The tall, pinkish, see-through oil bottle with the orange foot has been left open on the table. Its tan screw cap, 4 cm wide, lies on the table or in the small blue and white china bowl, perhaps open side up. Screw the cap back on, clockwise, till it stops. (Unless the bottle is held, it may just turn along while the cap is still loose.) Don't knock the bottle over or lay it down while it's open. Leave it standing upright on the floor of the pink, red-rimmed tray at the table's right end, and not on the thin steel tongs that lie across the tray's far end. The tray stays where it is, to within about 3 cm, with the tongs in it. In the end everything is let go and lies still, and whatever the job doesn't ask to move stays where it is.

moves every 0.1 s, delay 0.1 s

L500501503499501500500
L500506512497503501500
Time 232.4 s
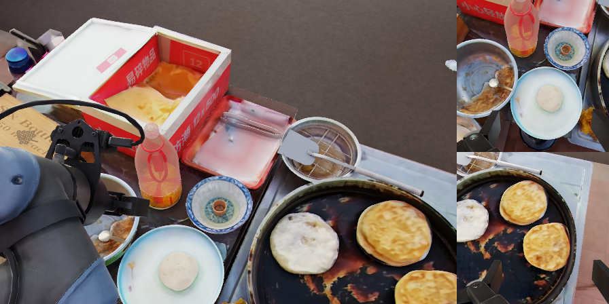C553 R604650312510588546598498482088 L450649337509589545599497484088

L500513525495507501500
L502522539492510502500
L507532550490514503500
L516544560488516505500
L526557565488518506500
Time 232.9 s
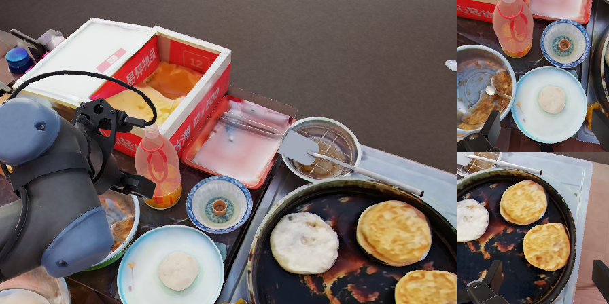C553 R604650312510588546598498482088 L452661355513594531595498468088

L537568567487519507500
L547578564487520508500
L556584558488520508500
L561587548490519509500
L560583537491517508500
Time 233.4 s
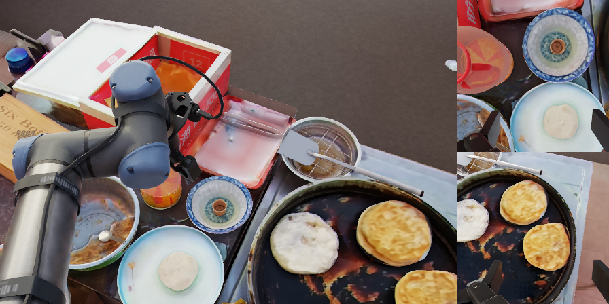C553 R604650312510588546598498482088 L472696383508599509581499441088

L554575526492515508500
L543559517494511506500
L528538509497507504500
L512517504499503501500
L502505501
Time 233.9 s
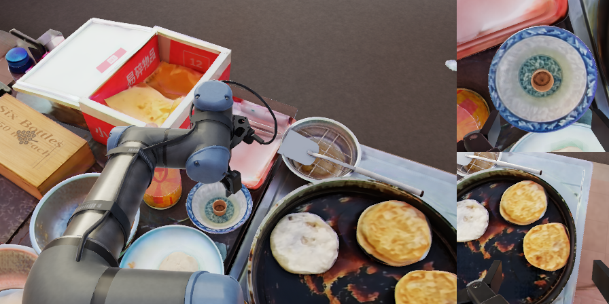C553 R604650312510588546598498482088 L490719391500600500571500429088

L500501501
hold
hold
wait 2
R496501502499503506500 L500504500500500500460
R491501505499507512500 L501509500500500500460
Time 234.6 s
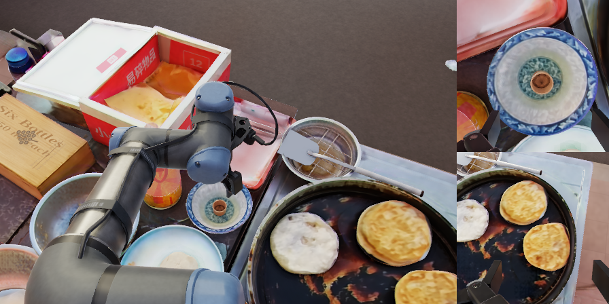C553 R604650312509589546598500482088 L490720391500600500570500429088

R488501507498510517500 L501513500500500500460
R488500507498510517500 L501514499500500500473
R489501507498510517500 L501513499500500500488
R488501507498510516500 L502513499
R488501507498510516500 L502513499
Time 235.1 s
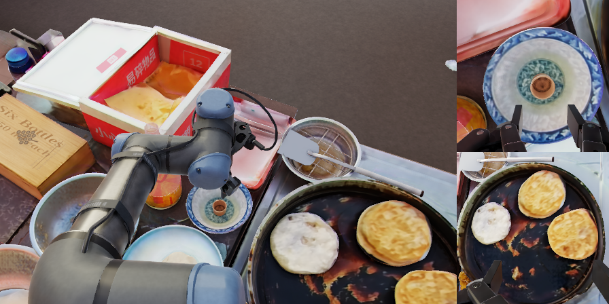C553 R599651315492590542591524466088 L490725391500600500570500429047

R489500507498509516500 L502513499
R490500507499509517500 L501515499
R489500507499510517500 L501516499
R489500507498510517500 L500517499
R489502506497510516500 L500517499
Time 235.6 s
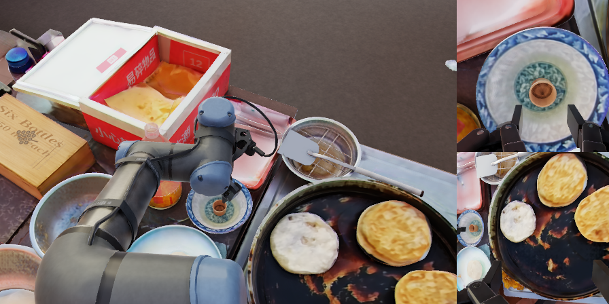C553 R593651318473587541574546451088 L490732391500600500570500429047

R490502506498509516500 L500517499
R490501506499510516500 L500517499
R490502506498510517500 L500517499
R490501506498510517500 L500517499
R490501506498509517500 L500517499
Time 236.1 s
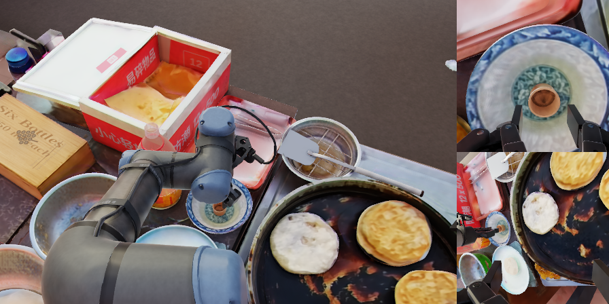C553 R589651320459580543553560440088 L490739391500600500570500429047

R490501506498509516500 L500517500
R491501506497509517500 L500517499
R491501506498510517500 L500517499
R492501506498510517500 L500514499
R491501505498510516500 L500512499
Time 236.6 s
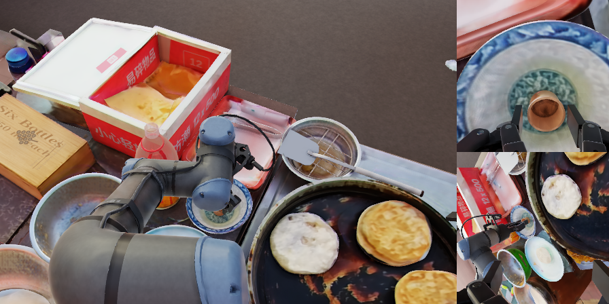C553 R584651323446569548527568432088 L490746391500600500570500429047

R491501505498509516500 L500508499
R491501505498509517500 L500507499
R495501504498506511500 L500504499500500500460
R498501501499503505500 L500503499500500500460
L500501499500500500460
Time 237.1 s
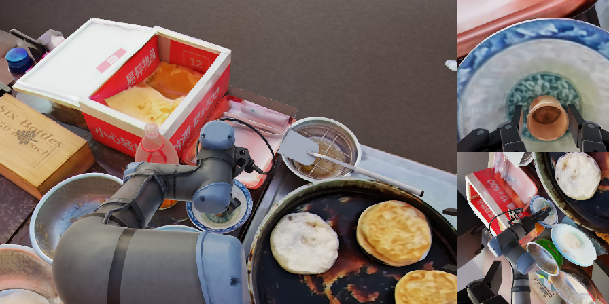C553 R581651325439559552505569428088 L490749391500600500570500429038

L500501499500500500463
L500501499499500500463
L500501499499500500463
hold
hold
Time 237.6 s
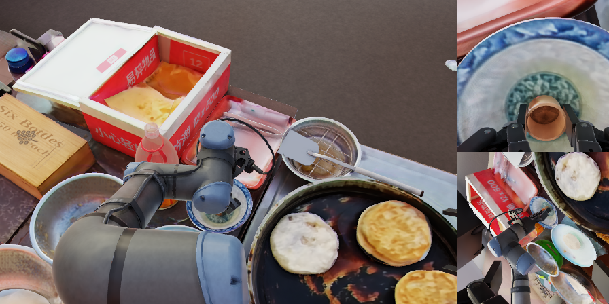C553 R581652325439559552505569428088 L490749391500600500570500429038

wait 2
R499500502500502503500 L500494500
R497500503499504507500 L500488500
R496500503498506510500 L500483500
R497501502498505508500 L500484501
R497501502499505508500 L500484501
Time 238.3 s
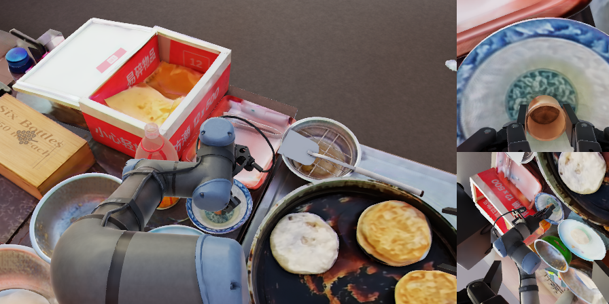C553 R580651325436554555495568427088 L490745391500600499570499429038

R497501503499504508500 L500483501
R496501503499505510500 L500480502
R497501503499504507500 L500483502
R497501503499505508500 L500483502
R497501503499505508500 L500483501
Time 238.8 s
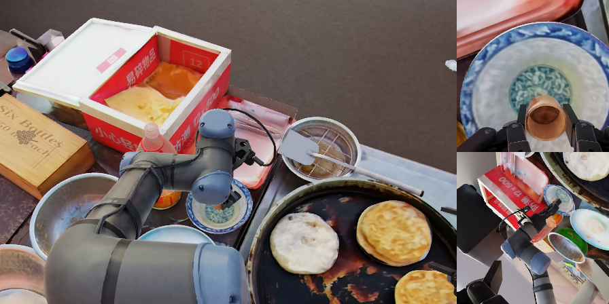C553 R578651326434547559482566427088 L491739391500600499570499429038

R496501503498506510500 L500480501
R497501502499504507500 L500483501
R497501502499504508500 L500483501
R497501502499505508500 L500483501
R497501503498506510500 L500480501
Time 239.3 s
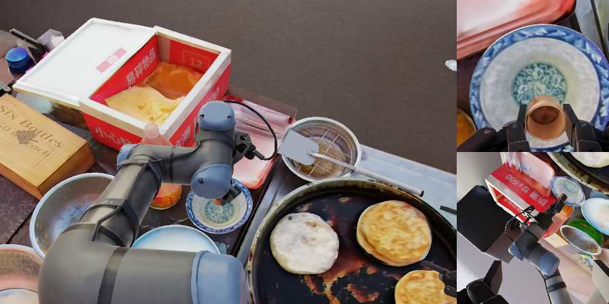C553 R576651327433539563467561427088 L491732391500600499570499429038

R498501503499505508500 L500483502
R498501503499504508500 L500483501
R497501502499504508500 L500483501
R496501503498505509500 L500480501
R497501502499505508500 L500484501
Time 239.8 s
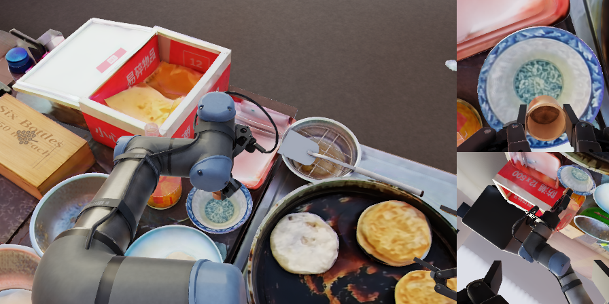C553 R575651328433531567454554429088 L491725391500600499570499429038

R498501503499505508500 L500484501
R498501502499505508500 L500483501
R497501503498505510500 L500480501
R498501502498504508500 L500483501
R498501503499504508500 L500483501
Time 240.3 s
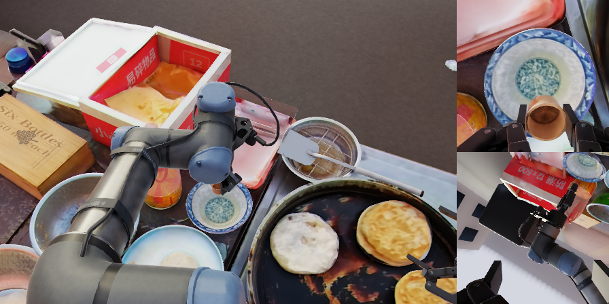C553 R574651329435524572442545432088 L491719391500600499570499429038

R498501503499505508500 L500482501
R497501503499506509500 L500480501
R498501502498505508500 L500484501
R498501502499504508500 L500484501
R499501502499505508500 L500483500
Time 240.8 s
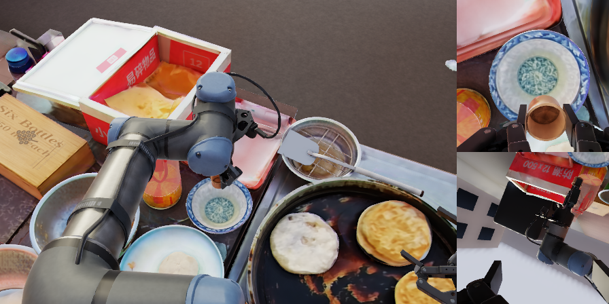C553 R573651330438517576432536436088 L491713391500600499570499429038

R498501503499506509500 L500479500
R499501502498505508500 L500483500
R499500502499504508500 L500483501
R499501502499504508500 L500483501
R498501502499505509500 L500481501
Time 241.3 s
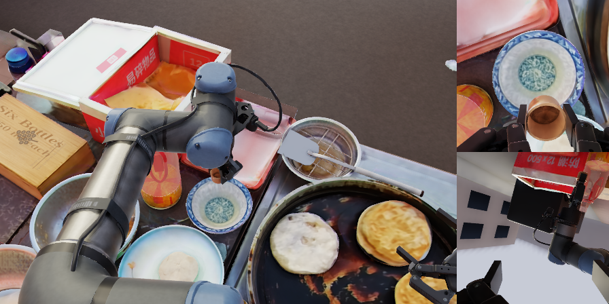C553 R572651331442511580423526441088 L491706391500600499570499429038

R499501502498505508500 L500484500
R499501501499504507500 L500485500
R499500501499504506500 L500486500
R499500501499503506500 L500486501
R500500502499503505500 L500487501
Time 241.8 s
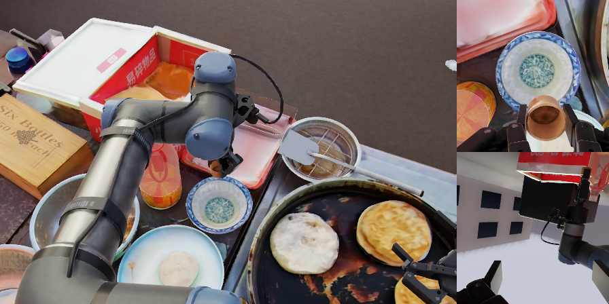C553 R571651331446506584417515446088 L491701391500600499570499429038

R500500501500503505500 L500488501
R500501501499503504500 L500489500
R500501501499502503500 L500491500
R500500501499502503500 L500491500
R500500501500502503500 L500492500
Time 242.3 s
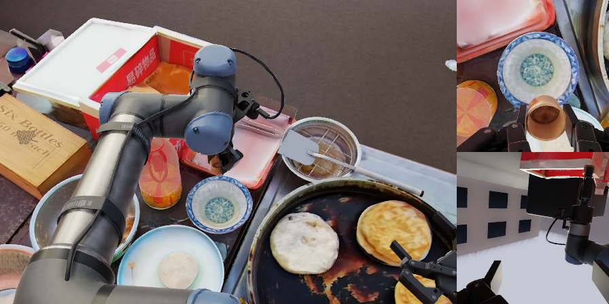C553 R571651331449504586414509449088 L491697391500600499570499429038

R500501501500502503500 L500491500
R500500500500501503500 L500492500
L500492500
R500501501499501502500 L500493500
R500501501499502502500 L500493500
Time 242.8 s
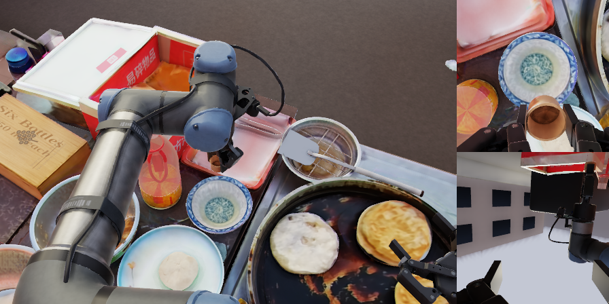C553 R571651331450502587413506450088 L491696391500600499570499429038

L500493500
L500493500
R500500500500501502500 L500494500
L500494500
R500501501500502503500 L500494500
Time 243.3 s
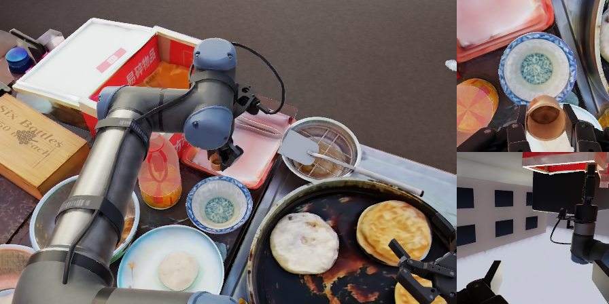C553 R571651331452501588412503452088 L491694391500600499570499429038

L500493500
L500494500
R500500500499501502500 L500494500
L500494500
R500500500499501503500 L500493500
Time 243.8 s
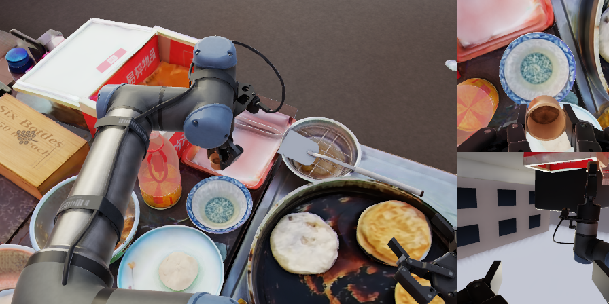C553 R571651332453501588412501453088 L491693391500600499570499429038

L500494500
L500496501
L500497500
L500497500
L500498500
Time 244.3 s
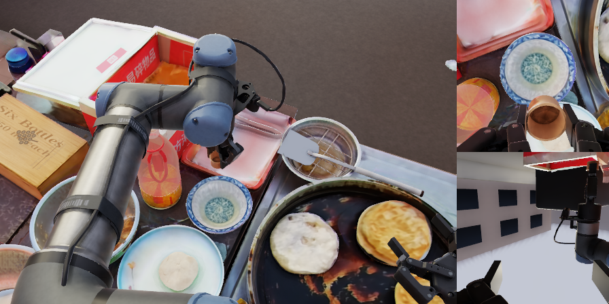C553 R571651332454500589411500454088 L491692391500600499570499429038

hold
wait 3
L489492507500498500490
L460474522500495500490
L424453537500490500490
L400441541500488500490
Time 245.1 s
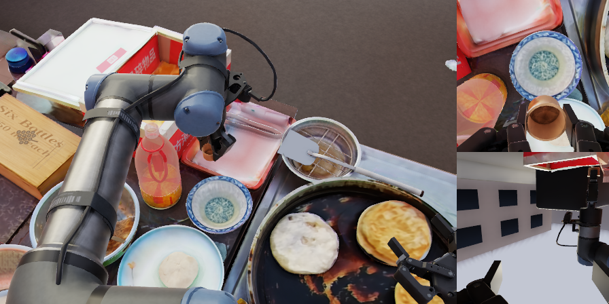C553 R571651332454500589411499454088 L478683397500600500574500433038

L402443531500488500490
L427460518500491500490
L465483507500496500490
L491497502
hold
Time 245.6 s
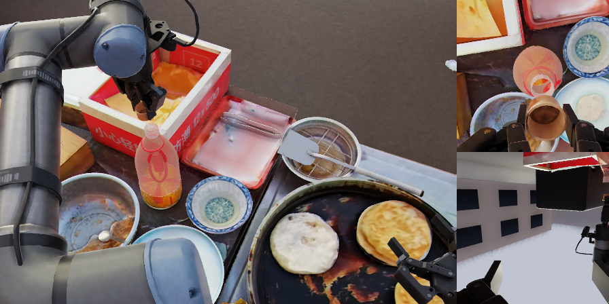C553 R571651332454500589411499454088 L450667405500600500582500442038

L500502500
L500502500
L500502500
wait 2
R497499505
R489495519500498500500
R477491539500495500500
R462489560500492500500
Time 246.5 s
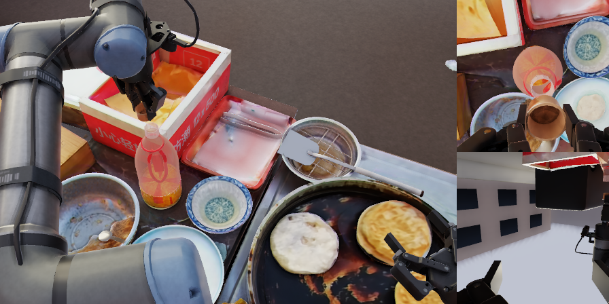C553 R567650337452500588412500452088 L450667405500600500582500442038

R446491574500490500500
R430494585500489500500
R414499589500488500500
R399506589500487500500
R387514583500486500500
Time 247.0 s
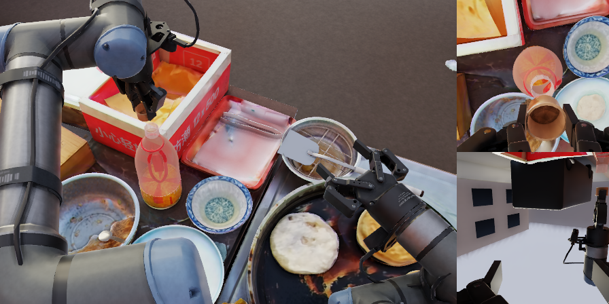C553 R533647373437499578422500437088 L450667405500600500582500442038

R380522573500486499500
R377528561499486499500
R380532547499487499500
R390534533499489500500
R405532521500491500500
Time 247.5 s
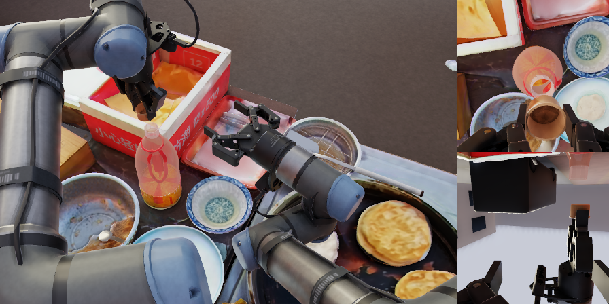C553 R479659398422500563437500422088 L450667405500600500582500442038

R427527513500493500500
R455518507500496500500
R480509503
R495504501
hold
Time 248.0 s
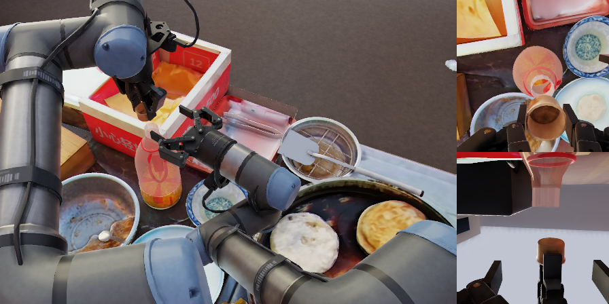C553 R459666401418500558442500418088 L450667405500600500582500442038

hold
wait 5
R495499503
R490499505
R485499507
R485500507
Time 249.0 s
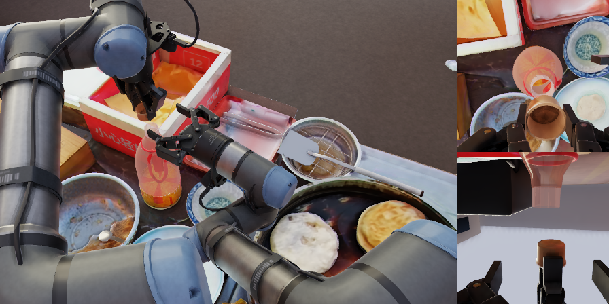C553 R456666402418500558442500418088 L450667405500600500582500442038

R490500506
R490500506
R489500506
R485499507
R488500506
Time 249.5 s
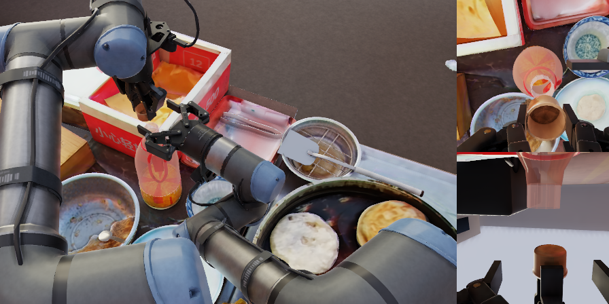C553 R450665405418500558442500418088 L450667405500600500582500442038

R488500506
R487500507
R488500506
R493500503500500500460
R498501501500500500460
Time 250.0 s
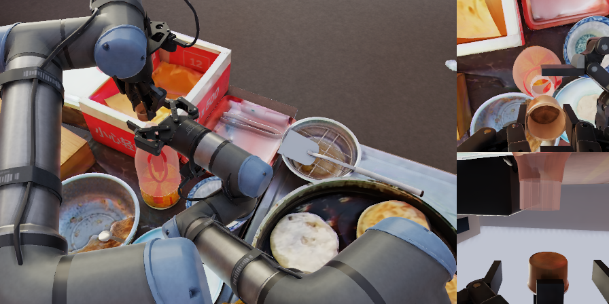C553 R445665407418500558442500418087 L450667405500600500582500442038

R500501500500500500460
R500500500500500500460
R500500500500500500460
R500500500500500500460
R500500500500500500463
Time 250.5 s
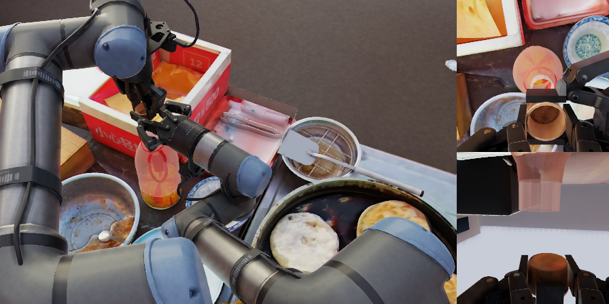C553 R445665407418500558442500418038 L450667405500600500582500442038

R500500500500500500463
R500500500500500500463
hold
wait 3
L500499500500500500521
L500498500500500500521
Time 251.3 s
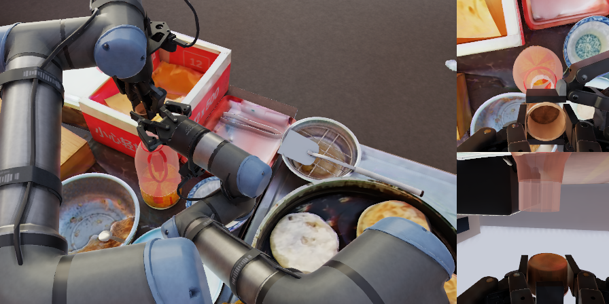C553 R445665407418500558442500418038 L450667405500600500582500442040

L500498500500500500521
L499499500500500500516
L499494500
L499488500
L500483501
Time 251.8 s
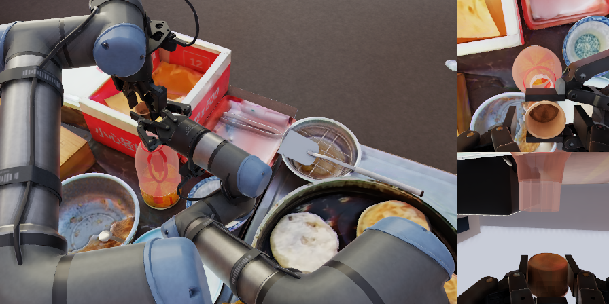C553 R445665407418500558442500418038 L450665405501600500582500442058

L500483501
L500483501
L500486500
L500486500
L500485500
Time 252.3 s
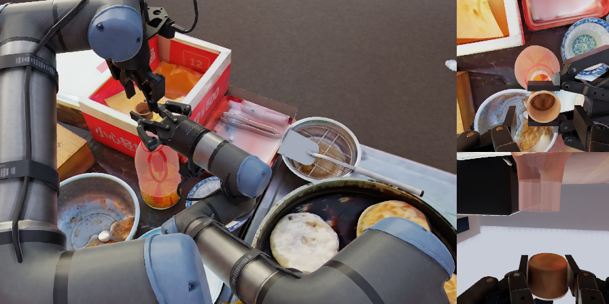C553 R445665407418500558442500418038 L450658405501600500582500442058

L500483500
L500483500
L500483500
L500486500
R500500500518500486490 L500492500
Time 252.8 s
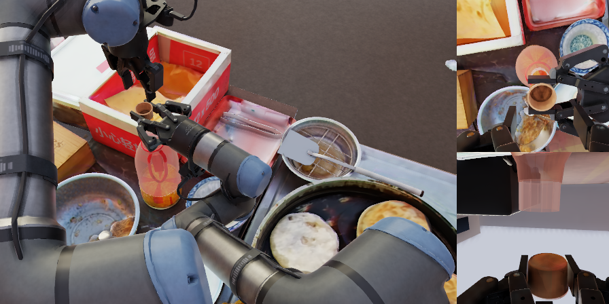C553 R445665407418500558442502418038 L450651405501600500582500442058

R500500500536500473490 L500498500
R501500500549500463490
R501499500549500463490
R501499500549500463490
R501499500549500463490
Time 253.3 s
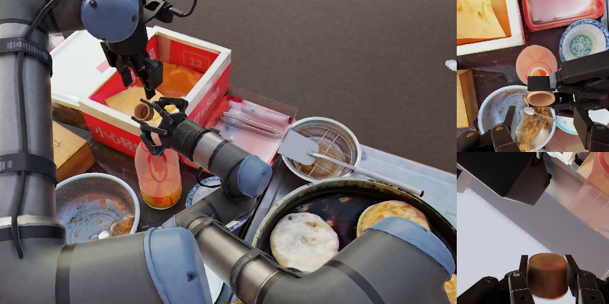C553 R445666407418501557462574445038 L450650405501600500582500442058

R501497500550500464490
R501497500550500464490
R501497500550500464490
R501499500549500463490
R501499500550500463490
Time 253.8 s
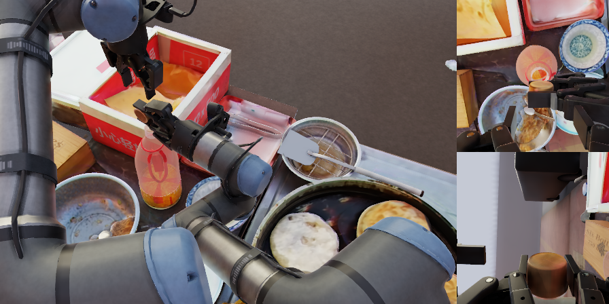C553 R445666407418500557514597520038 L450650405500600500582500442058

R501499500549500463490
R501498500550500464490
R501498500549500463490
R501497500550500463490
R500499500549500463490
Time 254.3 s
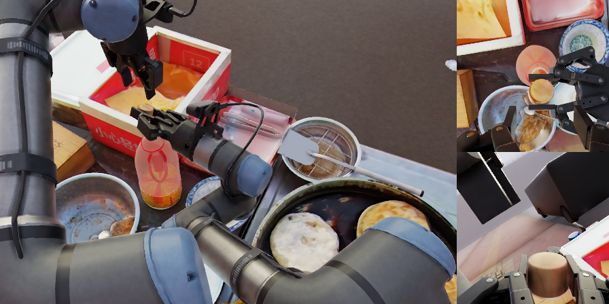C553 R445666407418501557556524579038 L450650405500600500582500442058

R501503501532500477490 L500505501
R502509501513500491490 L500511501
R503515502 L501516501
R503512502 L501511500
R502513502 L501510500
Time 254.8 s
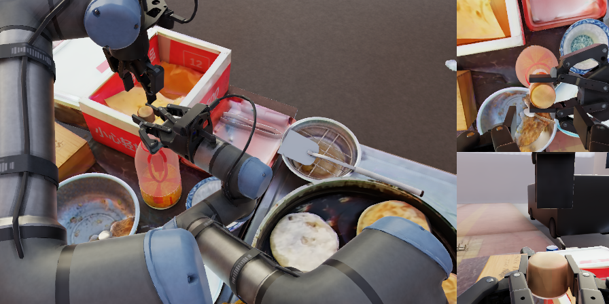C553 R446669408418500557557500582038 L450655405501600500582499442058

R503513502 L501511500
R503515503 L501513500
R503513502 L501511500
R502510501 L500509500
R501506501 L501508500
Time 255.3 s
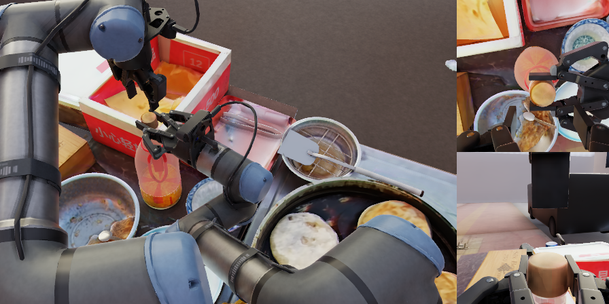C553 R446675408418500557557500582038 L451661406500600500582499442058

R501506501 L501508500
R501506501 L501507500
R501504500 L500506500
R501504500 L500505500
R501503500 L500503500
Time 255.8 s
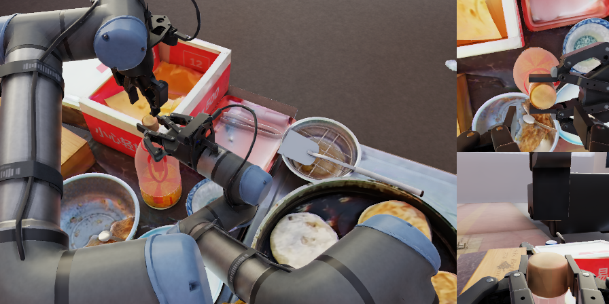C553 R446677408418500557557500582038 L451665406500600500582499442058

R501504500 L500503500
R501504500 L501503500
R501504500 L501504500
R500503500 L501502500
R500503500 L500502500
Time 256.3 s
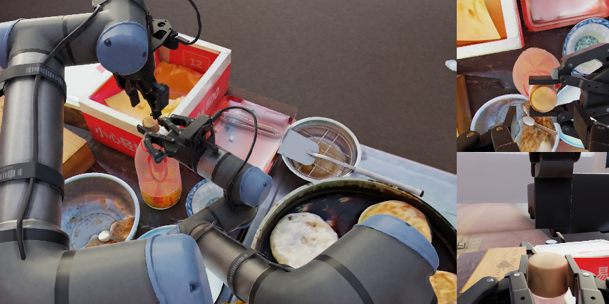C553 R446678408418500557557500582038 L451667406500600500582499442058

R501503500 L500502499
R501502500 L500502499
R501502500
R500502501 L500500500
R500503500 L500501500
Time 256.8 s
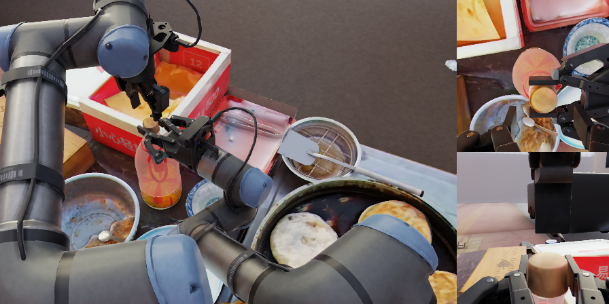C553 R446679408418500557557501582038 L451669406500600500582499442058

R500502500 L500502500
R501502500
R501502500 L500501500
R501502500 L500501500
R500502500 L501502500
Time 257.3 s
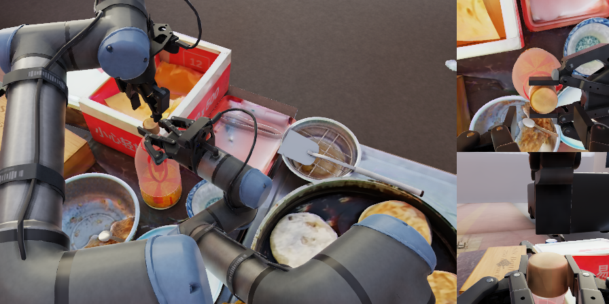C553 R446680408418500557557501582038 L451670406500600500582500442058

R500502500
R500502500 L501501500
hold
hold
hold
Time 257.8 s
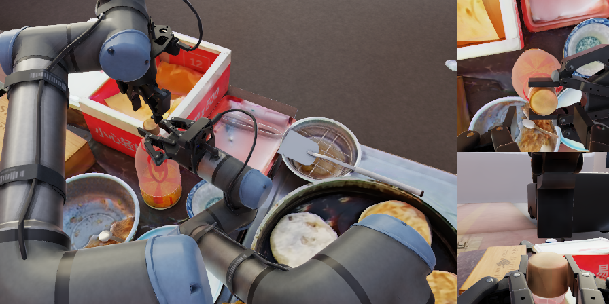C553 R446680408418500557557500582038 L451671406500600500582500442058

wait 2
R500501500500500500539 L500503499
R500502500500500500539 L500508500
R500502500500500500539 L500512500
R500501500500500500531 L500512500
R500504500499500498517 L500512500
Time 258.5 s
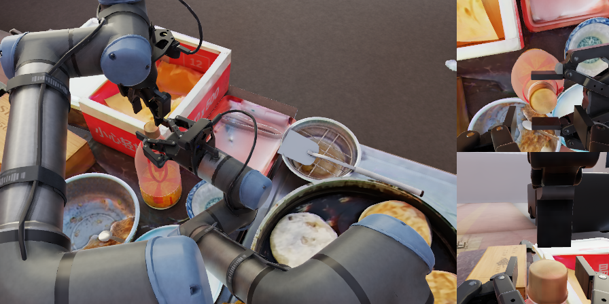C553 R446681408418500557557500582073 L451674406500600500582500442058

R500508500498500497500 L500510500
R500510500498500497500 L500508500
R499506500499500498500 L500508500
R499506500499500497500 L500506500
R499507500498500497500 L500506500
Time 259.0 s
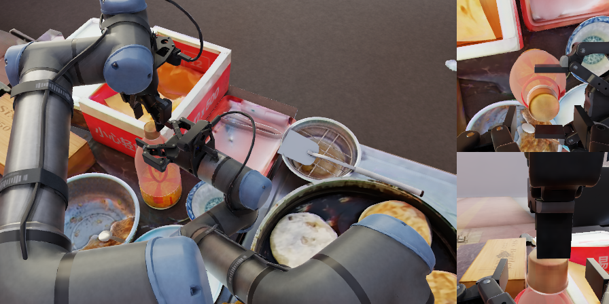C553 R446685409418505557557500582077 L451678406500600500582500442058

R499506500498500498500 L500506500
R499503500499500498500 L500505500
R499503500 L500505500
R499503499499500498500 L500504500
R499502499 L500504500
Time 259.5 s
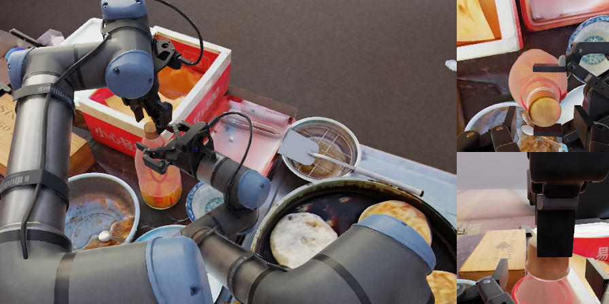C553 R446688409419509557558500582077 L451680406500600500582500442058

R499503499499500498500 L500503500
R499501500 L500504500
R499502500 L500502500
R499499500499500500500 L500502500
R499500500 L500502500
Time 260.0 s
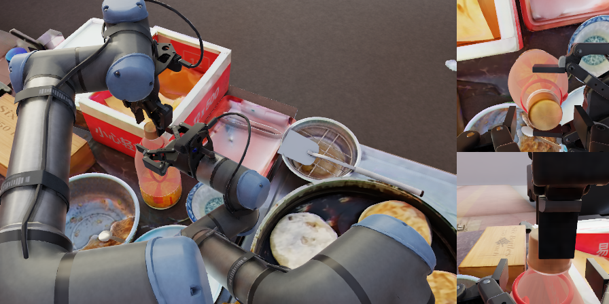C553 R446690409419511557558500582077 L451681406500600500582500442058

R499501500499500499500 L500503500
R500500499 L500503500
R500501499 L500502500
R499500499500500499500 L500502501
R499499500 L500502501
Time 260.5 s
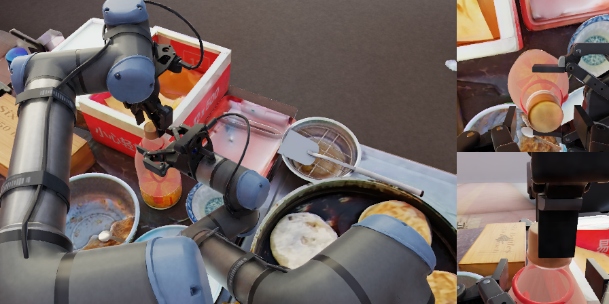C553 R446691409419513557558500582077 L451682406500600500582500442058

R499501500499500499500 L500503500
L500504500
R500500500499500499500 L500504500
R500500500 L500502501
L500503500
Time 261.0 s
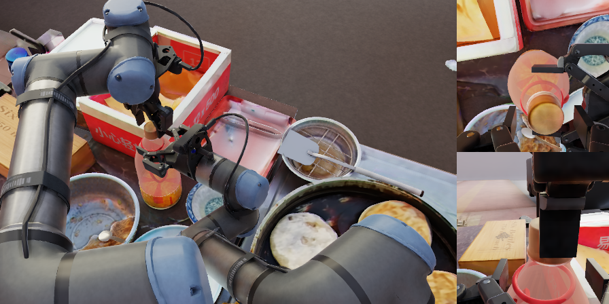C553 R446693409419515557558500582077 L451683406500600500582500442058

R500497500500500500460 L500502500500500500460
R500497500500500500460 L500502500500500500460
R500497500500500500460 L500501500500500500460
R500497500501500500460 L500500500500500500460
R500497500501500500460 L500500500500500500462
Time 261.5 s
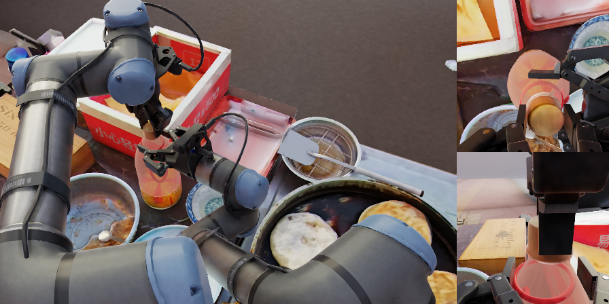C553 R446693409419516557558500582063 L451684406500600500582500442039

R500497500501500500460 L500500500500500500462
R500498500 L500500500500500500462
hold
hold
hold
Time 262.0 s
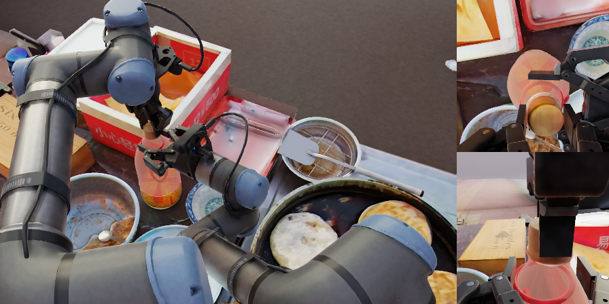C553 R446692409419515557558500582061 L451684406500600500582500442039

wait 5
L500500500500501500490
L500499500500503500490
L500499500500522500490
L500499500500540500490
L500499500500553500490
L500499500500552500490
L500499500500552500490
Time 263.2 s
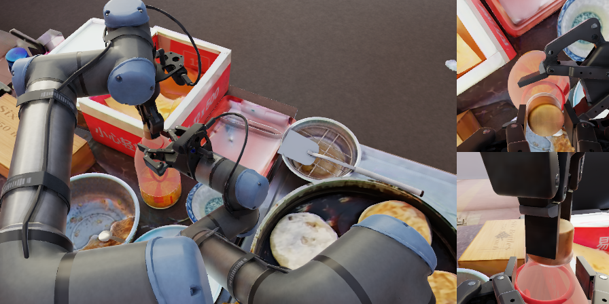C553 R446692409419515557558500582060 L451684406500600500537500407039

L500499500500552500490
L500499501500553500490
L500499500500553500490
L501500500500533500490
L501500501500514500490
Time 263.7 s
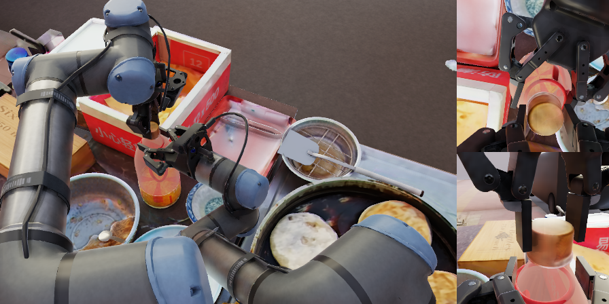C553 R446692409419515557558500582060 L451683406500600499460500408039

hold
hold
hold
hold
R500500499499500500514 L500499500501500500532
R500500499499500500509 L500498500501500500532
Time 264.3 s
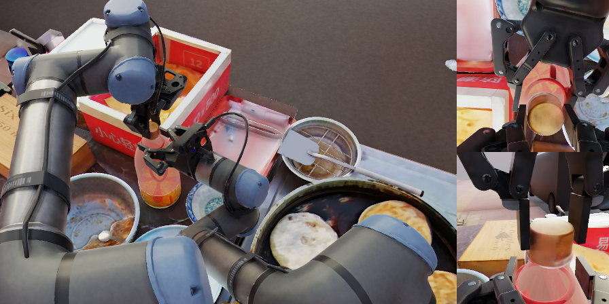C553 R446692409419515557558500582060 L451683406500600499460500408039

R499500499499500500509 L500498500501500500532
R499500500500500500505 L500499500500500500526
R500494500 L500493500500500500514
R501488500 L499487500
R501488500 L499489500
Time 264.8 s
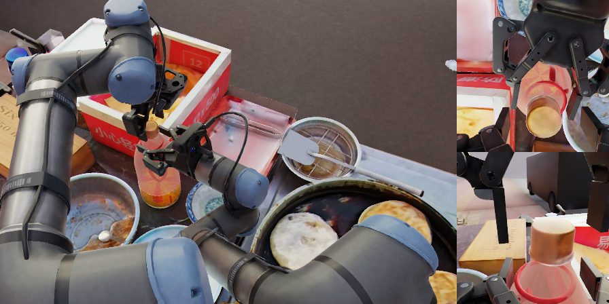C553 R446690408419516557558500582068 L452681406500600500460500408071

R502489500 L499489500
R502489500 L499487500
R502491500 L499488500
R501493500 L499489500
R501493500 L499488499
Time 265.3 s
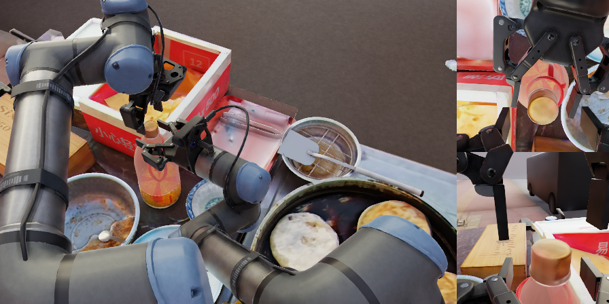C553 R446686408419515557558500582068 L452677406500600500460500408071

R501493500 L499489500
R501496500500500500460 L499495500
R501499500500500500460
R501500500500500500460
R501500501501500500460
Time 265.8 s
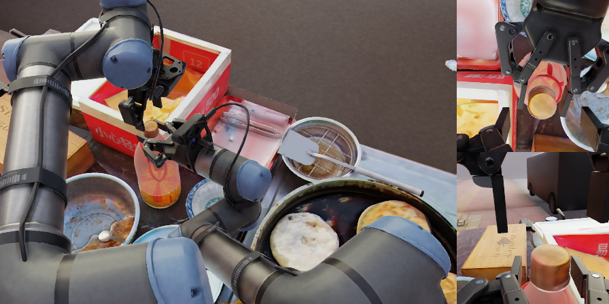C553 R446685408419516557558500582038 L452674406500600500460500408071

R501500501501500500463
R501500500501500500463
R500500500500500500463
hold
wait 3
R500495500 L500494500500500500517
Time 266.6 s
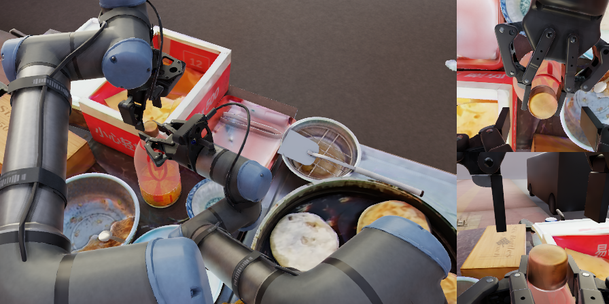C553 R446685408419515557558500582038 L451674406500600500460500408071

R500490500 L500488500500500500517
R500490500 L500489500500500500517
R500487500 L500490500500500500506
R500486500 L500489500
R500486500 L500490500
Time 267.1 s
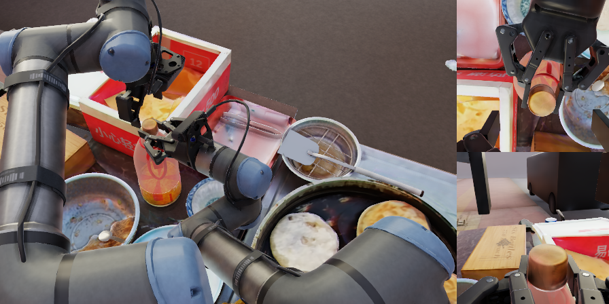C553 R446682409419516557558500582038 L451669406500600500460500408088

R500486500 L500490500
R500485499 L500489500
R500486499 L500490500
R500486499 L500490500
R500485500 L500489500
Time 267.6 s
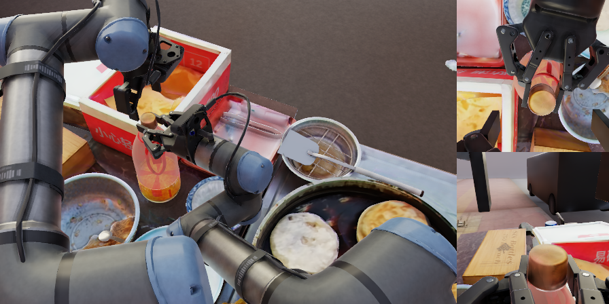C553 R446677409419516557558500582038 L452664406500600500460500408088

R500486500 L500489501
R500485500 L500491500
R500484500 L500489500
R500485499 L500490500
R500485499 L500491501
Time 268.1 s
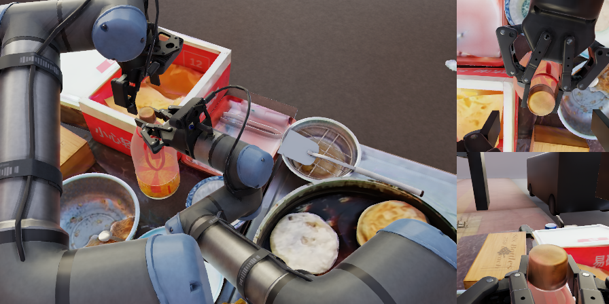C553 R446672409419516557558500582038 L452658406500600500460501408088

R501484499 L500491500
R500482500 L500490500
R500487500 L500495500
R500493500
R501497499
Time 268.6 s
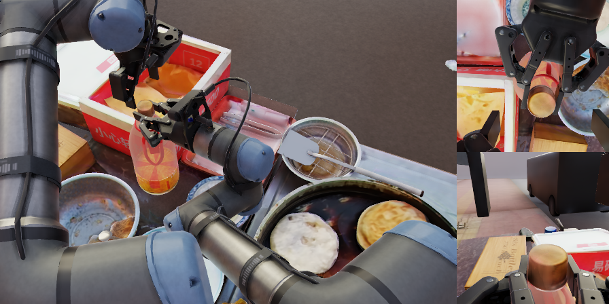C553 R446667409419516557558500582038 L452655406500600500460500408088

R501497499
R500498499
hold
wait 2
L485499495500497500500
L448496480500490500500
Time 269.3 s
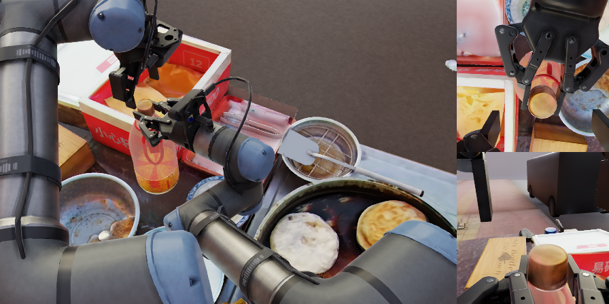C553 R446667408419515557557500582038 L451655406500600500461500408088

L407492459500481500500
L388490441500475500500
L398493436500476500500
L431496450500482500500
L468498475500492500500
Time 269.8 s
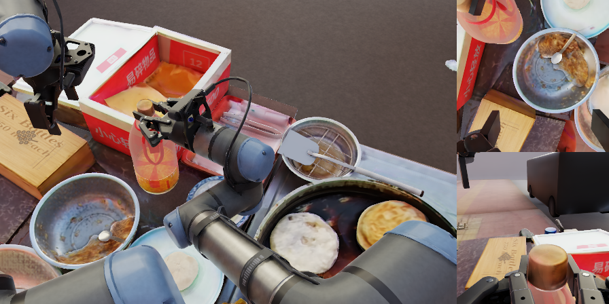C553 R446667408419515557558500582038 L409653382501600500493500400088

L493498493
hold
hold
hold
R529500526500506500490
R596500578500521500490
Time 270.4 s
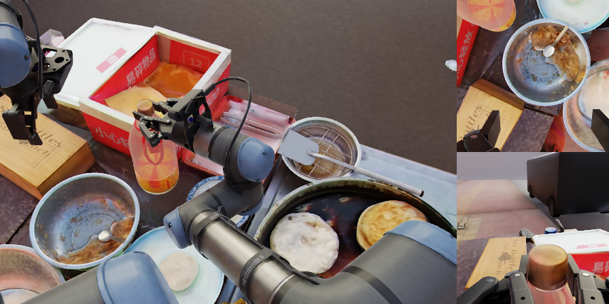C553 R448666410420515558558500581038 L408653381501600500494500400088

R590500573500519500490
R626503587500526500490
R606504564499520500490
R591503553499517500490
R526503514499505500490
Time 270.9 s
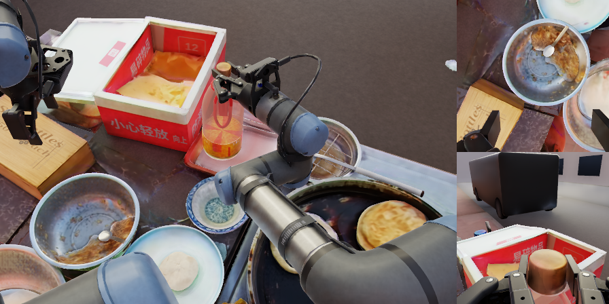C553 R497666445444515582583500556038 L408653381501600500494500400088

R499503500
R500503501
R500503501
R500502501
R500502501
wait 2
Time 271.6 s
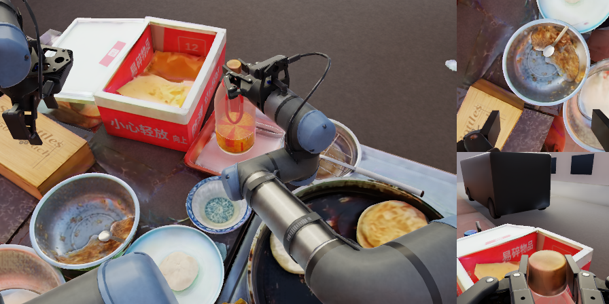C553 R496666445444515582583500556038 L408653381501600500494500400088

hold
R500506500
R500511500
R501515500
R501517500
R500517500
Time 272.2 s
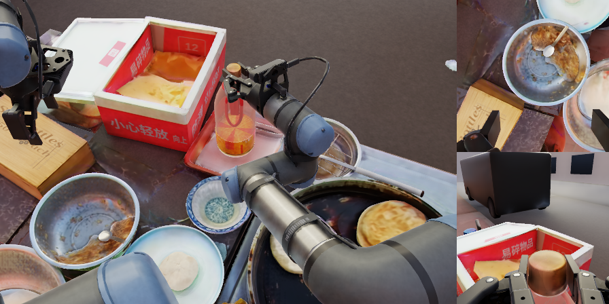C553 R496671445445515582583500556038 L408653381501600500494500400088

R500516499
R500516499
R500515499
R499511500
R500510500
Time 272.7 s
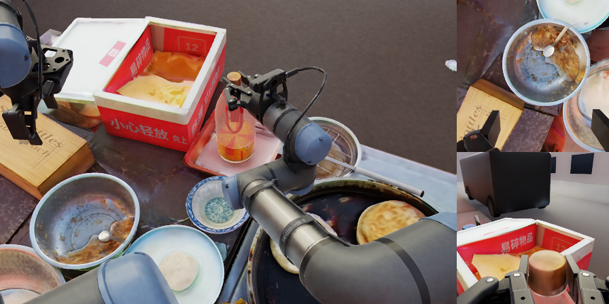C553 R496677445445515582583500556038 L408653381501600500494500400088

R500510499
R500510499
R500507499
R499507500
R500507499
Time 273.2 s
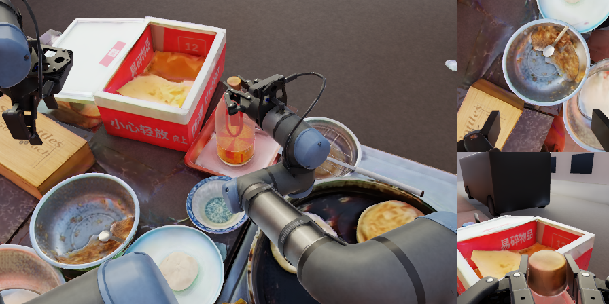C553 R496680445445515582583500556038 L408653381501600500494500400088

R500506499
R500505499
R499507500
R499507500
R499509500
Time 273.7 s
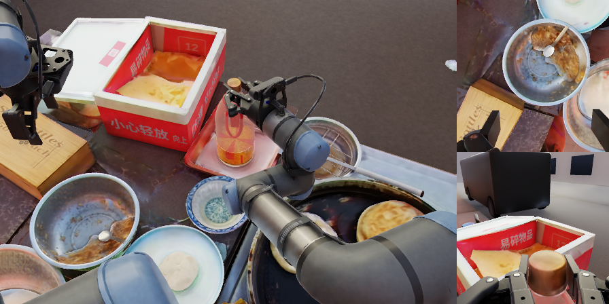C553 R496681445445514582583500556038 L408653381501600500494500400088

R500510500
R499510500
R499510500
R499510500
R499510499499499499540
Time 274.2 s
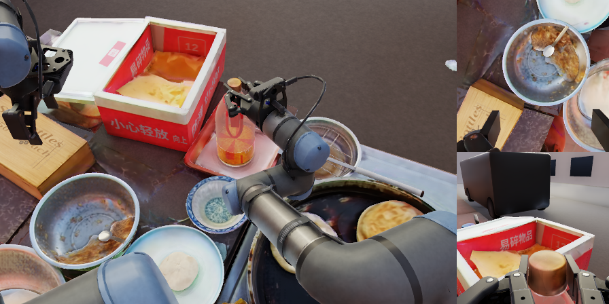C553 R496681445445514582583500556038 L408653381501600500494500400088

R500510499499499499540
R499510499498499499540
R500505499499500500540
R501496498499500500528
R502487496500500500515
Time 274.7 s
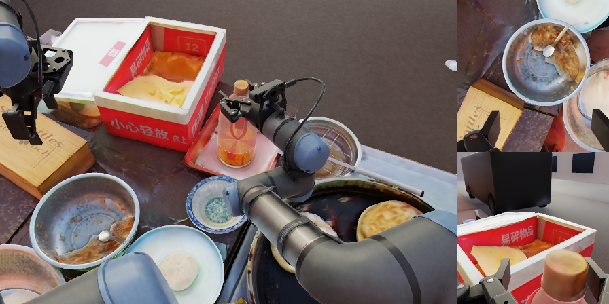C553 R497683445444515582583500556087 L408653381501600500494500400088

R501488497
R501491498
R500497499
R500497499
R500497499
R500496500
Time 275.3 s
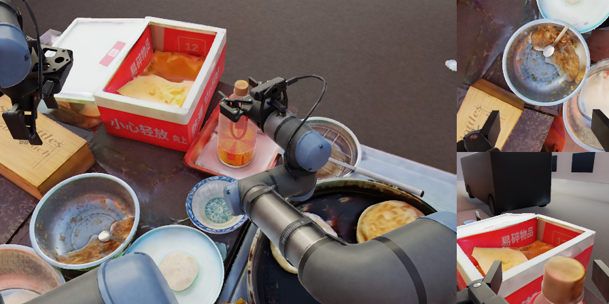C553 R497681444444516581583500556088 L408653381501600500494500400088

R500497500
hold
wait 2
R505496494
R517487477
R531477455
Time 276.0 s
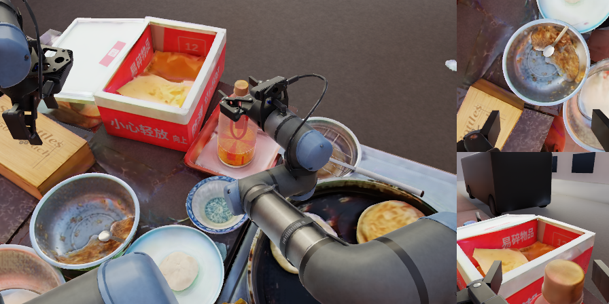C553 R499679442444516581582500557088 L408653381501600500494500400088

R540472439
R539475437
R529484453
R514493477
R504499495
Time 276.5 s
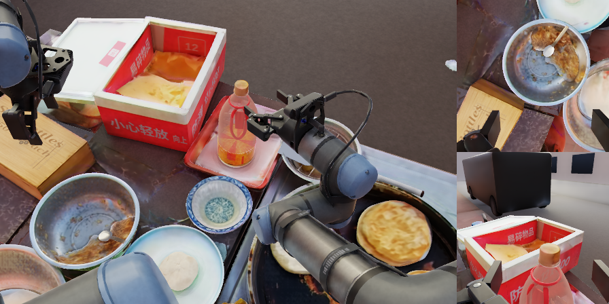C553 R513670420444515581582500557088 L408653381501600500494500400088

hold
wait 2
L502503509
L509511533500502501500
L521525567500505501500
L537541595500507500500
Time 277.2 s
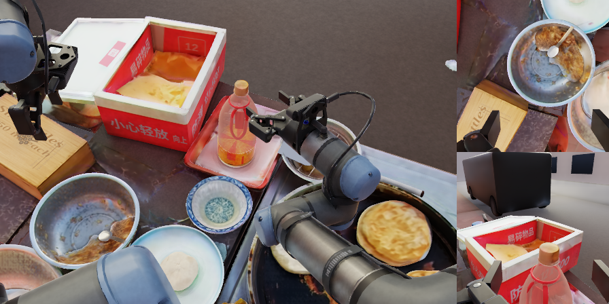C553 R514670420444515581582500557088 L411656391500600500491500400088

L555558610500509499500
L572572612500509499500
L551551571500506500500
L556554562500505500500
L562558556500506500500
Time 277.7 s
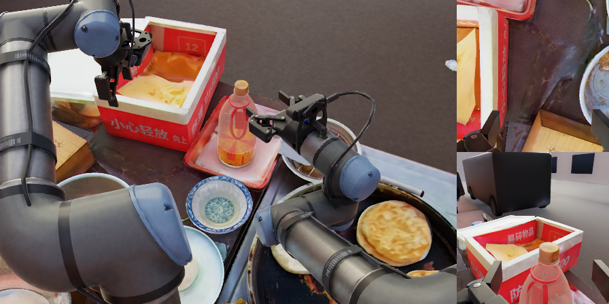C553 R514670420444515581582500557088 L433679431500600500480500402088

L577571563500507500500
L551549537500504500500
L523524516
L505507504
L500502500
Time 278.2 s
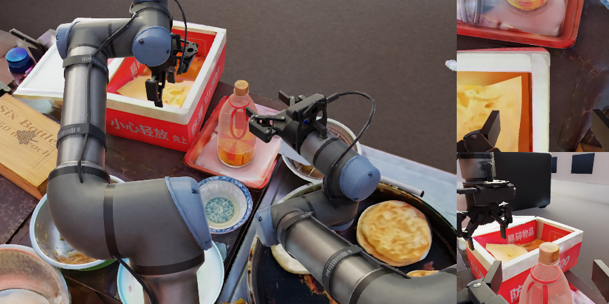C553 R514670420444515581582500557088 L454699448500600500474500403088

hold
hold
L500507501499500500460
L500512501499500500460
L500516501500500500460
L500516501500500500469
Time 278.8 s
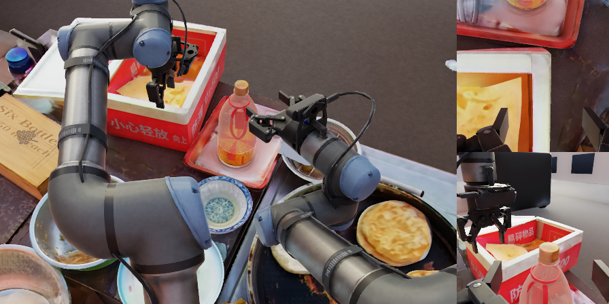C553 R514670420444515581582500557088 L454702449500600500474500403059

L501514501500500500484
L501513501500500500495
L501516500
L500516500
L500512500
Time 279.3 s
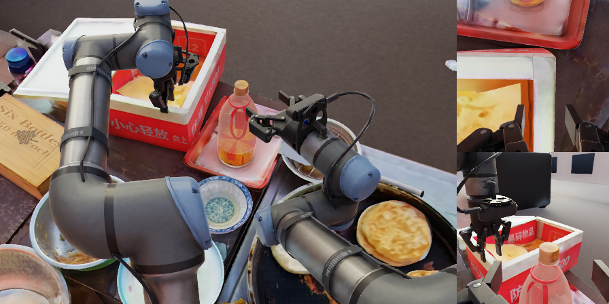C553 R514670420444515581582500557088 L454709449500600500474500403042

L500512500
L500511499
L500509500
L500505500500500500460
L500501500500500500460
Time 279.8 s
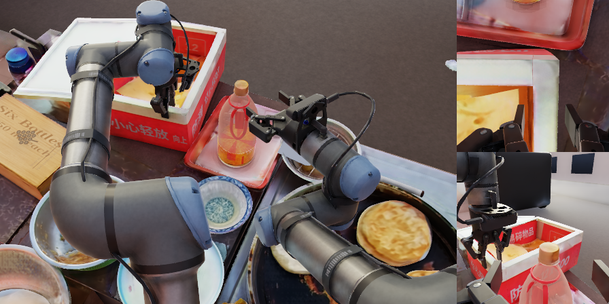C553 R514670420444515581582500557088 L454713449500600500474500403042

L500500500500500500460
L500500500500500500473
L500500500500500500476
L500500500500500500476
L500500500500500500476
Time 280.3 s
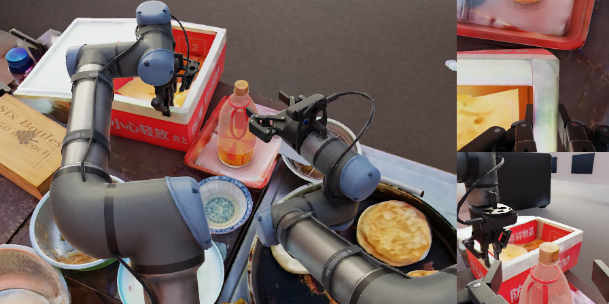C553 R514670420444515581582500557088 L454713449500600500474500403025

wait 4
L499500499
L497500497500501500490
L495500495500503500490
L492500493500503500490
L490500491500504500490
L488500490500504500490
L487500489500505500490
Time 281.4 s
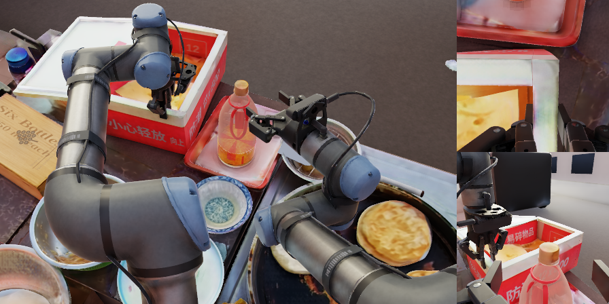C553 R514670420444515581582500557088 L451713446500600500469500405025

L488499489500504500490
L500500500500500500490
L500500500
L509498510
L504499504
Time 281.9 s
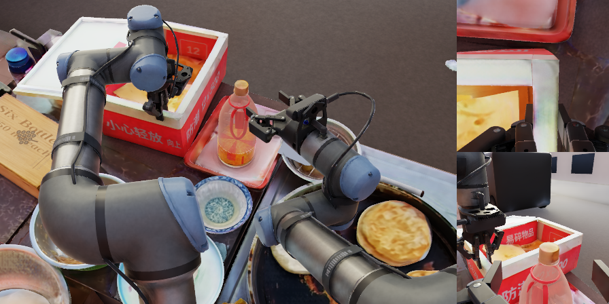C553 R514670420444515581582500557088 L450713445500600500468500405025

L503500503
hold
hold
hold
hold
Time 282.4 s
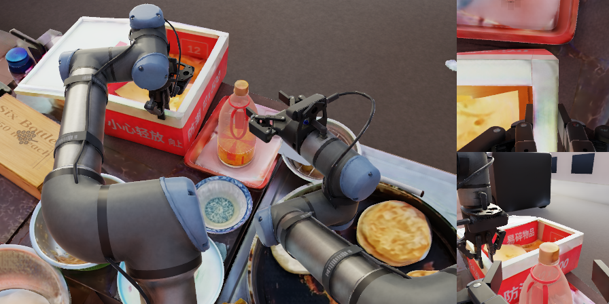C553 R514670420444515581582500557088 L451713446500600500468500405025

L500498501
L500497501
L499497500
L499498499
L498499497
L496498496500501500490
L494498495500502500490
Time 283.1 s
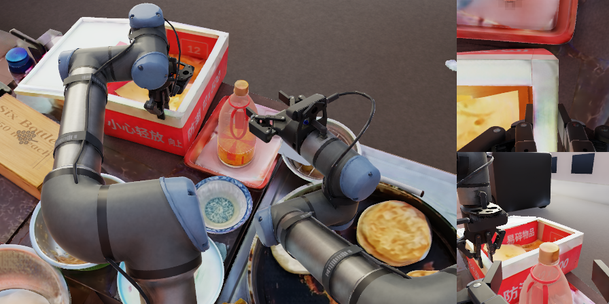C553 R514670420444515581582500557088 L450713445501600500468500405025

L493498495500503500490
L493498494500503501490
L492497493501503501490
L492497492501503500490
L492497492501503500490
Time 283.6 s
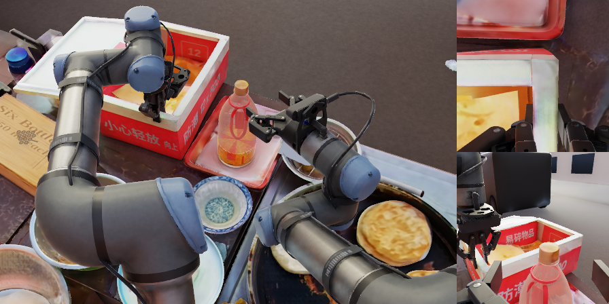C553 R514670420444515581582500557088 L447713442500600500463500407025

L493497492500503500490
L493498492
L492498492500503500490
L493498493
L495497495
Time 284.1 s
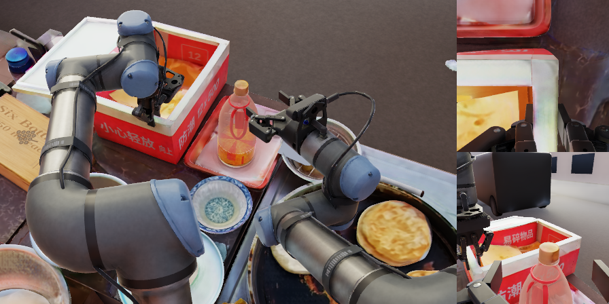C553 R514670420444515581582500557088 L444713438500600500459500409025

L496497496500502500490
L496498495
L495498494500503500490
L496498495
L496498496
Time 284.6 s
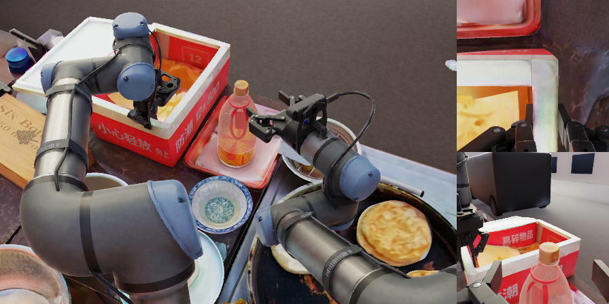C553 R514670420444515581582500557088 L442713436500600499457499410025

L497498496501501500490
L497498496
L497498497
L498497498500501500490
L498497498
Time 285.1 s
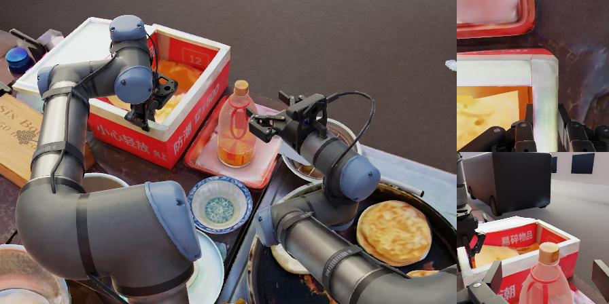C553 R514670420444515581582500557088 L441713435500600500456500410025

L498497498500502500490
L498498498
L498498497
L498498498
L498498498
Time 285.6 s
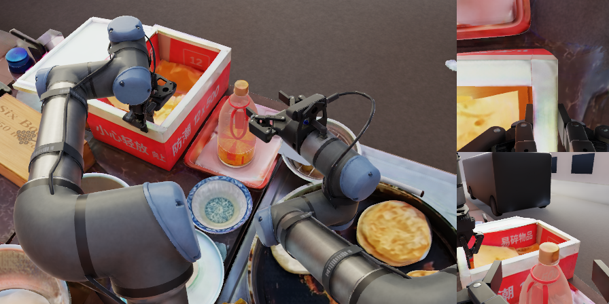C553 R514670420444515581582500557088 L441713433500600500454500411025

L498498498501501500490
L498498498
L498497498
L499497499
L499498499
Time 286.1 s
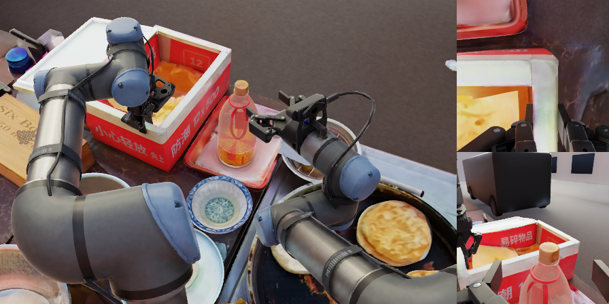C553 R514670420444515581582500557088 L440712433500600500453500412025

L499500499
L499500499500501500490
hold
hold
hold
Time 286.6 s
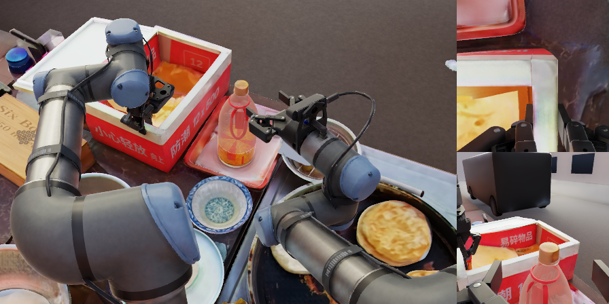C553 R514670420444515581582500557088 L440713432500600500453500412025

hold
L499499500500500500522
L499498500500500500522
L500499500500500500522
L500499500500500500516
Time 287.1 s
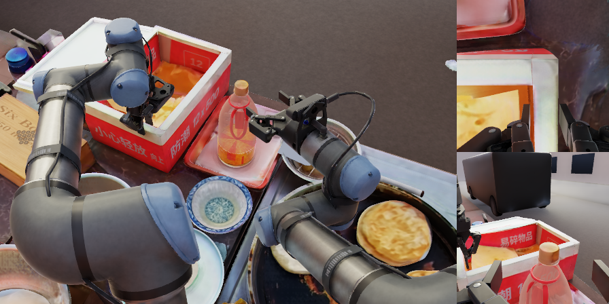C553 R514670420444515581582500557088 L440712432500600500453500412043

L500495500
L500489500
L500484500
L500483500
L499484497500500500540
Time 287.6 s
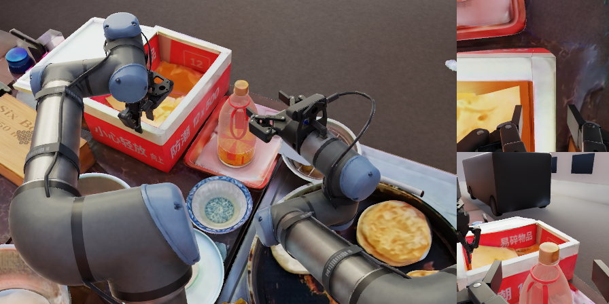C553 R514670420444515581582500557088 L440708432500600500453500412047

L499485495500500500540
L499489494500500500540
L499489493500500500530
L498488493500500500518
L498489493500500500506
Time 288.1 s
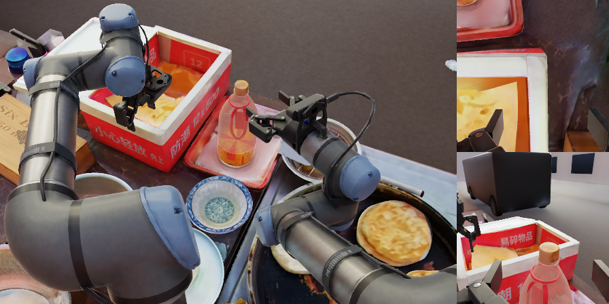C553 R514670420444515581582500557088 L439701430500600500453500412088

L498490494
L498488493
L499490494
L499489494
L499489493
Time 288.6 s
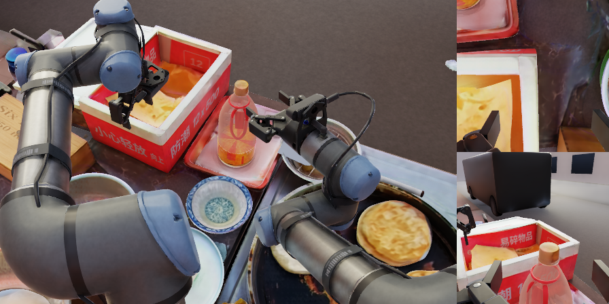C553 R514670420444515581582500557088 L439697427500600500452500412088

L498489493
L499494496
hold
hold
hold
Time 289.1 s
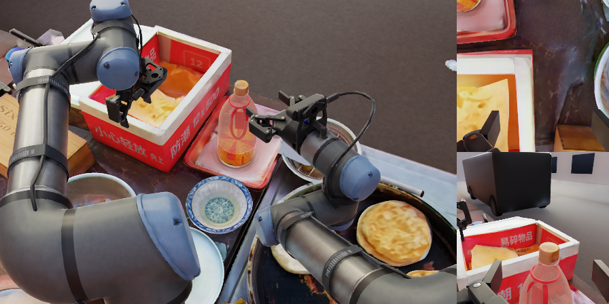C553 R514670420444515581582500557088 L438694426500600500452500412088

hold
hold
hold
hold
hold
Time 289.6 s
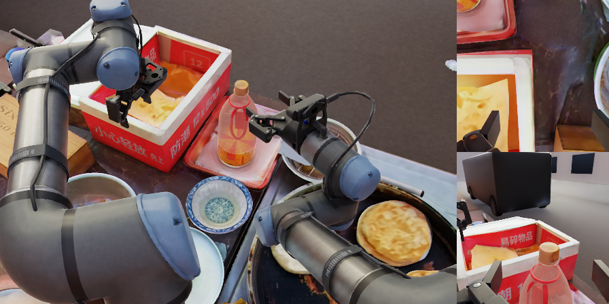C553 R514670420444515581582500557088 L438694426500600500452500412088

hold
hold
hold
hold
hold
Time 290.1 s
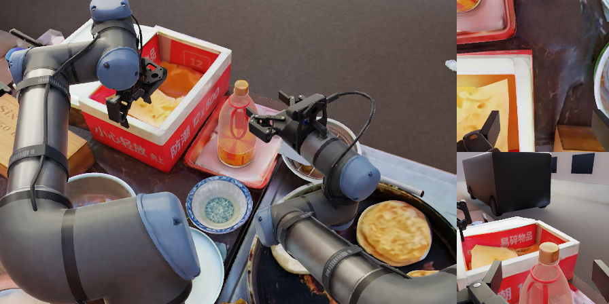C553 R514670420444515581582500557088 L438694426500600500452500412088

done
